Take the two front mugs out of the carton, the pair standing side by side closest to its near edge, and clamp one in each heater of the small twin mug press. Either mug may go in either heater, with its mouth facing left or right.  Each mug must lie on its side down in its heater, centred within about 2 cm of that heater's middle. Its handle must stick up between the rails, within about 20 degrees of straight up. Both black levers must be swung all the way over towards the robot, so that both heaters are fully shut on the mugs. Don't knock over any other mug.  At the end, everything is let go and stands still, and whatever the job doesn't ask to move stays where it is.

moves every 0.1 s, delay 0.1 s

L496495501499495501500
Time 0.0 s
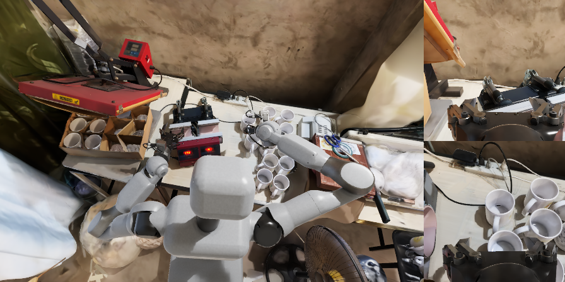C561 R560774419495584554600500509088e626690317 L455771426519527595598501480089e385781292

L492490502498490501500
L491481501497487501500e513510536
L487478500495484502500e499491552
L483474497495487503460
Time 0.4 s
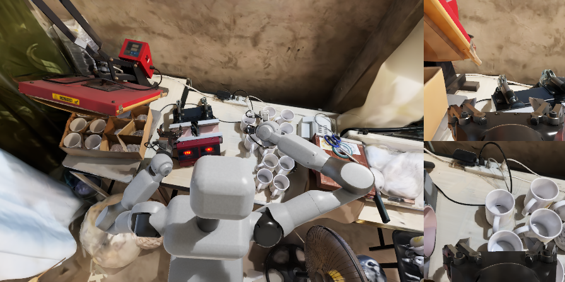C561 R560774419495584554600500509088e626690317 L449768427501533594600503498089e389784301

L480474494495489503460
L474477491495491502460e482471527
L475481489495495502460e474464514
L470483486495496502468
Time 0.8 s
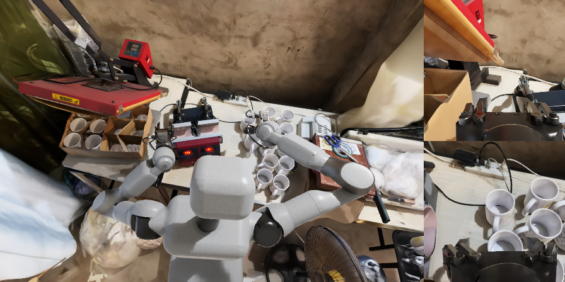C561 R560774419495584554600500509088e626690317 L440761423486542590599506513041e384773315

L470485485494497501481
L467486484494498501494e461432479
L468488484495498501500e468437469
L467490484495499500500
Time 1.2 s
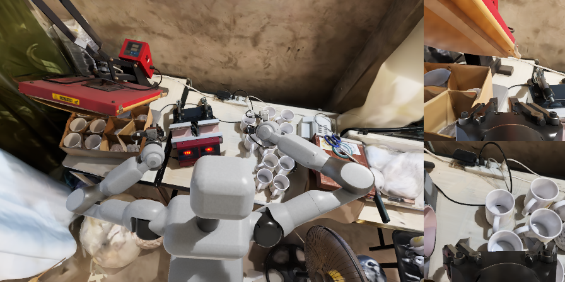C561 R560774419495584554600500509088e626690317 L428757417483551584599508515017e369747310

L468492483494500499500
L466493482494499500500
L465495483494499500500
L462497483493499501500
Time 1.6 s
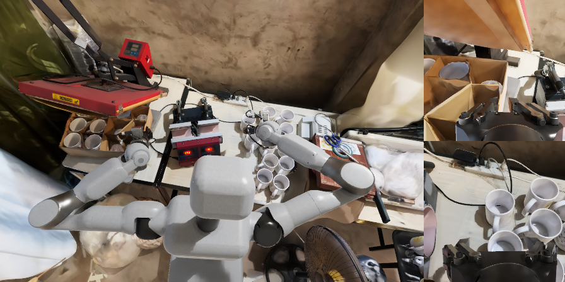C561 R560774419495584554600500509088e626690317 L417754410486559580599505513017e362712290

L460498482493498500500e522446455
L464498483494498498500
L464497483494497498500
L464498484494497498500
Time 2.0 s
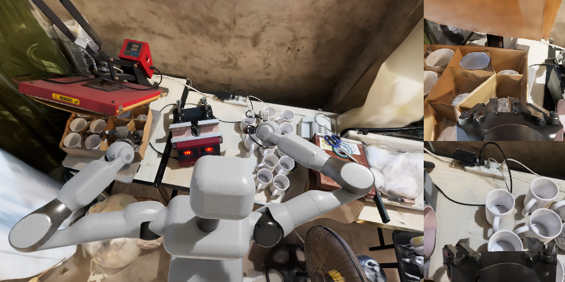C561 R560774419495584554600500509088e626690317 L404754403487567573599505513017e370686272

L465498485494497497500e521474478
L465499485494496497500e522472483
L463500485493496498500
L464502485493495497500
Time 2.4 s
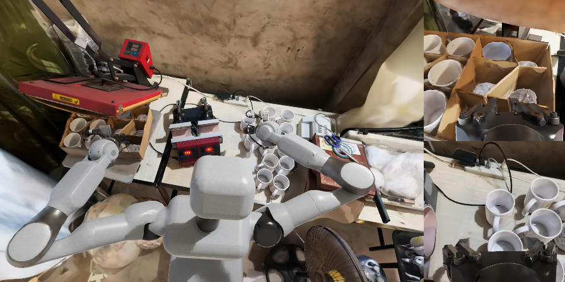C561 R560774419495584554600500509088e626690317 L391753397488574566599503516017e378677263

L463500487494494497500e519474498
L465499488494494497500e522469503
L462501487493493497500
L464502488493492497500
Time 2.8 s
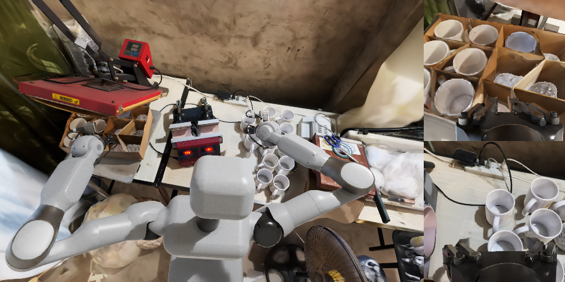C561 R560774419495584554600500509088e626690317 L377753392487580558597500523017e384668262

L463501489493492497500e515475516
L463501490493491497500e519469523
L461501489492490498500
L477502494495494499500
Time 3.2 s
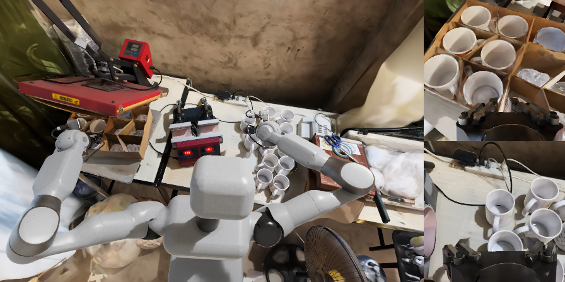C561 R560774419495584554600500509088e626690317 L363754388485586548594498534017e389660268

L481500497497494500500
L481500496496493499500e519477526
L479500496496494499500e522474530
L481501495496495500500
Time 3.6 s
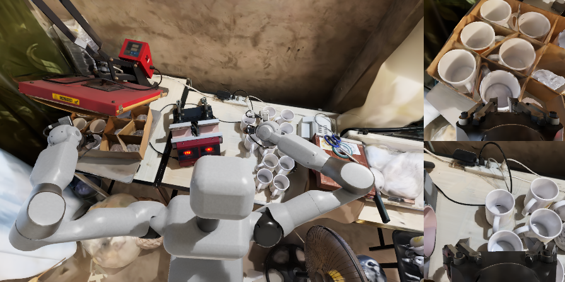C561 R560774419495584554600500509088e626690317 L356754387483589542591497542017e394654275

L485502495496496500500
L488500497497496500500e515486521
L490500497498497500500e517486522
L490501497498497500500
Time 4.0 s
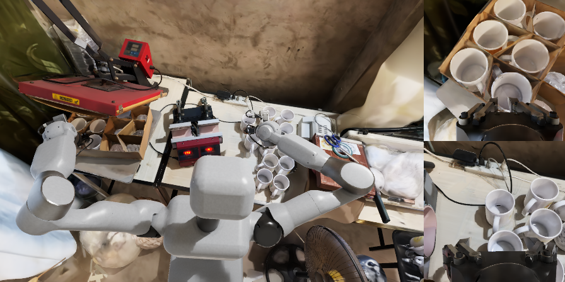C561 R560774419495584554600500509088e626690317 L351754386482591537588498547017e399648284

L490502496498497500500
L491501497498497500500e513491520
L493501498e518489523
L494500497
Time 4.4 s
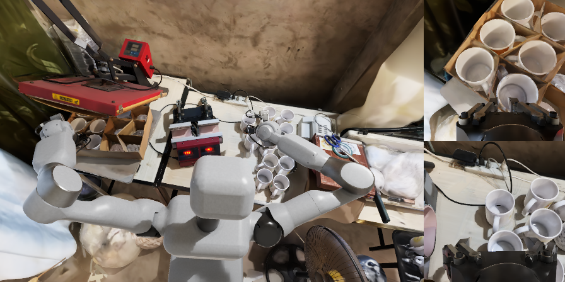C561 R560774419495584554600500509088e626690317 L348755386481592535587499550017e404645290

L497501497
hold
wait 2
L497510502
L495519504
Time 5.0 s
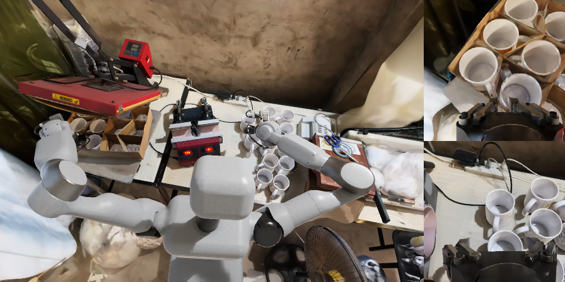C561 R560774419495584554600500509088e626690317 L347755385480592535586500551017e406644293

L498517501e501501517
L498513501e505498519
L496513502
L498510500
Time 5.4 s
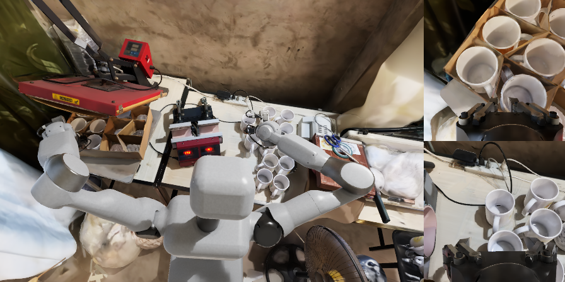C561 R560774419495584554600500509088e626690317 L346761387480592535586499550017e406645298

L499508502
L498508503e501501512
L499510503e502501514
L498505500
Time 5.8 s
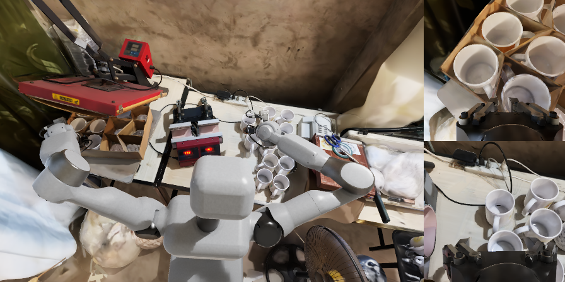C561 R560774419495584554600500509088e626690317 L345765388481592535586499551017e405645302

L499505501
L498506502
L499508502
L499507503
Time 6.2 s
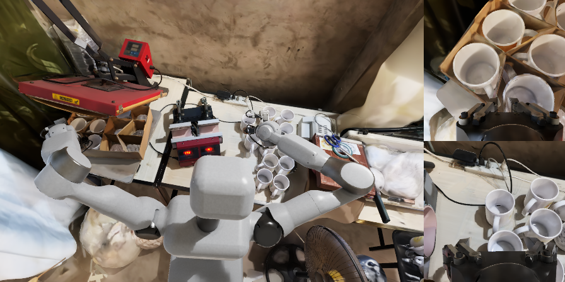C561 R560774419495584554600500509088e626690317 L344767388480592534586500551017e405646304

L499504502
L499502501500500500483e502500506
L500500500500500500483e503499505
L500500499499500500491
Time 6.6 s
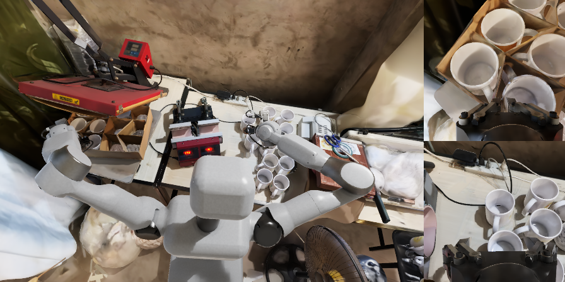C561 R560774419495584554600500509088e626690317 L344768389481592535586499551007e404646305

L499500499499499500495
L499500499499500500495
L499500499500500500495
hold
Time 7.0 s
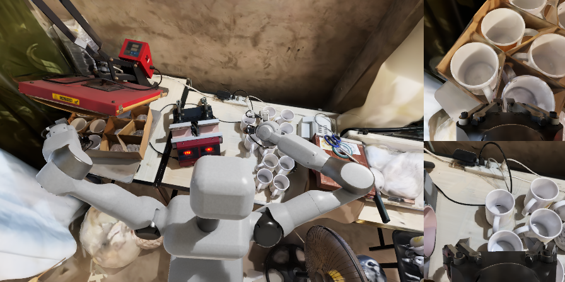C561 R560774419495584554600500509088e626690317 L344768389481592534586499551006e405646306

hold
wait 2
L500485500
L500471500
L498461501502500501495
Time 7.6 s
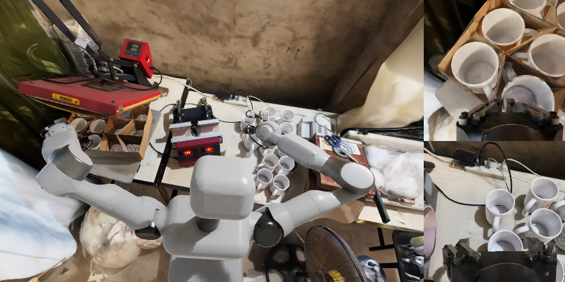C561 R560774419495584554600500509088e626690317 L345765388481592533586499551006e406645305

L497460500504500501495
Re496489499 L498460500505500500495
Re495487499 L498474501503500500495e515493498
L498474501503501500495e517492501
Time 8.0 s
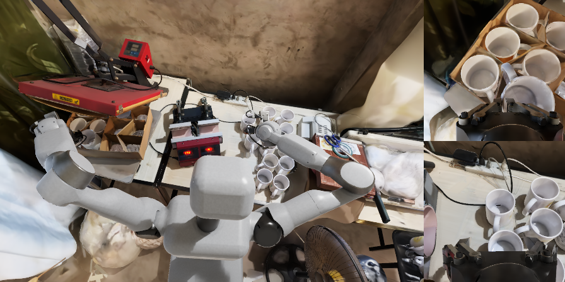C561 R560774419495584554600500509088e626689317 L344751388482591537586497551005e411642298

L499468499504501500495
L497460499506500500495
L499473502504500500495
Re495487499 L510481504505506501495e517493496
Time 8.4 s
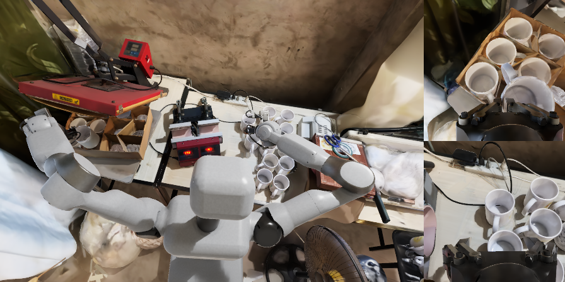C561 R560774419495584554600500509088e625688317 L344740386483590541586494550005e416639295

Re494486499 L523482504507511501495e520492488
L529485503508513503495
L533490504509515503495
R493498498503496501500 L538493505509517502495
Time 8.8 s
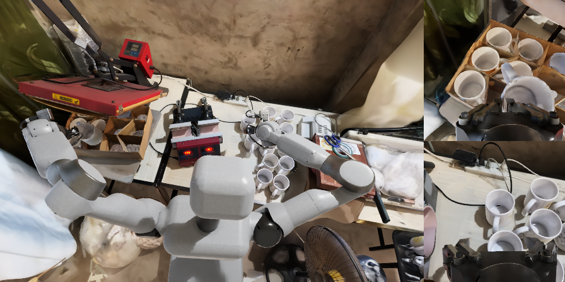C561 R560774419495584554600500509088e624685316 L352735387487585551593493536005e421637289

R486495496505491502500 L538493506509517502495e508500475
R480493493507487504500e508502483 L538493506509516502495e507501477
R477490492508485504500e508502481 L536494503508516503495
R478490490508484503460 L537494504508516503495
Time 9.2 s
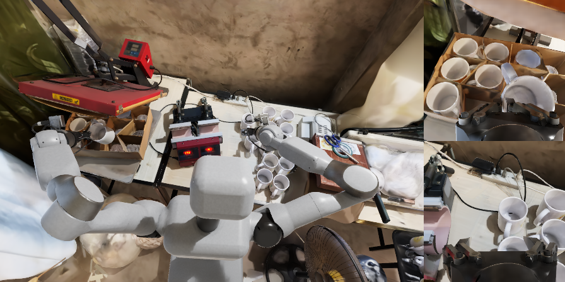C561 R553771418484578560597502523088e627687312 L367733388498578563599494511005e422638278

R477490490508483504460 L538494505508516503495
R478491490507484504464 L539495505509517503495e487512469
R479490490507484504482e505503486 L538495505509517503495e484515469
R478489490507483504493e503500487 L538494506509517503495
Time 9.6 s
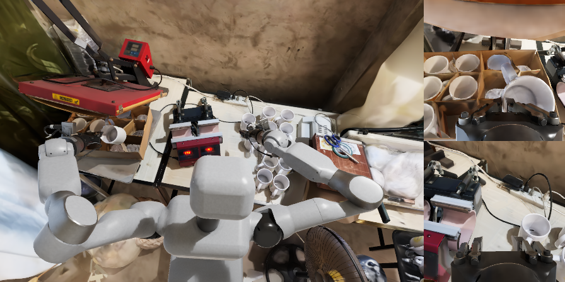C561 R544766415465569563588502547045e631693305 L381732389509571570599499488005e420641267

R480489491507483503500 L539494505509517503495
R481489491507483503500 L538496504508517503495
R482489492507484504500 L538497504508517503495
R482489492506484504500 L538497504509516503495e483514486
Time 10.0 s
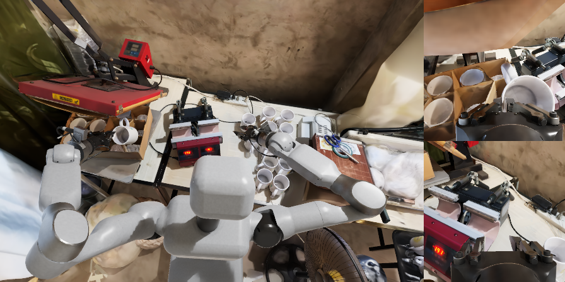C561 R534761412446560559573499568041e633695301 L395731390523563574593507464005e415646260

R482490491506483503500e498496502 L538498504509516503495e482515487
R483489492507483503500 L538497505509517504495
R483489492506483502500 L537497504508517504495
R484490492506483502500 L537498503508517503495
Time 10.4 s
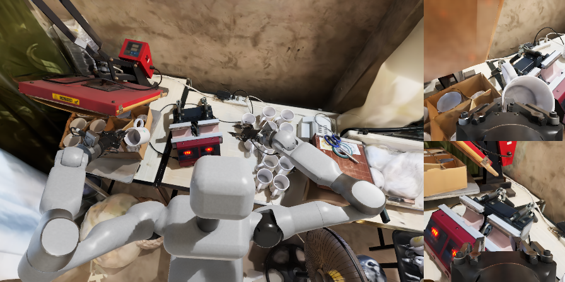C561 R526756408429551549554495584041e633695302 L409732390537557574582518445005e408650257

R483488492507483503500 L538498503509517503495
R484489491506483503500 L538499503509516504495
R484489491506483502500 L537499503508516504495e479513503
R484489493506483502500 L537500503508517504495e476515506
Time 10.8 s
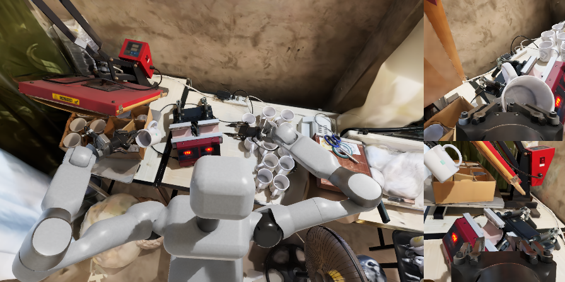C561 R518750404416543534532488594041e630693307 L424732391551551569565529430005e401654259

R484490492506483502500 L537498504509517504495
R485490492507483501500 L537500503509516504495
R485490492507482502500 L537502503508516503495
R484489492506482502500 L537502502508517503495
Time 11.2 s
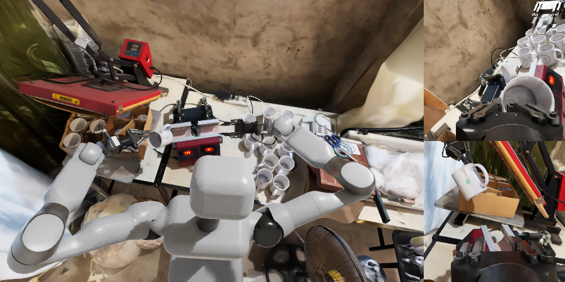C561 R510744401408537515508479597041e626690316 L438734391563547562545542421005e392659263

R485490493506483502500 L536501503509517504495
R484488492507483502500 L535501504509516504495e472523519
R486490493506485501500 L533502503507515503495e471526519
R491494496504490501500 L522498503505509501495
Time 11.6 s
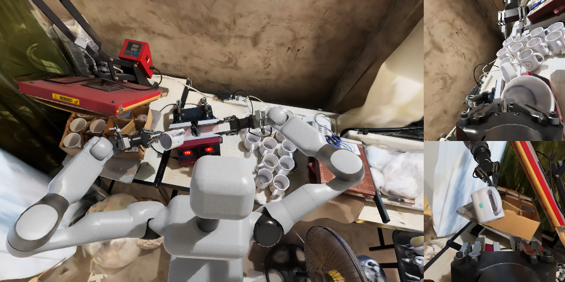C561 R503739397406533495485470594041e620688327 L452736391574545550523553419005e383665271

R493496497503492501500 L517498503505507501495
R493497495503491500500 L518499502505508502495
R492496495504491500500 L518499501504508502495e484518513
R494497496503493500500e495506511 L515498502504507501495e485519510
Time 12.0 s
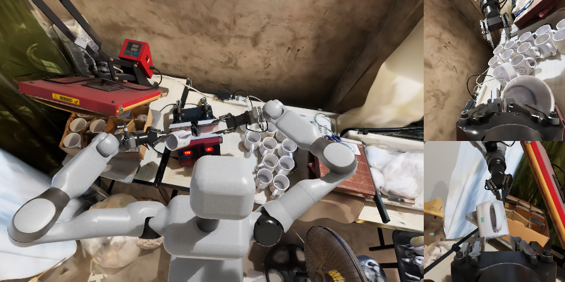C561 R499736396406531485474464590041e616688333 L459737392578545544512559420005e378670277

R497499497502495500500e498508507 L511496502503505500495
R498499497501496500500 L508497501502504500495
R498500497501496499500 L508499501502504500495
R497499497502495500500 L509499501502504500495
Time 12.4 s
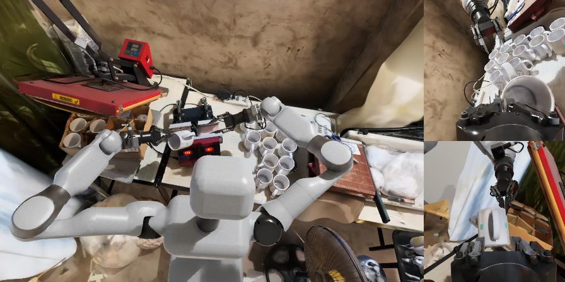C561 R497735395407530480468462587041e615691336 L463738392580545540506561421005e374675280

R497499497502495500500e498507506 L508498501502503501495
R498500497501496499500e499508506 L508497501502503501495e493512505
R498500497501497499500 L507498501502503500495e492513504
R500502499 L505496500502502499495
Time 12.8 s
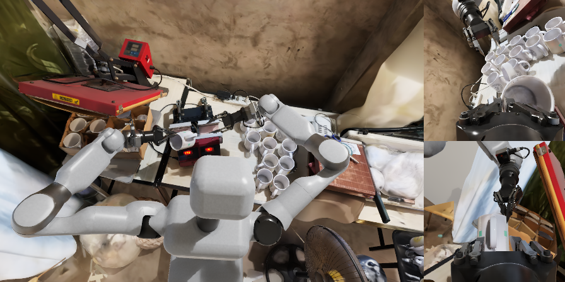C561 R495733394408530475464460584041e614693339 L466738392581545538501563422005e372678283

R500503498 L502496501
R501503498 L502496501
R501503498 L502496500
R501503498 L502497500
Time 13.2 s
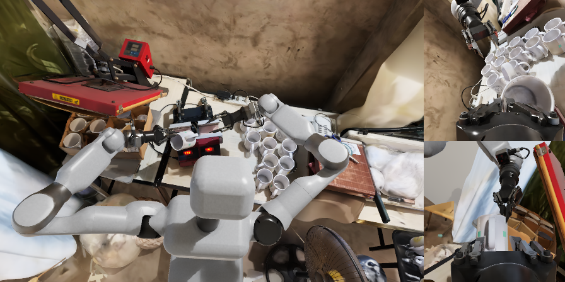C561 R495733394408530475464460584041e614693339 L466738392581545538501563423005e372679283

R501503497 L501498500
R501502498 L501498500
hold
hold
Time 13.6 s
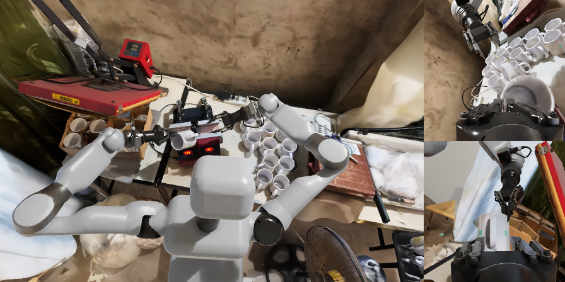C561 R496734394408531475463460584041e613692339 L467738392581544538501564423005e372679283

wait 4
R491504495500502499500
R481507491501504498500
R479507488500503499500
R482506489500502499500
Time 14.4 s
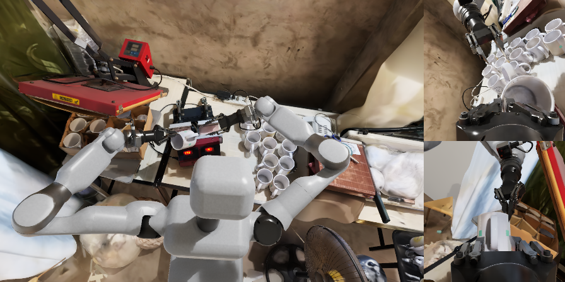C561 R491736392408533478465459585041e613691338 L467738392581544538501564423005e372679283

R489506494
R491503495e500505502
R490504497e500506503
R490503497
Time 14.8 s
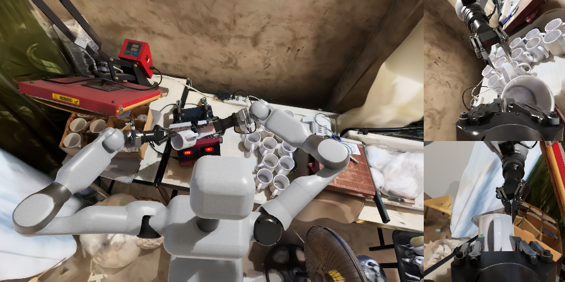C561 R486738389408534479466460585041e613691339 L467738392581544538501564423005e372679283

R494502498
R495502499
R494502499
R493502499
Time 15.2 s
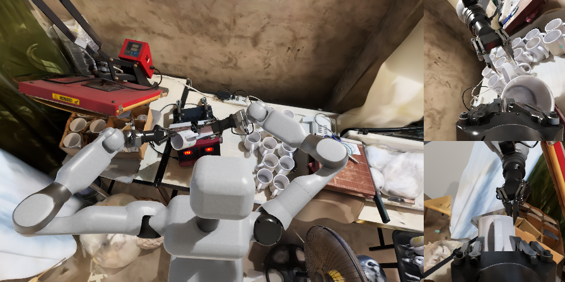C561 R483739389408534479466459585041e612691340 L467738392581544538501564423005e372679283

R494502499499501500500
R494502499
R495502499
R498502500500500500466
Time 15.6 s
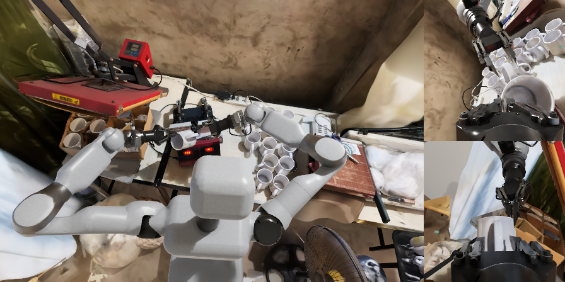C561 R480739388408534480466460585041e611691341 L467738392581544538501564423005e371679283

R500501500500501500466
R500500501500501500477
R500500500500500500493
R500500500500500500493
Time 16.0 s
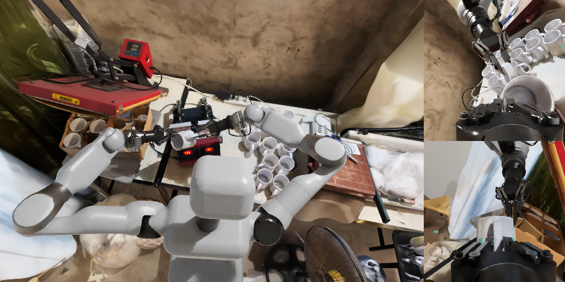C561 R480740388408534480467460585014e611691341 L467738392582544537501564423005e371679283

R500500500500500500493
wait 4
L499500501500500500514
L499500501500500500512
L500501500500500500510
L501502498
L501502498
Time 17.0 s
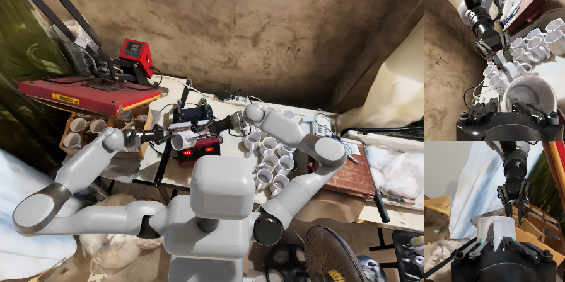C561 R480740388408534480467460585014e611691341 L466737393582544538501564423016e371679283

L500502498
L500502498
L490496493
L479490489
L470492493502498505500
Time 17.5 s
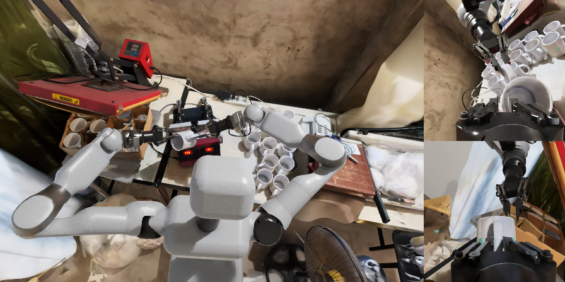C561 R480740388408534480466460585014e611691341 L464736390582544537501564423017e372678281

L467496496503496508500e508497474
R510501507500502495490 L466503499504495513500e507498475
R521502512501504491490 L466508503506494516500
R528500518502505489490 L467509503506495516500
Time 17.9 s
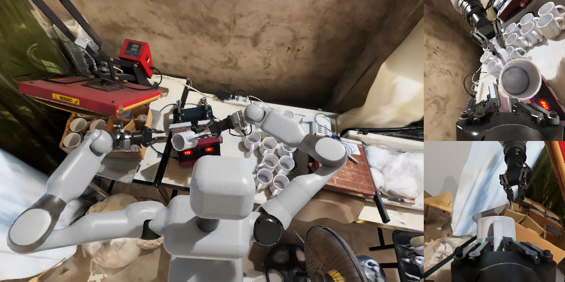C561 R483741389410538481466462586014e611690340 L451736389573553544495568426017e376676271

R531501519502505488490 L467510501505496516500
R531500520502506487490 L466509501506496517500
R532499520501506487490 L466509501506497517500e508498484
R531498518501505487490 L466509500505498516500e505501486
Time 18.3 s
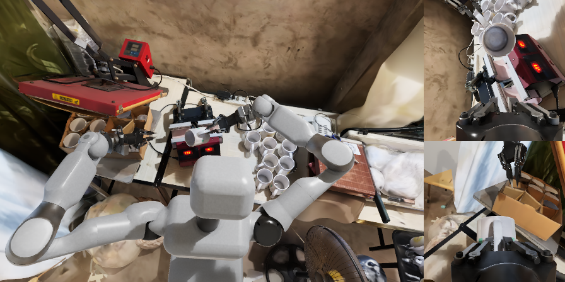C561 R495742395417554488466467588014e613684335 L437740391556564553481571432017e381671264

R532499519501506486490 L467508500505498515500
R531498519501506486490 L466507500505499515500
R530498519501506486490 L467507499505500514500
R531500520500506486490 L466506499504500514500
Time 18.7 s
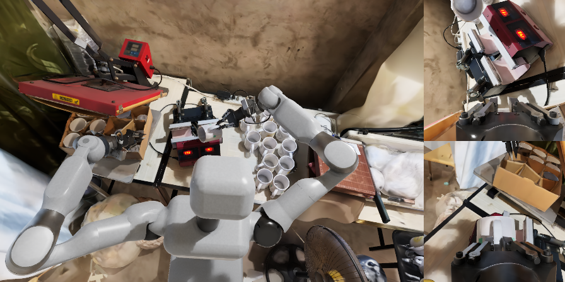C561 R508742402429570494467474591014e612678332 L423744391539571559466571438017e383671259

R531501520500506486490 L466507498503501514500
R531503521500506487490 L466506498503501514500
R530503521499506487490 L465505498503501513500
R529507522498507487490 L466505498503502512500
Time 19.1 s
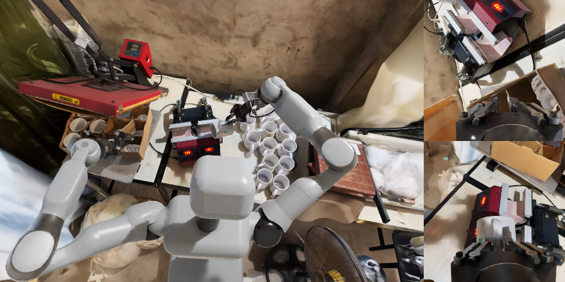C561 R521743408443582497469482593014e607673332 L409747391525574562450565443017e385671255

R527510522499507488490e479485507 L465505498502502512500
R525515522498506489490e479488509 L465505497501502512500
R522517522498505490490 L465504498501502511500
R517523521497505493490 L464503498500502510500
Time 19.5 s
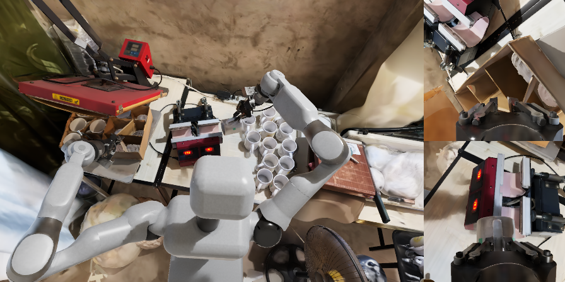C561 R531748416457590499474489596014e600669336 L395749390514576564437556447017e385672253

R513527519497505495490 L464503497500502510500
R510529517497504496490 L465503498500502510500
R507529517497504498490e485508518 L466504497499502509500
R504531517497503500490e485510518 L465503498498502508500
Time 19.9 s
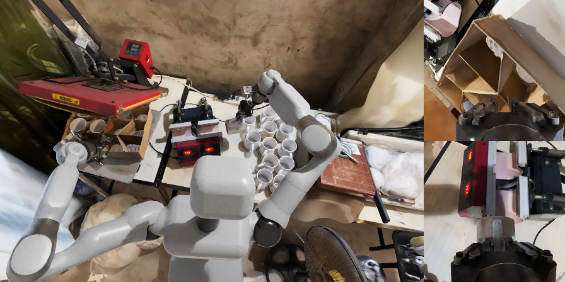C561 R535759423462593497479495598014e595672343 L380751389504577563427545449017e385673253

R503531516498502500490 L464503498498502508500e501493508
R501531514498502501490 L464503498497502508500e502489510
R498531513497502502490 L462504495495502508500
R498529512497502502490 L463502497496502507500
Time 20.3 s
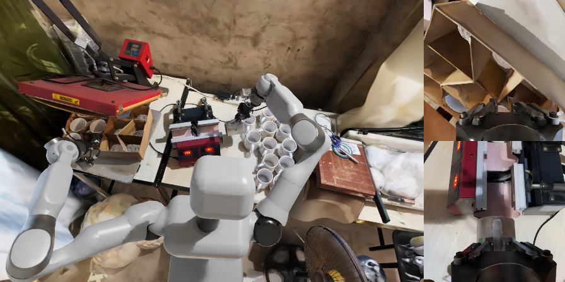C561 R535772429460592494482498598014e591678350 L366752388497580560420534451017e384672256

R497526512498502502490 L464501498496501506500e501488516
R499514508 L464502498495501506500e505481521
R500504503 L462502496493501507500
R501498502 L463502497493500506500
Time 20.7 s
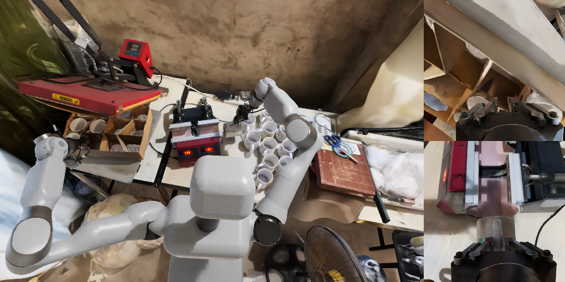C561 R534781432458590493484501599014e589684355 L352753387491583555415523452017e384668263

R500498502e495495500 L464501499494500505500e503484527
Re495495500 L464501499493500504500e506479532
R502499501 L461501496492499505500
R502500500 L476500498495500503500
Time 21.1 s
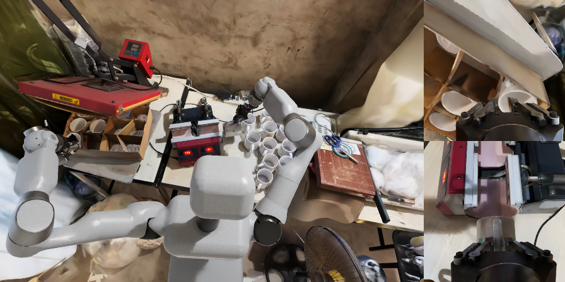C561 R534781433458591493483500599014e588683355 L338754387486587546414512451017e385663273

L481500500496500502500e508485526
L479500499495499502500e513480533
L476500497495499503500
L483500498496499503500
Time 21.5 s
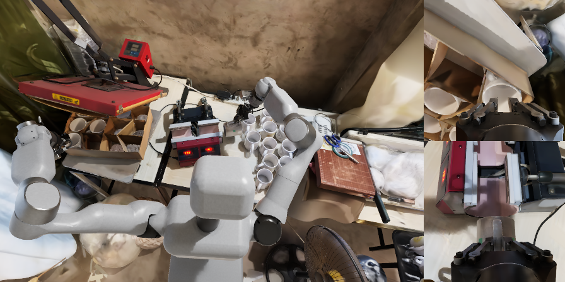C561 R534781433458591493484500599014e588683355 L330754387483590541414507450017e387658283

L487500500497499502500e511488525
L489499500497500501500e513486528
L487500497497500502500
Re495496500 L489501497497499501500
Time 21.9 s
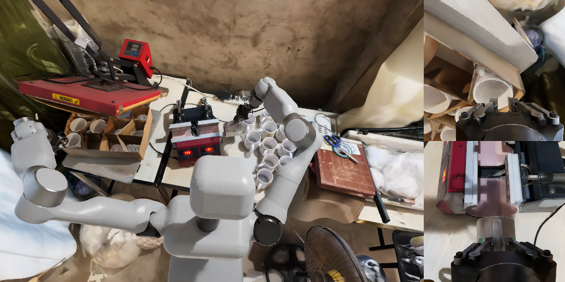C561 R534781433458591493484500599014e587683355 L325754387481591537414503450017e391655292

Re495495500 L492501498e511492523
L493500500498500501500e515489528
L489500496496500503500
L492501498
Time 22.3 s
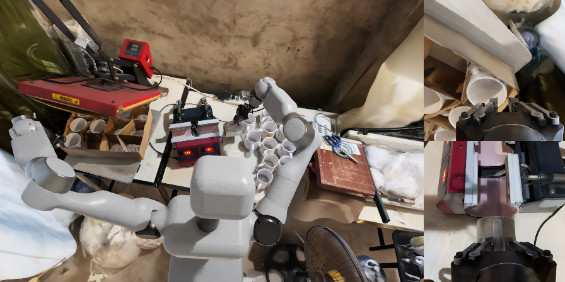C561 R534781433458591493484500599014e586682355 L322754387480592534414501449017e394652299

L496500499e508496515
Le508496513
L497500498
L498500499
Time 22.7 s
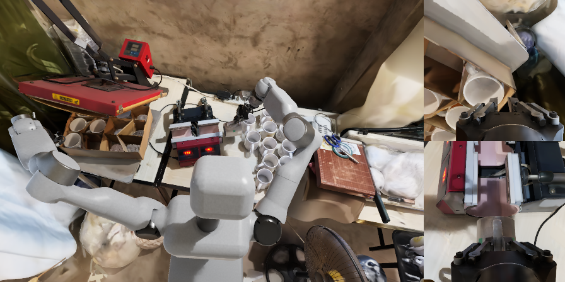C561 R534781432458591493484500599014e586682355 L321754386480592534414500449017e396651303

hold
hold
hold
R487500498 L497510504
R474500495 L495521507
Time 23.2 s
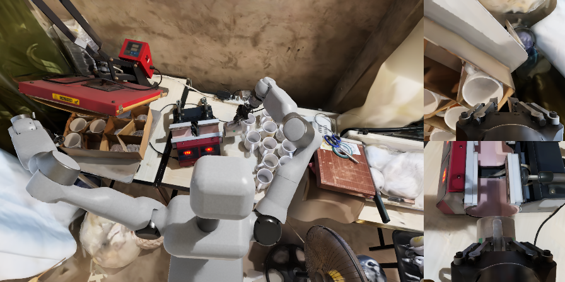C561 R533781433458591493484500599014e586682355 L320755387479592534414499449017e396652304

R466500492 L496523507e501505526
R466500492 L497518506e506502529
R466500492 L494514502
R465499492 L496515503
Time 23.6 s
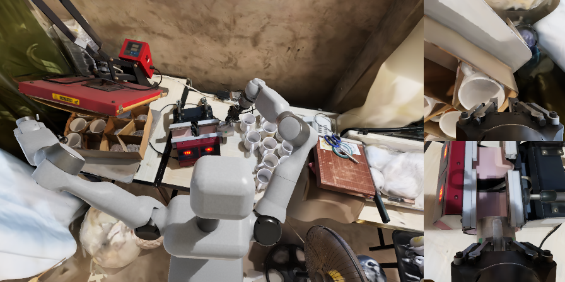C561 R520781431458591493484500599014e581680356 L319762389480592534414500449017e396654311

R465499492 L497515505e501506518
R465500492 L498515506e503506521
R465500492 L497509501499500500483
R466500492 L498503500500500500483
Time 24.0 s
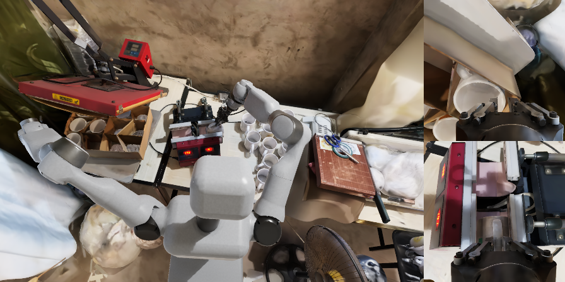C561 R506781428458591493484500599014e575679358 L318768391480592534414500449013e396656317

R466499493e491504505 L499500499500500500491
R466500493e493506505 L500501499500500500495e508499513
R465501492 L500501499500500500495e510499516
R465501492 L499501499499500501495
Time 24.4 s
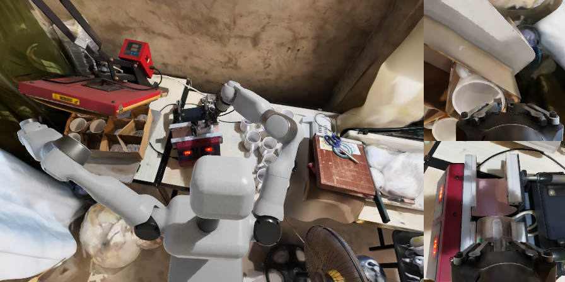C561 R492781426458591493484500599014e570680360 L318768392480592534414500449005e397656319

R465500492501500500490
R466501493e489509506
R467500492e491512508
R469501493 Le509500515
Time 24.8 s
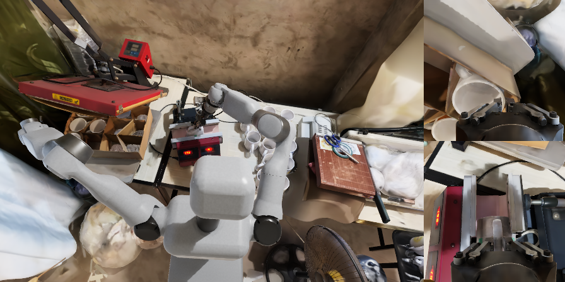C561 R478781423459591494484499599014e564681362 L318768392480592534414500449005e398656321

R479500497 Le509501515
R484501497
R485502497e498511505
R488502496e501512505
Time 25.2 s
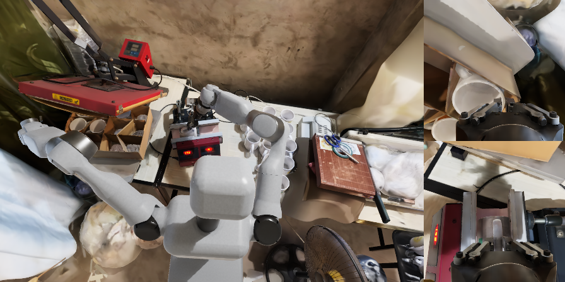C561 R469781421459591494484499599014e560683364 L317768392479592534414499449005e400656324

R491502496 Le507501512
R493502498 Le508501513
R492503497
R495502497
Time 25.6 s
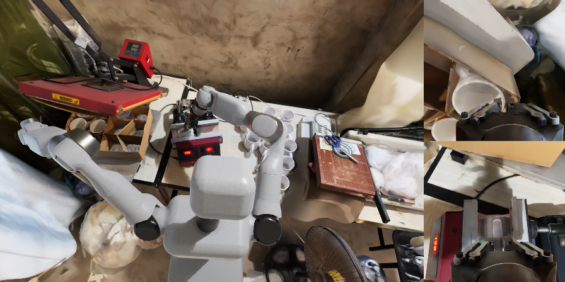C561 R465782420459591494484499599014e559686365 L317768392479592534414499449005e402656326

R497502497e503508503
R496502497e504509503
R494503496 Le507502512
R494503497 Le507502513
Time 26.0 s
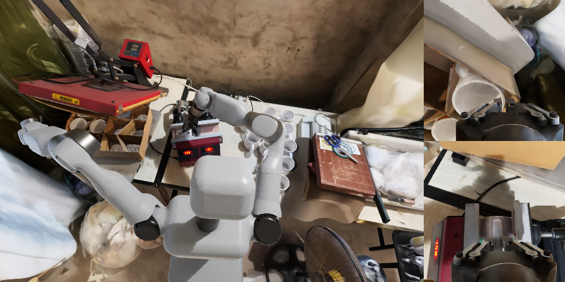C561 R463783419458591494484499599014e559688366 L317768392479592534414499449005e402656327

R496502497
R498501497
hold
hold
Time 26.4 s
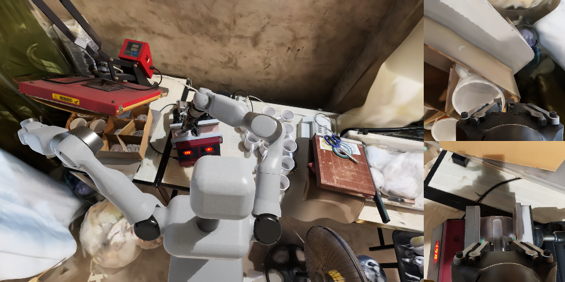C561 R462783418459591494484499599014e559688366 L317768392479592534414499449005e403656329

hold
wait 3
R500500500500500500522 L500485500
R500500500500500500522 L500470500
R501501501500500500517 L498473502
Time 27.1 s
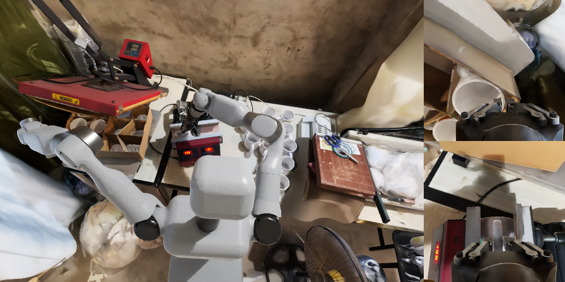C561 R461783418458591494484499599024e559689366 L318766391481593533414500449005e404656329

R501501501500500500505 L497470503
L500464504e515494507
L497455505e518494509
L497468505
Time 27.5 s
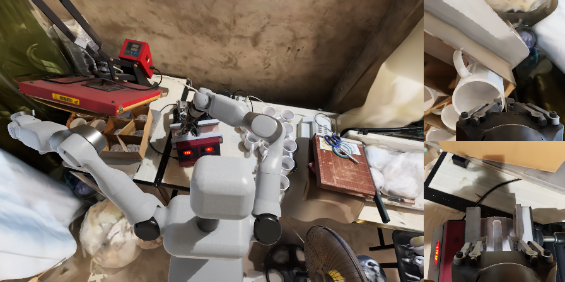C561 R461783418458591494484499599035e559688366 L318755390481593532414500449005e408653328

R507488501 L499463505
R513474502e512490495 L503450505502500499496
R516465502502502501500e520483490 L510454509505501499496e518493504
R515466496502504501500 L520471511507502497496e520494507
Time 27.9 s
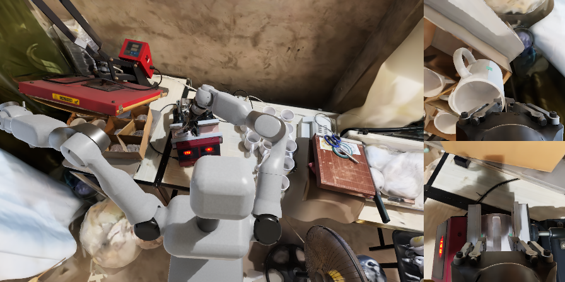C561 R465777419458591495485499599035e563686364 L319741390482593533414501449005e412650327

R512476494502503501500 L519487506504502496496
R512478491504504502500 L523491506506501495496
R516477487505507503500 L533491509508502493496e518493501
R517472485505506504500 L539492510508503492496e521493503
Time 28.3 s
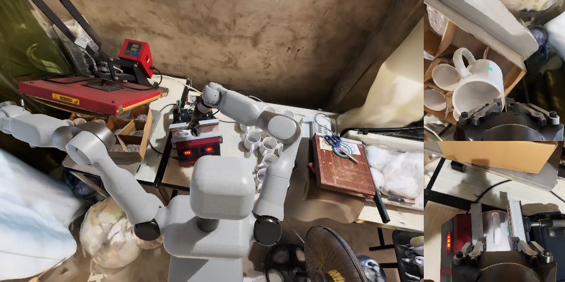C561 R472766418456590503493493600035e573679358 L328737391489591539414511450005e417648327

R517473483505505505500e529472471 L536494507507502493496
R517473485506505507500e528471467 L537494507507501492496
R520474487507504506500 L538492509508501492496
R520477487506503508500 L539493510508502493496e519494499
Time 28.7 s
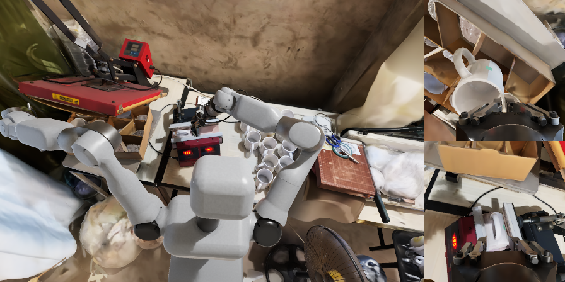C561 R479754413448584515503484599035e587671347 L342736392500589546415524453005e423645326

R519476486506501510500 L539494510507502493496e519495501
R520476486507500512505e540499465 L537496507506501493496
R521477486508499513505e540503463 L537496508507500492496
R525482485507497514500 L538495509507500492496
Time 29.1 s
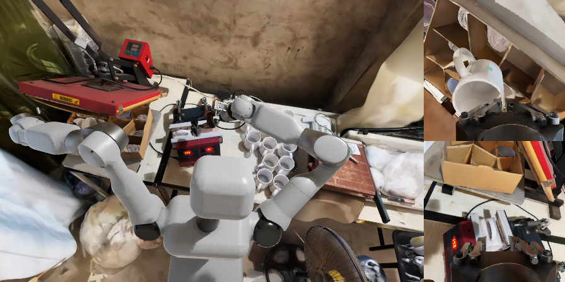C561 R487743409436573525509475596038e604672334 L357737393510585552418537456005e429642323

R526485486507496515500 L538495509506501493496
R527488485507495516500 L538495509506501493496
R527491484506494516500 L538496509506500493496
R529496485505493515500 L538497508505500493496
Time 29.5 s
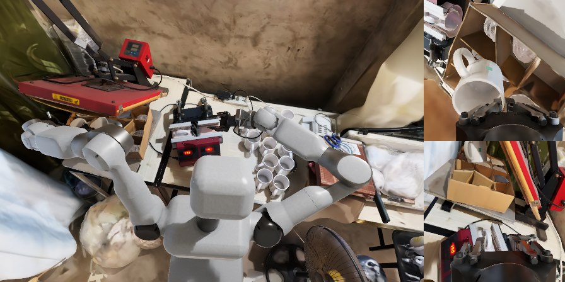C561 R498736404420553528510465593040e622683319 L372738394518580557423548458005e433640320

R528496486506493515500 L538497508505500493496
R524498489505495512500 L538496508505500493496e512493485
R518500491503496509500 L538497507504500494496e510493482
R509500495502497504500 L538496508504499494496
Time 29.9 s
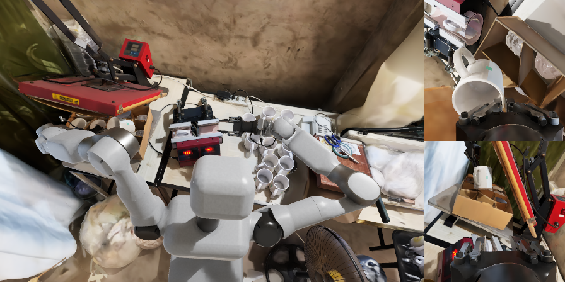C561 R509733398409533524509459591040e631696309 L386740395525576559428556459005e438638317

R504502500 L538497508503499494496
L536499507503499494496e508495484
L536499507503499494496e503494478
L538497508503499493496
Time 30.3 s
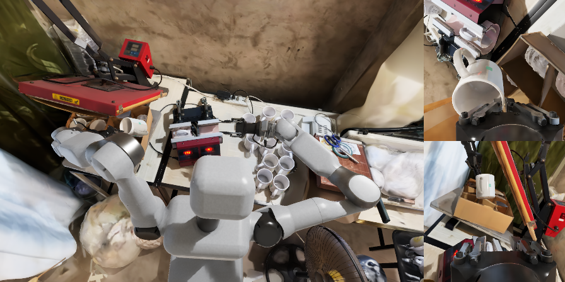C561 R511734398408531523508458590040e632698307 L401742395530574561434562458005e442636311

L537498508502498494496
L535499507501498495496e506496483
L535501506501498495496e499496477
L538497508502498493496
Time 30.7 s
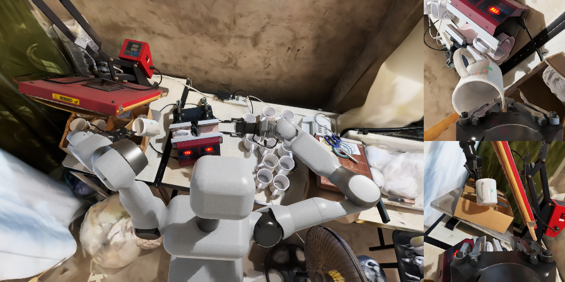C561 R510734398408531523508458590040e632698307 L415744396534572560440566455005e445635306

L537499507501498494496
L535501506500498495496e506498489
L535502506499498496496e500498484
L537498508500498495496
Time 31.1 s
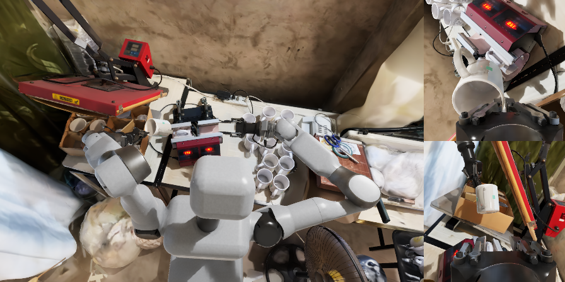C561 R510734398408531523508458590040e632698307 L430746396538571560446569452005e448634301

L536499508499498495496
L534502507498498495496e507500495
L534503507498498496496e499499490
L536499508498497496496
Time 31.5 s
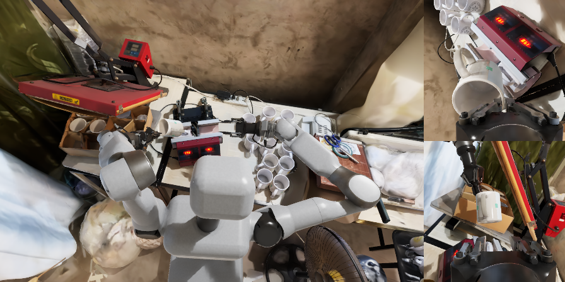C561 R510734398408531523508458590040e632698307 L444748397541572557452570447005e451633299

L535499508498497496496
L535500508498498496496e498500494
L533501508497497496496e494500496
L522497508499498497496
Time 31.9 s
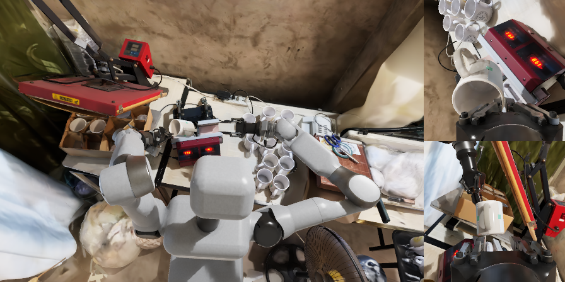C561 R510734398408531523508458590040e632698307 L458751397542574553457568440005e450633296

L518497508500499498496
L518498509499497498496e487500498
L519499508498498498496e478500497
L516494508500499496496
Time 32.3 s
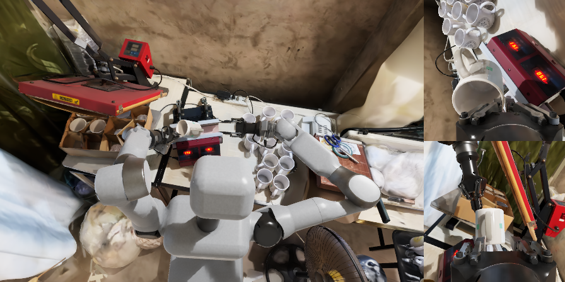C561 R510734398408531523508458590040e632698307 L467752397543576550459565436005e448633295

L510495509501498498496
L508497509500497499496e480501499
L508498508e470502499
L510493509501499497496
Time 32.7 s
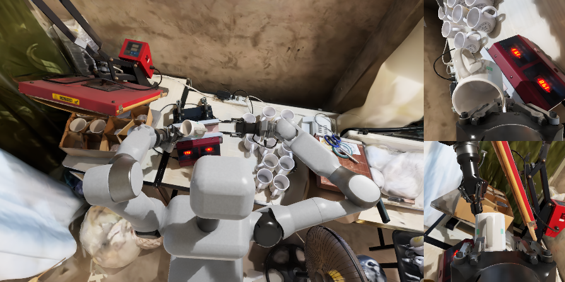C561 R510734398408531523508458590040e632698307 L471753397543577548460564434005e441633295

L507495508501498497496
L506497509501497498496e477504502
L506498508e469506502
L508496506
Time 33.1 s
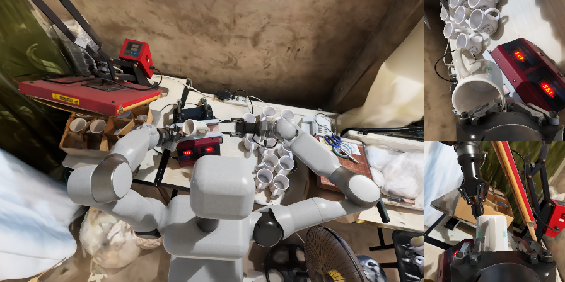C561 R510734398408531523508458590040e632698307 L474753398543577547462563433005e433635295

L503496506
L500497506e494502502
L499497507e493502502
L500496507
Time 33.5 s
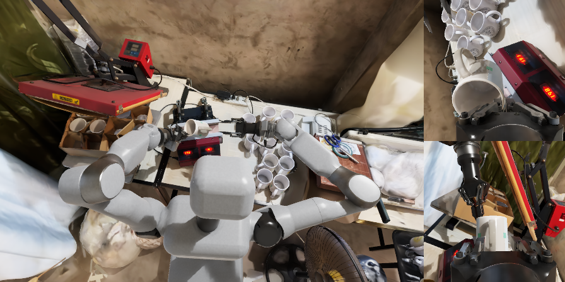C561 R510734398408531523508458590040e632698307 L475752398544576547462564433005e428636295

L499497507
L498497507
L498498505
L499499503
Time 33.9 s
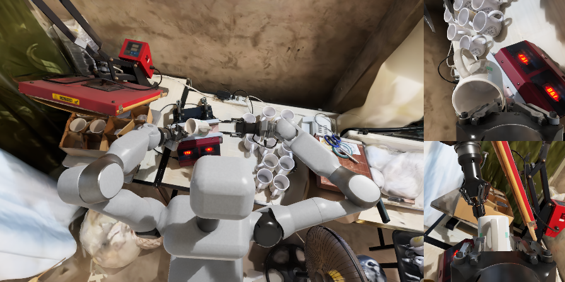C561 R510734398408531523508458590040e632698307 L476752399544576548463565433005e427636295

L499499502
hold
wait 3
R492507503500498503500
R484513506501496506500
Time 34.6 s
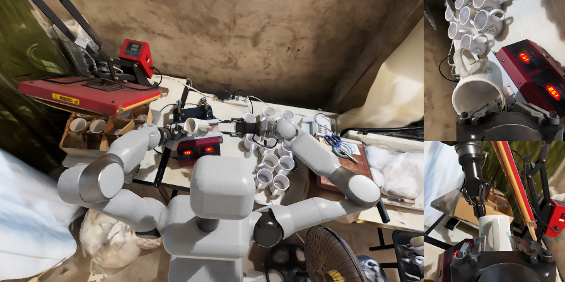C561 R510734398407530522508457590040e632698309 L475752399544575549463565433005e427636296

R481517508501497506500
R483515507500498504500
R490510503
R492506504500500501500
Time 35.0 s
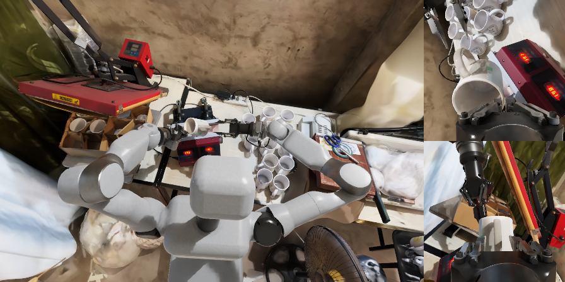C561 R503739400405524518506456590040e628697318 L475752399544575549463565433005e427636296

R490504504
R489505502500499501500
R494503501
R496503502
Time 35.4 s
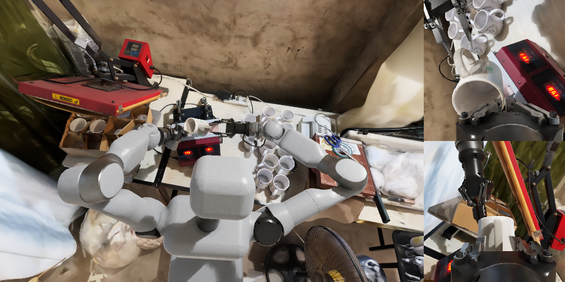C561 R499741401404522517506456590040e627697322 L475752399544575549463565433005e427636296

R495502502
R494502501
R494502501
R494502501
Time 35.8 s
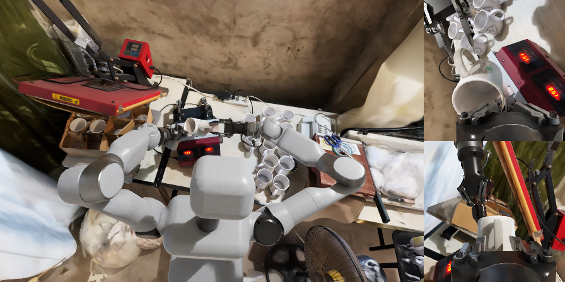C561 R497741402404522517506456590040e625697323 L475752399544575549463565433005e427636296

R495502501
R498502501500500500466
R500501501500500500466
R500500501500500500478
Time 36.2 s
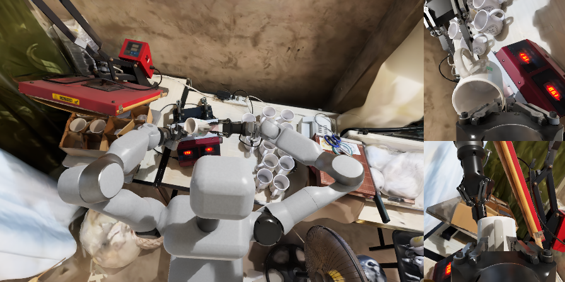C561 R495742402404522517506456589022e625696325 L475752399544575549463565433005e427636296

R500501500500500500493
R500501500500500500493
R500501499500500500493
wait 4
L500500500499500499514
L500500500499500499513
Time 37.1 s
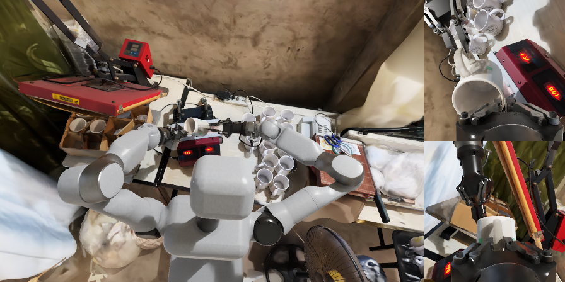C561 R495742402404522517506456589014e625696325 L475751400544575549464565433006e427636296

L500500500500500500510
L500502499
R500498501 L500502499
R500498501 L500502499
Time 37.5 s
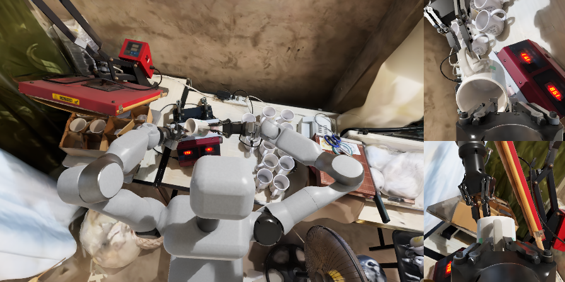C561 R495742402404522517506456590014e625697325 L475751400545575549464565433017e427636295

R500498501 L500502499
R500498501 L496494494
R500498501 L492486489
R500498501 L489480488e479506469
R500498501 L488479487e476509467
R510501507500501496490 L490479488
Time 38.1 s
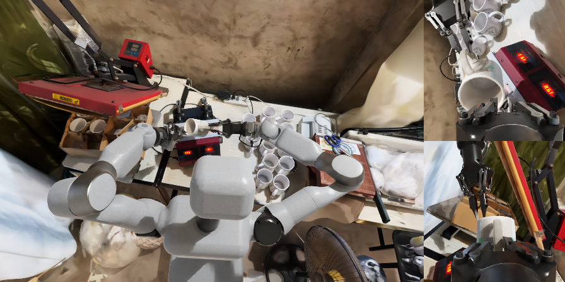C561 R495742402404522517506456590014e625696325 L472746396544576548463564433017e423637287

R519503512500502491490 L490481489
R527504518500504487490 L494489494
R530505519501504486490 L498496499
R531504520501503486490 Le493503500
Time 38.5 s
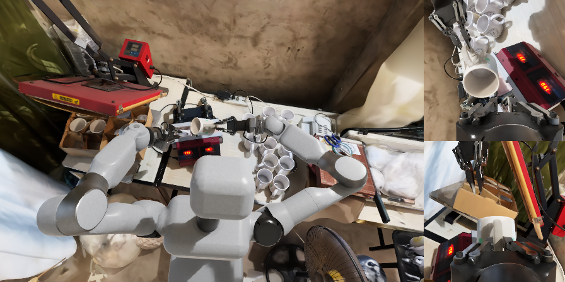C561 R503744406409536519502456590014e625693322 L469740393544575549464565433017e420639278

R531505519500503485490 Le492503500
R530504520500504484490
R530504519500504484490
R531505519499503484490
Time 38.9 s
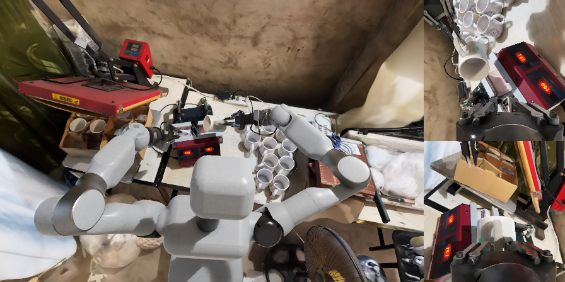C561 R516746413420555522496457590014e623688321 L469740392544575549464565433017e418639278

R531506520498503483490
R530507521498503482490
R529508521497503482490
R527515520494503483490
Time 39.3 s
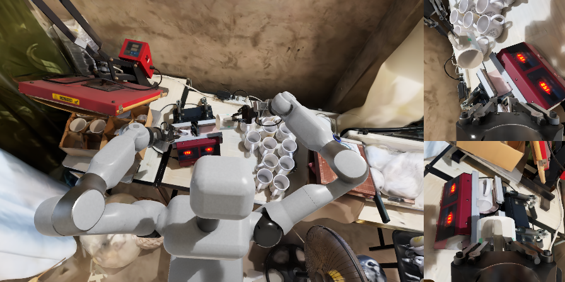C561 R528750420437574522488463592014e617680324 L469740392544575549464565433017e418639278

R524520520493502484490
R517527518491502487490
R510531516490502490490
R505534513490501493490
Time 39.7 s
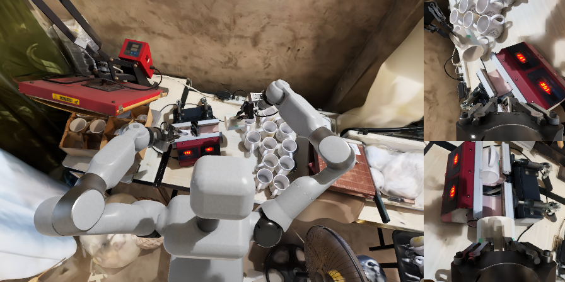C561 R535758426453587513483477596014e607675335 L469740392544575549464565433017e418639278

R503533512490501496490
R503521508494501498490
R502518507496502498490
R500518506495501499490
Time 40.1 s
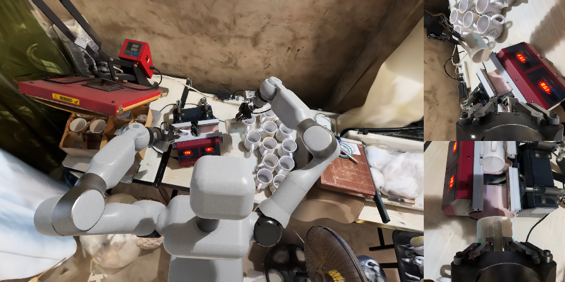C561 R535769430457590503483489598014e599679345 L469740392544575549464565433017e418639278

R500521504494500499490
R502514504497501499490e488504510
R501511504498501499490e489501507
R501510503498500499490
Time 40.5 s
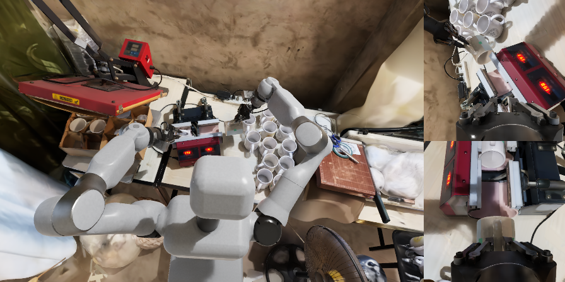C561 R535775431458591498483495598014e595682350 L469740392544575549464565433017e418639278

R501510503497501499490
R502509502
R501508502498500499490
R501508501
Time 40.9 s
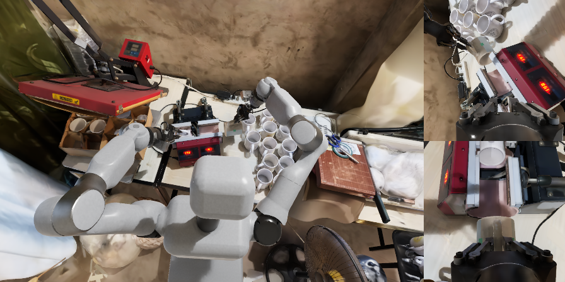C561 R534778432458591495483498599014e592683353 L469740392544575549464565433017e418639278

R500508501498501500490
R501506501
R502504501
R501501500e494497502
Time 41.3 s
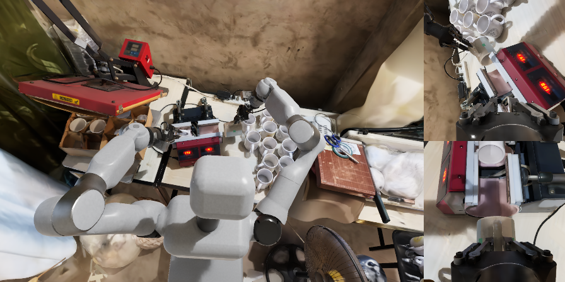C561 R534781432458590494484499599014e591685354 L469740392544575549464565433017e418639278

Re495497501
R502501500
R502501500
hold
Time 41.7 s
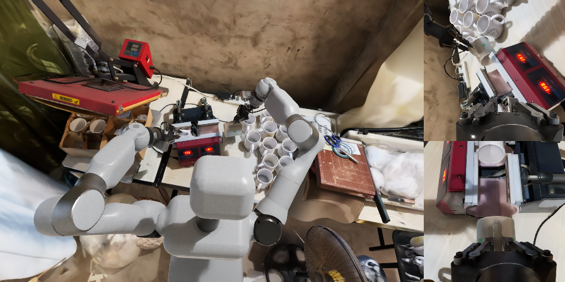C561 R534781432458590494484499599014e590684354 L469740392544575549464565433017e418639278

hold
hold
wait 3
R487500498
R475500495
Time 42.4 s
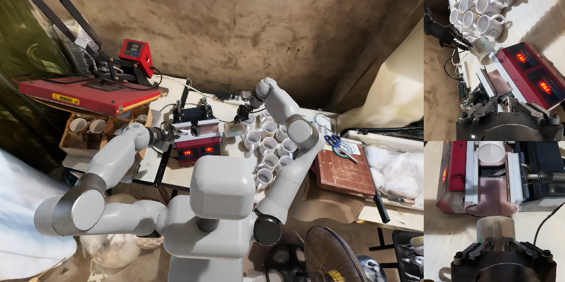C561 R534781432458591494485500599014e590684355 L469740392544575549464565433017e418639279

R467499493 L502506511499501500500
R467499494500499501490 L503511523
R467499494 L504514531498501499500
R467499493500499502490 L505515532497501499500
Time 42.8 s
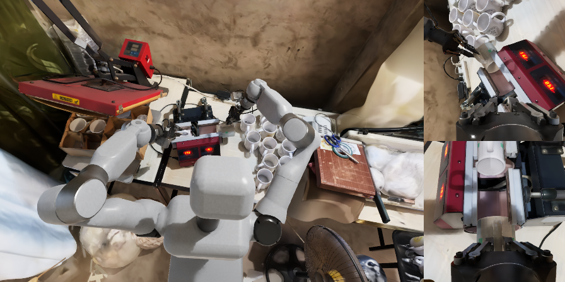C561 R522781430458590494484500599014e586683356 L470743398545576547463564433017e418639287

R467499493 L505515532497501500500
R468500494 L506514532497501501500e499505544
R474501493 L506513533497501501500e500507543
R481502493 L507513533497501500500
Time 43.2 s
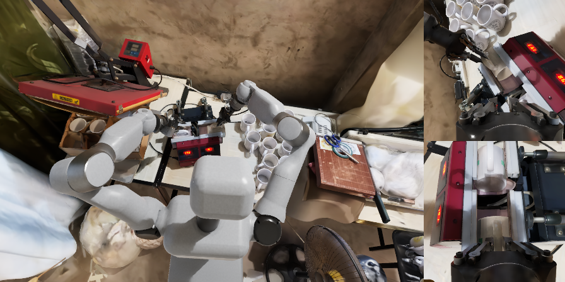C561 R509781428456590493484500599014e581682358 L472749411545578544462561431017e419640305

R486503494 L506514533497501501500
R486503494 L506514533497501502500
R487503493 L507513533497501502500
R488503493 L507513533497501502500e504515538
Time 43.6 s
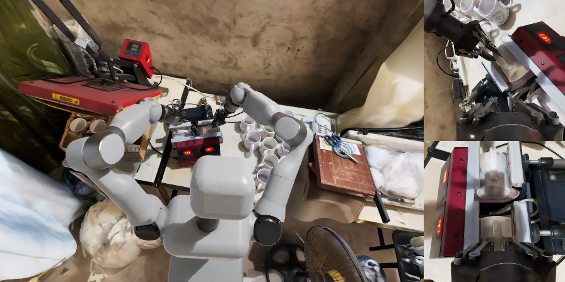C561 R503783426456590493484500599014e579682358 L475754424544581539460557428017e422643321

R493502496 L507513533497501502523e501518537
R496500499 L507513534497501502523
R499500500500500501522 L507513534497500502540
R499500500500500501522e506505500 L508513534497500502535
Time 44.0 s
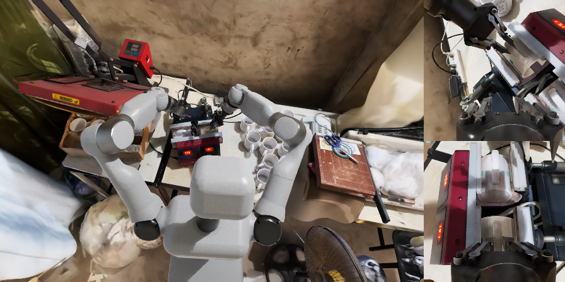C561 R501783425456590493484499599016e579682358 L477759436541584535457552426040e425650335

R500500500500500500518 L507513533497501502538e504523533
R500502498500500500505 L507513534498501502523e501526532
R506489500 L508513534499500502513
R513476502 L508514534499500502500
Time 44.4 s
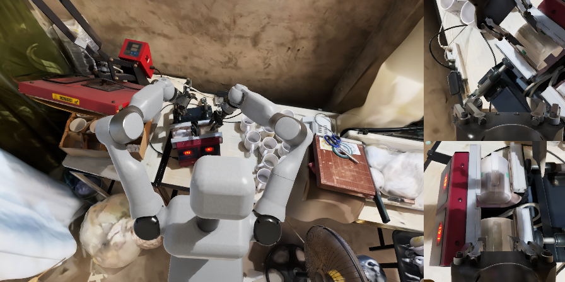C561 R501782424456589493484499599035e580682358 L480765449538587531454547425082e428658348

R519470504 L508514533499500502500e507529529
R521472502503500500500 L506515533e504532528
R525478497505500500500 L508515533
R527483492505500501500 L507516532500500501500
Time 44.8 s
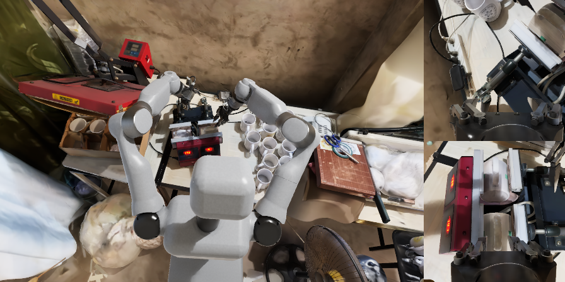C561 R508772425455589496484497599035e585677353 L483770462536588530453545424084e432669359

R528487490505500501500 L507516532501500501500
R528488490506500501500 L508516532503500500500e505534520
R526488489506500501500 L506519531504499499500e500534518
R527488489505500501500 L507519530504499497500
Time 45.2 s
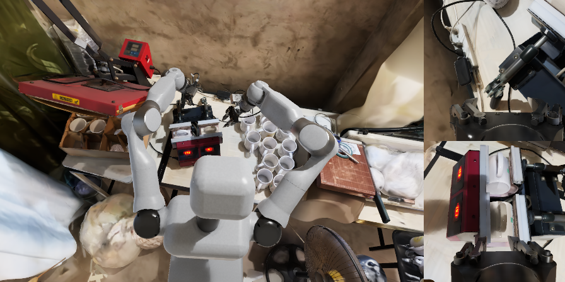C561 R520766421454589503484489598035e596673343 L486777475535588533453547425084e436681367

R527488489505499501500 L505520530506499497500
R526488490506500501500 L504520528508499496500
R515492494504500500500 L502515515505499498500
R512494494503499500500 L500515511505499498500
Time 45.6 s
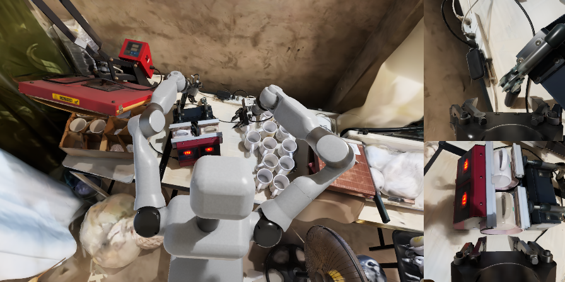C561 R530761417453588509485481597035e606672332 L488784486539583541456555429084e437692372

R515494494503499500500 L502513515507500496500e488517503
R517493495503500501500 L499519510506500496500e486520504
R511494496503500501500 L501512508504499496500
R509496497 L502509505503499497500
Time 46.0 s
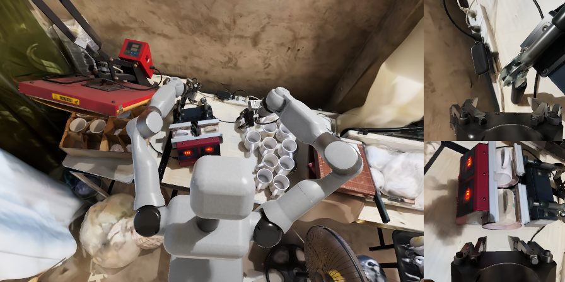C561 R535758415452587512484477596035e611672327 L488789491542577548460563434084e434697373

R508496497502500500500 L502506505503499498500
R508497498 L500507502502500499500
R507497498502500500500 L501506502502500499500e492508500
R506497498 L500506502502500498500e490509500
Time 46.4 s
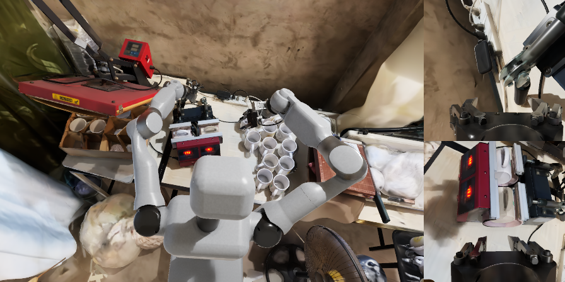C561 R538757414452587514484475596035e614673323 L488790493543574552461567437084e434699374

R506497498502500500500 L502505502502500497500
R506498498 L501505502502500498500
R504499499 L501505501
R502499500 L500504500
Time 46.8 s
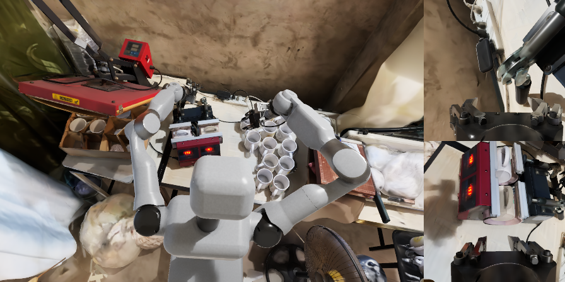C561 R540756413452586516485474595035e615673321 L488792494545571554463570439084e431701374

L501502500
hold
hold
L503513503
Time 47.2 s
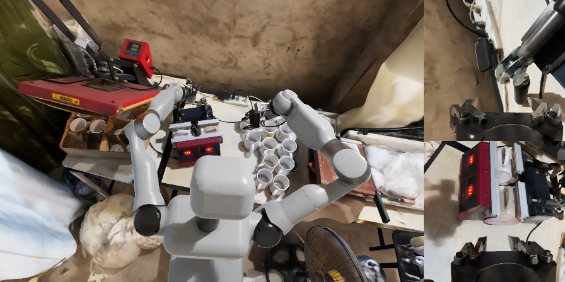C561 R541756413452586516484474595035e615673321 L488792494545571554464570438084e432703374

L505526507500499500500
L507532508
L508528510
L509522513
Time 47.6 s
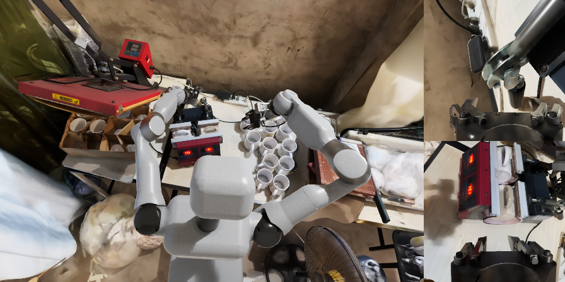C561 R541756413452586516484473595035e616674320 L490801497545571554464570438084e436710376

L509519514
L508510513504501501500
L505502512508502502500
L503494511512505503500e494502499
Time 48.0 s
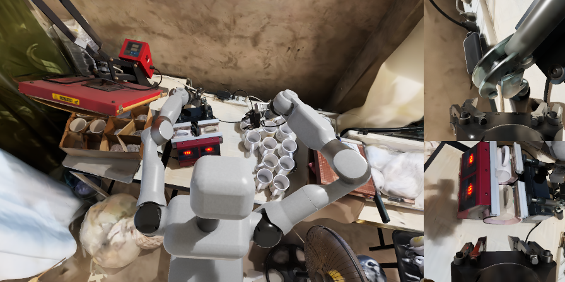C561 R541756413452586516484473595035e616674320 L494807502545569557463572441085e442720377

L504487511515507503500e490498499
L504482510516506502500
L503480510517506504500
L504477509518507505500
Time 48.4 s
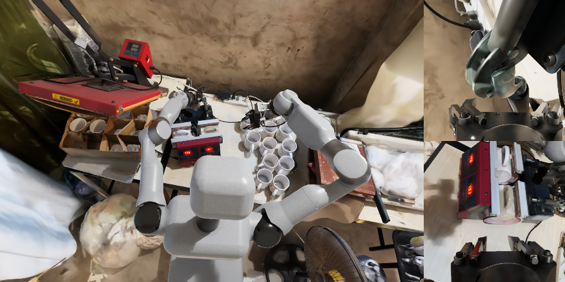C561 R541756413452586516484473595035e616674320 L494803506547558567454580462086e439720377

L504474509518506505500
L505471507517506506500
L505468506517506506500
L506463504518505506500e491487498
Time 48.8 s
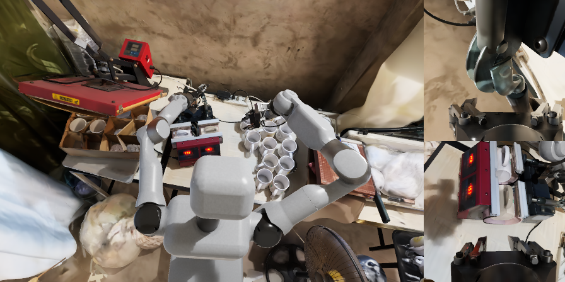C561 R541756413452586516484473595035e616674320 L494794510548544576445582488086e438716377

L507463501517505507500e490486497
L509461497516505506500
L510460494516505506500
L511464488515505506500
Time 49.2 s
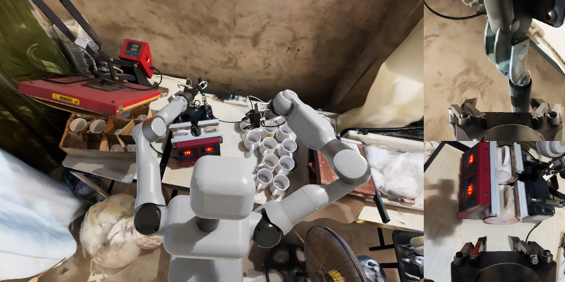C561 R541756413452586516484473595035e616674320 L495780511549529582436576511086e435710376

L512468484513505507500
L513472480511505507500
L513474477510504506500e488480493
L514479474509504505500e486481492
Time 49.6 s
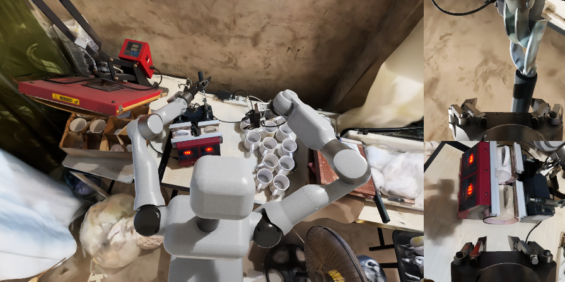C561 R541756413452586516484473595035e616674320 L496766506550517585429564529086e433700374

L515482472507504504500
L516485469506505505500
L516489467505506505500
L516493465503506505500
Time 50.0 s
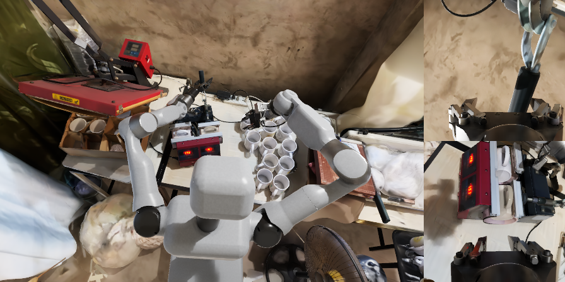C561 R541756413452586516484473595035e616674320 L497757497551510585426555538086e428692370

L516497464502505504500
L516501462501505504500e490485491
L517505460500506505500e489487490
L517509459499506504500
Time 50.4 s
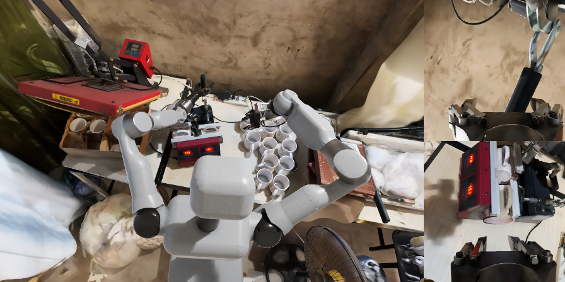C561 R541756413452586516484473595035e616674320 L499753485554508584424547544086e425684366

L518511458498506504500
L518516459496506504500
L519519459495507504500
L518520464495506503500e494496495
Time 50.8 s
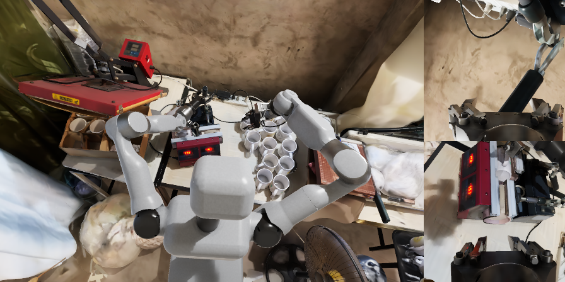C561 R541756413452586516484473595035e616674320 L502754472557511581424543548087e423679363

L517519469495506502500e493500497
L517519473495505502500
L517519473495505502500
L517519473495506502500e496501499
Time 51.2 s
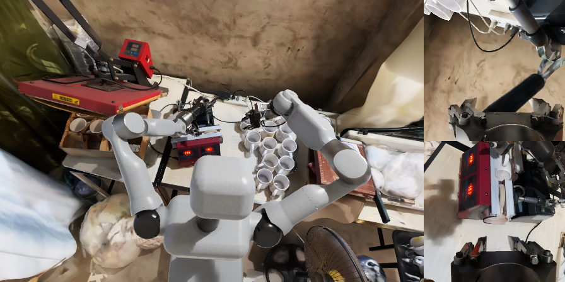C561 R541756413452586516484473595035e616674320 L504758464559516579424543549087e421677361

L517517475496506502500e494502499
L512509485497503501500
L510508487497503500500
L506499484498503500500
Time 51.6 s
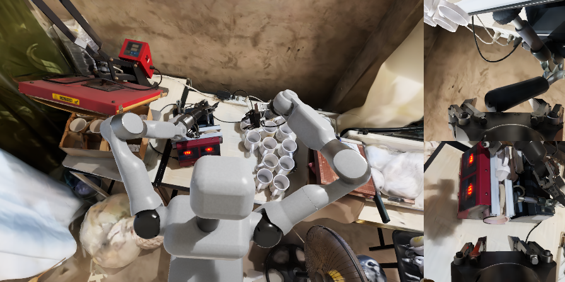C561 R541756413452586516484473595035e616674320 L506761459561519577424542550087e420677360

L501491481498503500500
L495488479498502500500
L500500500500500500500
L500500500500500500500
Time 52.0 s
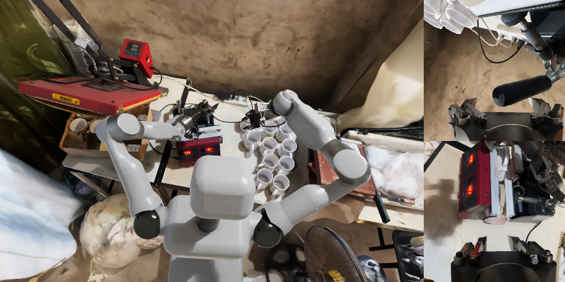C561 R541756413452586516484473595035e616674320 L506759456562519576425543550086e418675358

L499503496
L498498495
hold
hold
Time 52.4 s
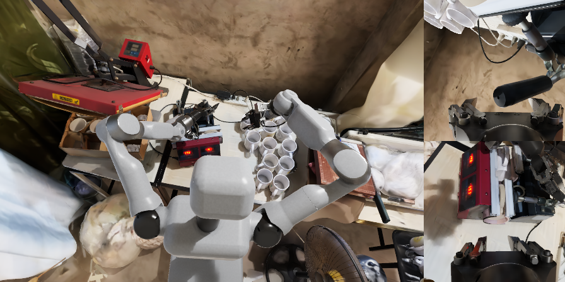C561 R541756413452586516484473595035e616674320 L506759455562520576425543550086e417675358

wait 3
L493491494
L485483487499501501500
L486484494497501506500
L491490503495501511500e501477481
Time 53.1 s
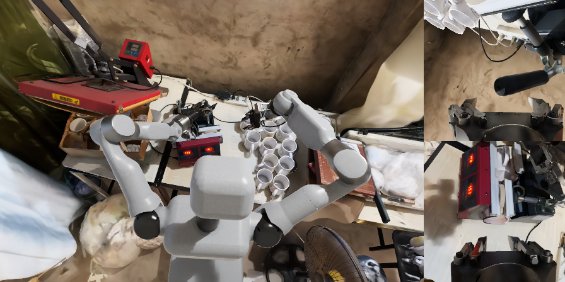C561 R541756413452586516484473595035e616674320 L502756453562523575424542550086e416671354

L496494513495502515500e513479488
L497497520496502517500
L496500524497503518500
L494502524497504518500
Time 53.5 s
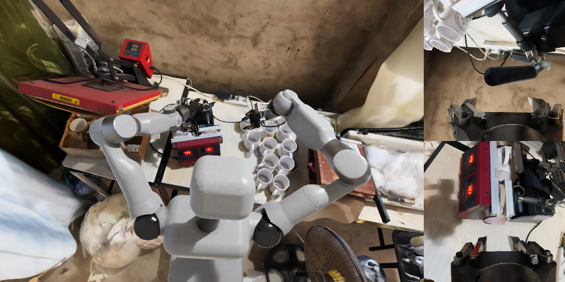C561 R541756413452586516484473595035e616674320 L500757457558543570418529550086e421662349

L490502525497504518500
L490502525498505517500
L488503525499506517500e511507510
L486507525499507517500e506512513
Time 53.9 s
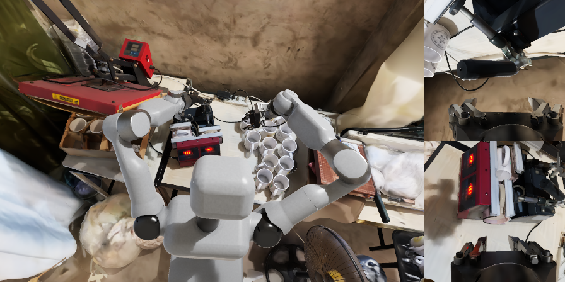C561 R541756413452586516484474595035e616674320 L496759465549560563417509556086e432660351

L486508525499508515500
L486509524500509515500
L480512523500509516500
L478513523500510516500e503521517
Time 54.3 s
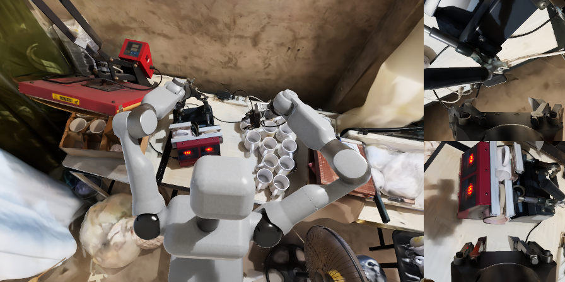C561 R541756413452586516484474595035e616674320 L490763474541572556426490566086e437665356

L477514523501510515500e498523517
L480514522501509513500
L479518519501509515500
L477519519502509516500
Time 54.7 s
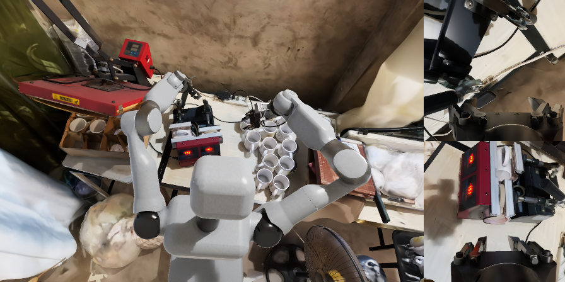C561 R541756413452586516484474595035e616674320 L481769482531580552441474576086e439673363

L476521518502508516500e504524514
L477522517501507517500e503525514
L482522515500506516500
L483522515501505517500
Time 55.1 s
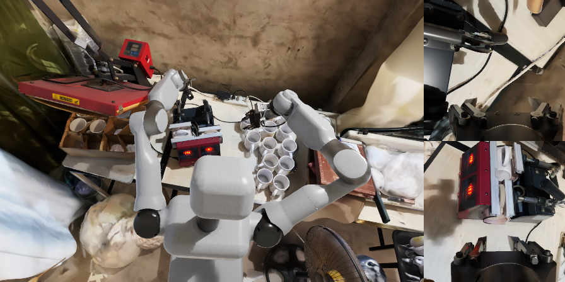C561 R541756413452586516484474595035e616674320 L470778490516584551458459581086e444682368

L483524513502503518500
L483525511502501518500e514524510
L492516506501500511500e503517507
L499515505500499508500
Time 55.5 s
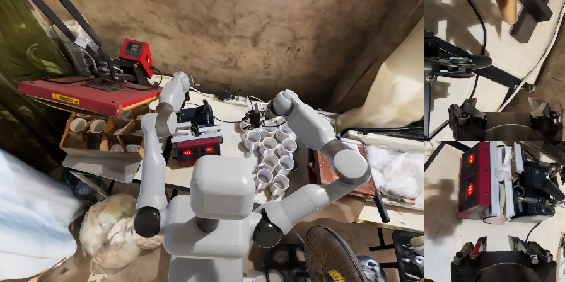C561 R541756413452586516484474595035e616674320 L463786494496585553473448581086e451690372

L495514508501499512500
L498516505501499511500
L498514503501498509500
L499511504501498508500
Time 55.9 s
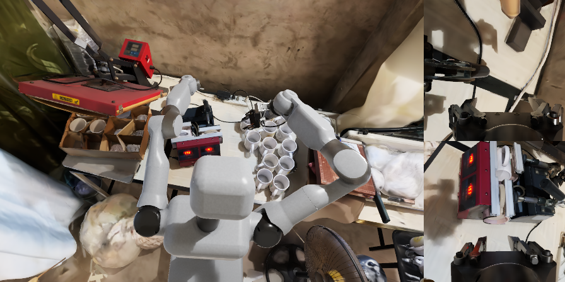C561 R541756413452586516484474595035e616674320 L460791497481582555480443579086e455697374

L502512503501499506500
L503512502500499505500
L502508501500499504500
L504509501500498503500
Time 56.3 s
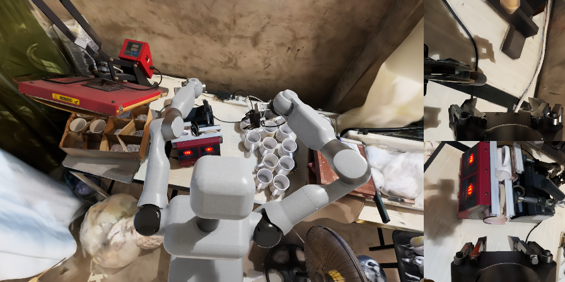C561 R541756413452586516484474595035e616674320 L459794498471578555485439578086e455705376

L501508502500498505500
L504512501500498503500
L505510500
L505507499
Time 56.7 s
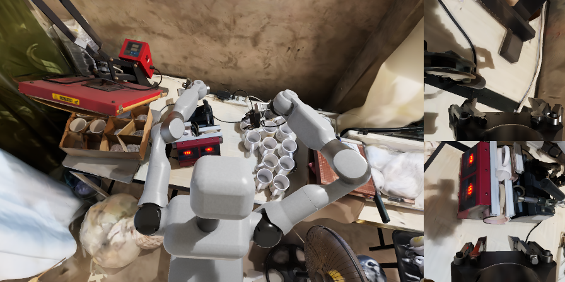C561 R541756413452586516484474595035e616674320 L458797499464575556488437577086e454713377

L502502499
hold
hold
hold
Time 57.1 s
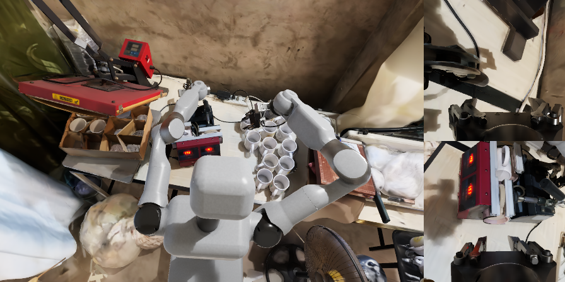C561 R541756413452586516484474595035e616674320 L459798499465576555488438577086e454714377

hold
L494508499501499500500
L488515498501498500500
L486522494500497499500
L488522495501497498500
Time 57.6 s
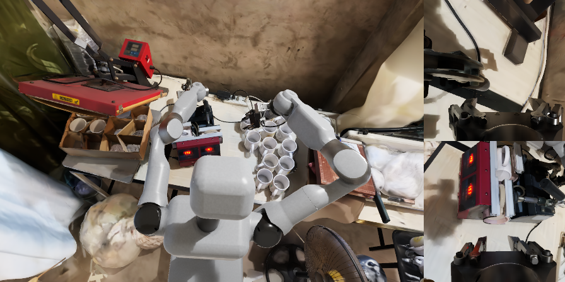C561 R541756413452586516484474595035e616674320 L456801499464575556486436576086e452715377

L489519497
L490516498
L492512500
L491509502
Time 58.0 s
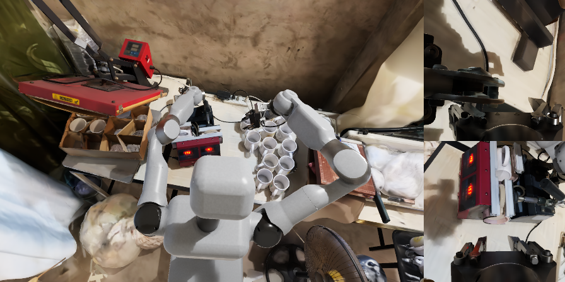C561 R541756413452586516484474595035e616674320 L451807498464575555483436575086e449718377

L492503504502497499500
L493497505504495499500
L492491509508492498493
L490489511511489497493
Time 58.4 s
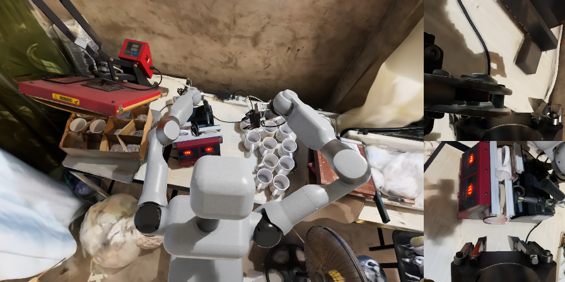C561 R541756413452586516484474595035e616674320 L449808500463574556478434572086e450721378

L490489509511488495489
L489486510512489497492
L489480511513489498489
L489480511513489498492
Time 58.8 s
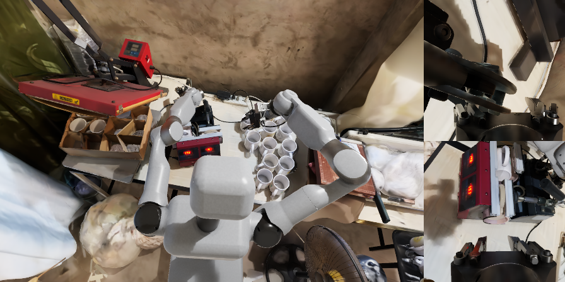C561 R541756413452586516484474595035e616674320 L448805503460569561459427555075e452719377

L490480510514490497489
L491481508514490495492
L492483506513491493488
L493483506513491493491
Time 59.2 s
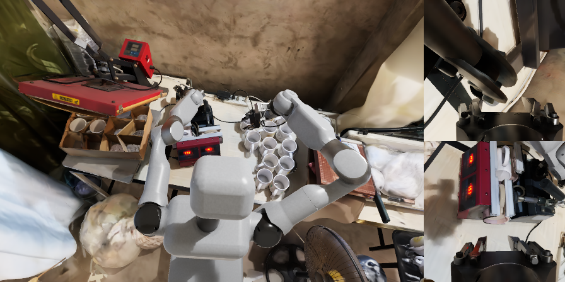C561 R541756413452586516484474595035e616674320 L446799506455560567446423534064e452718377

L494482505514491493488
L495482504514492492491
L496483503514493491488
L496481503514493491492
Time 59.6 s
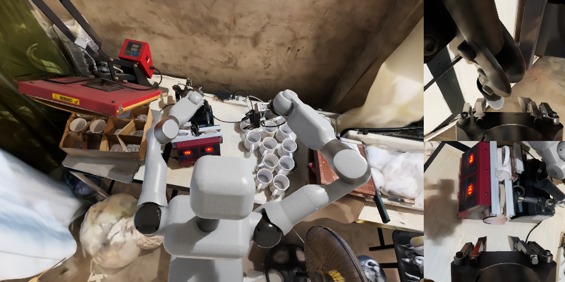C561 R541756413452586516484474595035e616674320 L445794508454552572434426512052e447717377

L497481502514493491489
L497481502514493491492
L499482501513494491489
L499482501513495490492
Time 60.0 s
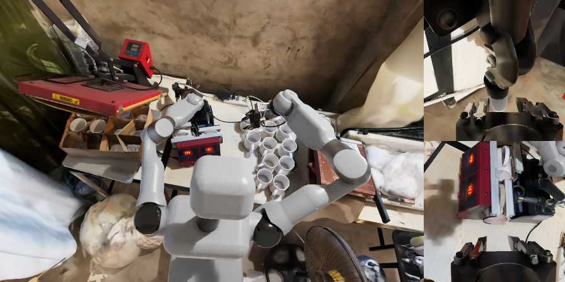C561 R541756413452586516484474595035e616674320 L445787508454544577424436491041e442716377

L500482500514495490489
L500482500514495490492
L500485500511497491492
L499488500508497493495
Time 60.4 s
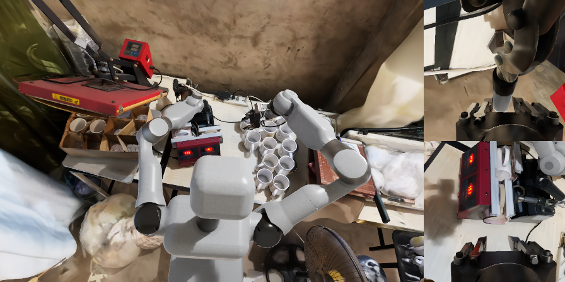C561 R541756413452586516484474595035e616674320 L446781508455536582416452475031e437716377

L498492500504498497487
L497495500502499500489e495503499
L497497500501499500489e496503499
L497498500500499500489
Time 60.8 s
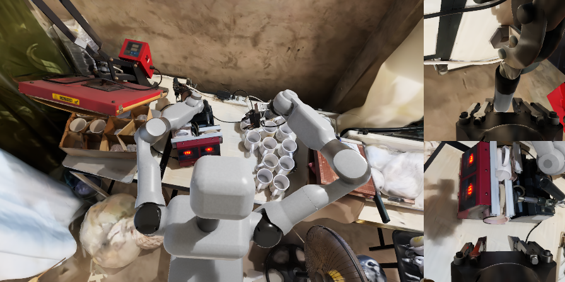C561 R541756413452586516484474595035e616674320 L446779508455534583414457472029e435716376

L497498500
L497498500
L497498500
L498498500
L498498500
L498498500
L498498500
L498498500
L498499500
L499493499504501497490
L501487497507502493490
L503481493510504490490
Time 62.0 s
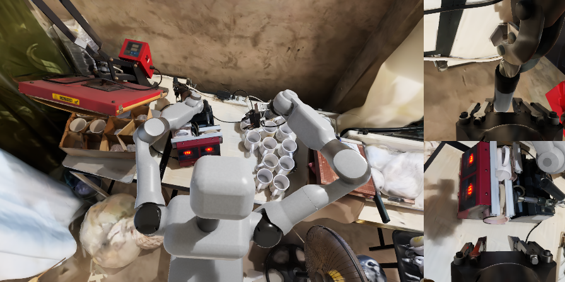C561 R541756413452586516484474595035e616674320 L447777508457532584413461471029e432715376

L504476490512504488490
L505475486512504488490
L505475484511504489490
L506478481509504492490
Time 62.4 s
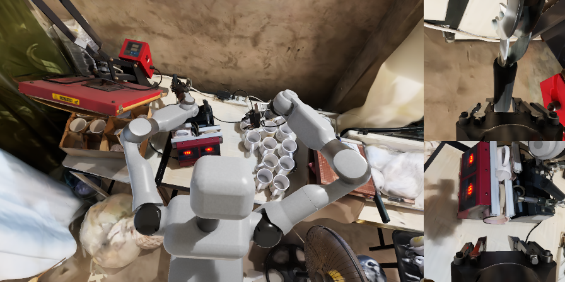C561 R541756413452586516484474595035e616674320 L447766504466523591407481470027e421710372

L506479479507504493490
L507481476505504494490
L507483474504503495490
L507486472502502496490
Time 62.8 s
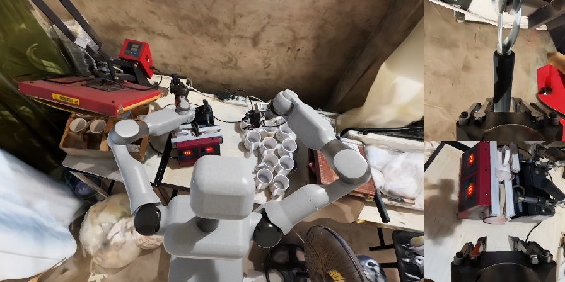C561 R541756413452586516484474595035e616674320 L449756496472516595404492473028e411705368

L507489471501502496490e487484489
L508492469500501496490e489484489
L508495468498501497490
L508499467496500497490
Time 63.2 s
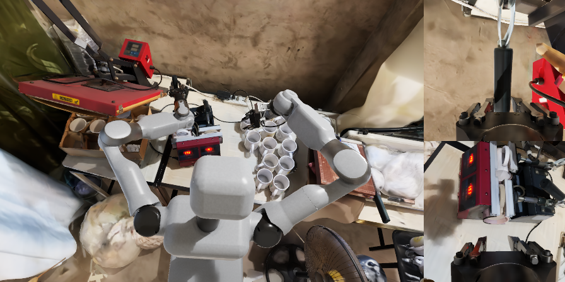C561 R541756413452586516484474595035e616674320 L451750484474515595403498474028e405700363

L508501466496500496490
L508505466494500495490
L508509466493500495490
L507513466492500495490
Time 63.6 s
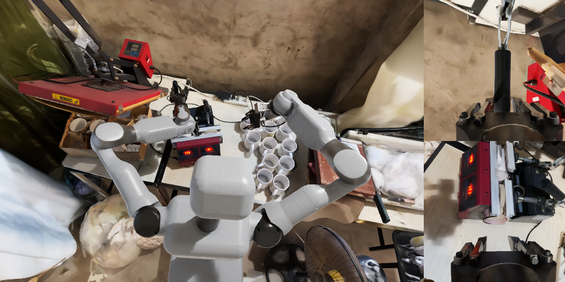C561 R541756413452586516484474595035e616674320 L453748472475521594404502474028e400696359

L507516466491500495490
L507520466489501494490e492490489
L507523466488502494490e491490488
L506526468488503495490
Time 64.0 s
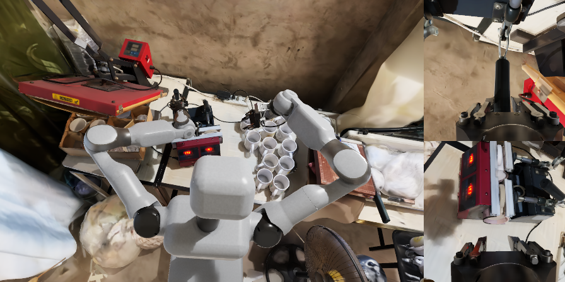C561 R541756413452586516484474595035e616674320 L455750460477534591404507473028e396693355

L506528470487503495490
L504521481491502496490
L510510488494504496500
L511514486492504497500e497494494
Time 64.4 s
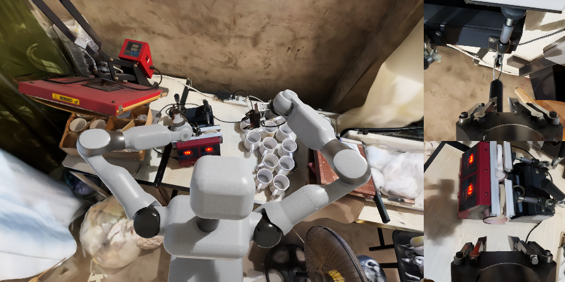C561 R541756413452586516484474595035e616674320 L455759450480548585404508473017e392692351

L500500500500500500500
L500500500500500500500
L503506496
L507503497
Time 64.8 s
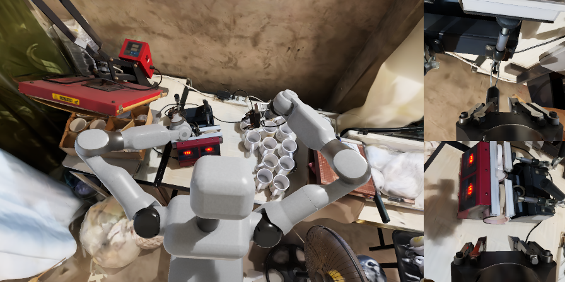C561 R541756413452586516484474595035e616674320 L454761448480552583404508472017e392691350

L508500499
L508500499
L510488494500501501500
L513476489499500503500
L515465489500500504493
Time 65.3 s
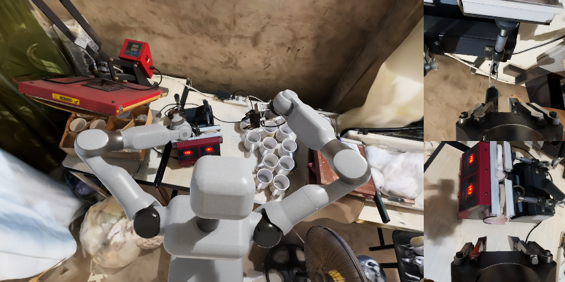C561 R541756413452586516484474595035e616674320 L454759446478553582404506471017e392689349

L514463490501500504493e519464495
L511467503501500503494e520464495
L507468517501501503500
L502475525
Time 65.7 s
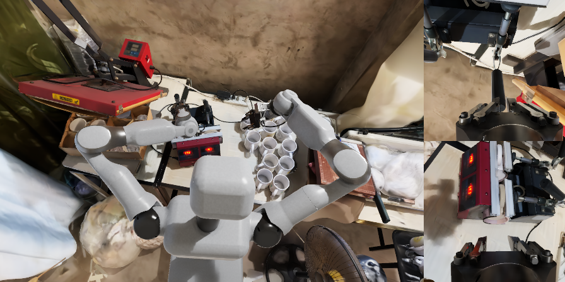C561 R541756413452586516484474595035e616674320 L458745445475552582405501470009e399678348

L503478529
L501489529e515488503
L499498528e516489504
L494508523
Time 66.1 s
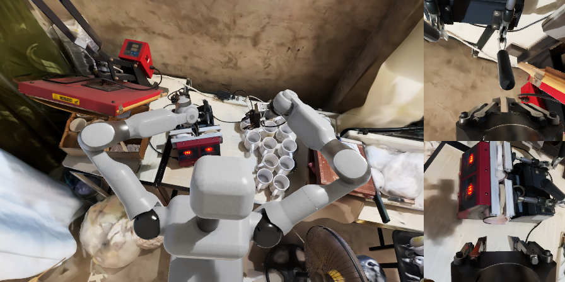C561 R541756413452586516484474595035e616674320 L458739456475552582404501470008e403675349

L494516520
L497522514
L499521509
L503517498
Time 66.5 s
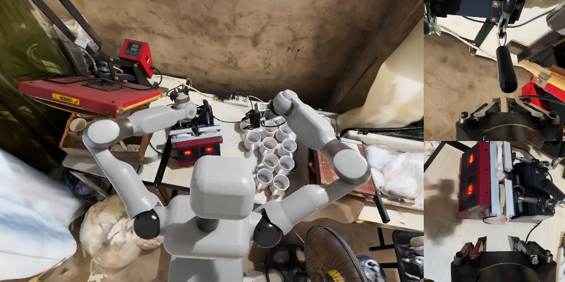C561 R541756413452586516484474595035e616674320 L455743464474551582405501470008e405676351

L505515490
L506514486
L505515486
L505517485
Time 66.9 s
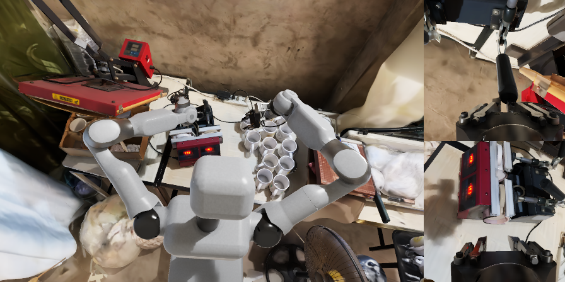C561 R541756413452586516484474595035e616674320 L456747461474551582405501470008e405677352

L505518484e503497500
L505518484e504496500
L506516485
L506515486
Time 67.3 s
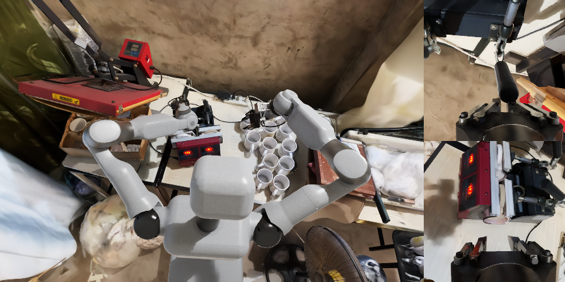C561 R541756413452586516484474595035e616674320 L457752455474551582405501469008e405676352

L506516486
L506517486
L505517487
L505514491
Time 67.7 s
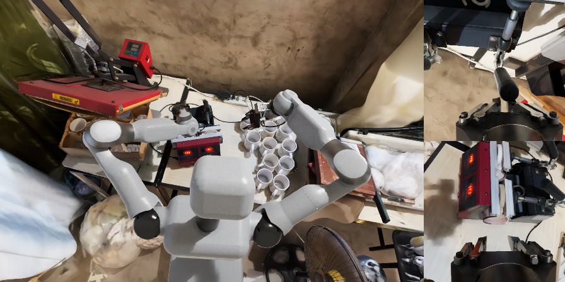C561 R541756413452586516484474595035e616674320 L457756451474551582405501469008e405676352

L504512493e505498503
L504511493e505498502
L504510493
L504507496
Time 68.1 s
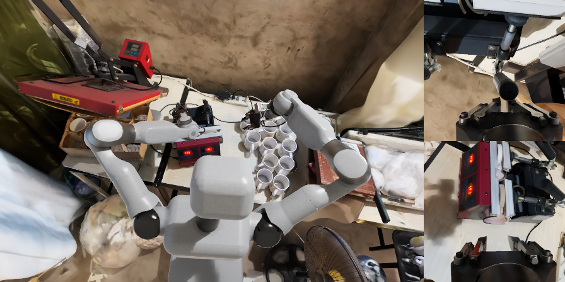C561 R541756413452586516484474595035e616674320 L458760448474551582405501469008e406676353

L504507496
L504509495
L504511494
L504511494
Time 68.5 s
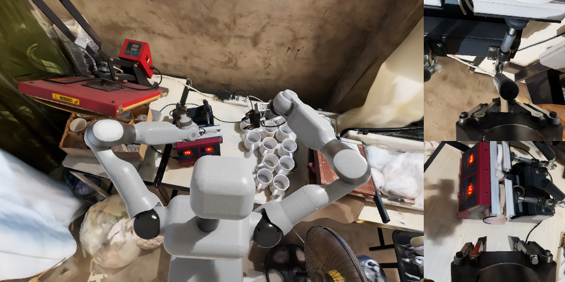C561 R541756413452586516484474595035e616674320 L458760448474550582405501469008e406677353

L504511494
L504511494
L504511494
L504511494
L504511494
L504511494
L504511494
L504511494
L504499495
L503487496
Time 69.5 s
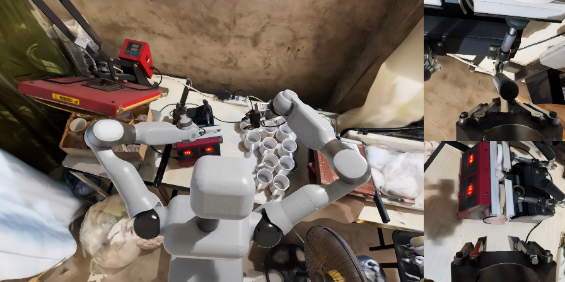C561 R541756413452586516484474595035e616674320 L458760447474550583405501469008e406676353

L506479489499501500516
L509475484501501499516
L513479476500501499531
L513481474500501500523e507477485
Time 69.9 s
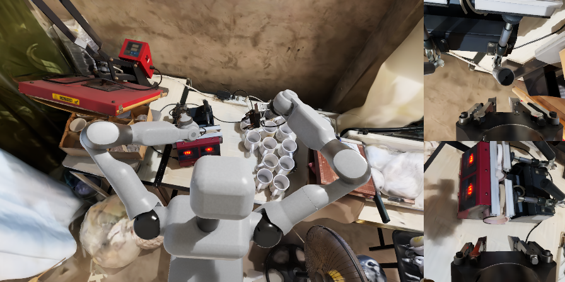C561 R541756413452586516484474595035e616674320 L459753442474552581405501469025e405672348

L514483476500502500530e510476485
L512484478500502501520
L507492487500501500512
L506497495
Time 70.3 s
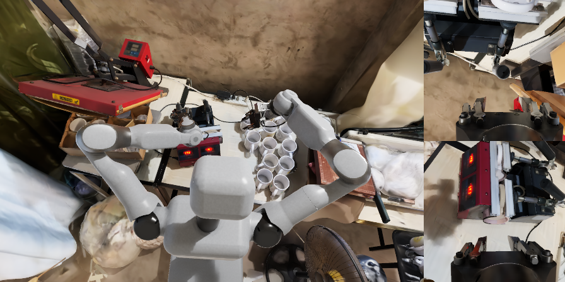C561 R541756413452586516484474595035e616674320 L462746433474552581405500469057e407665343

L503501498
L503501499
L503501499
L503501499
L503501500
L502501500
hold
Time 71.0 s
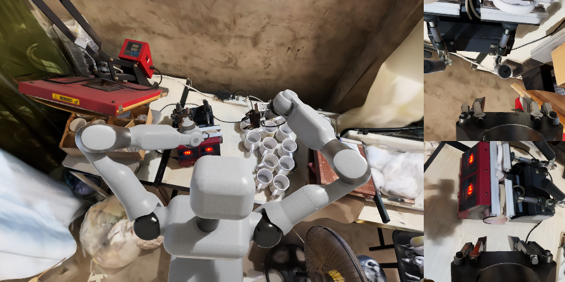C561 R541756413452586516484474595035e616674320 L463746432474552582405501470059e407665343

hold
hold
hold
hold
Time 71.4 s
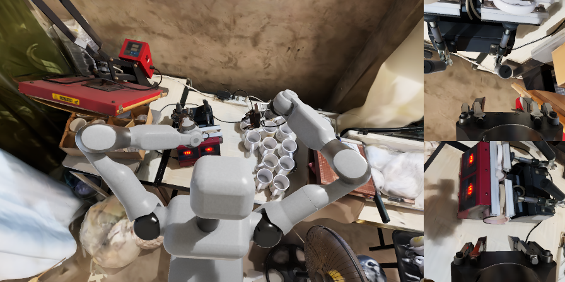C561 R541756413452586516484474595035e616674320 L463746432475552582405501470059e407665343

hold
hold
hold
hold
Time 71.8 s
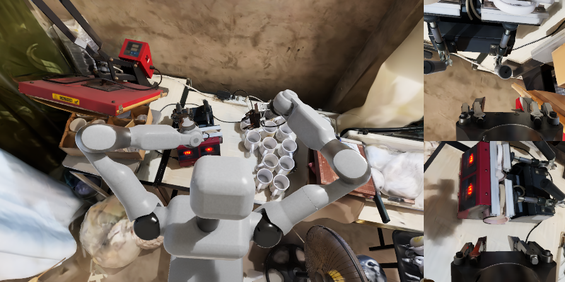C561 R541756413452586516484474595035e616674320 L463746432475552582405501470059e407665343

hold
hold
hold
hold
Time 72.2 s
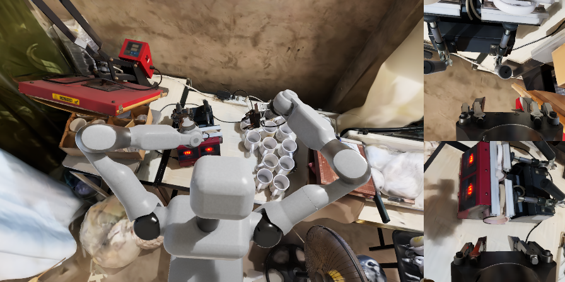C561 R541756413452586516484474595035e616674320 L463746432475552582405501470059e407665343

done
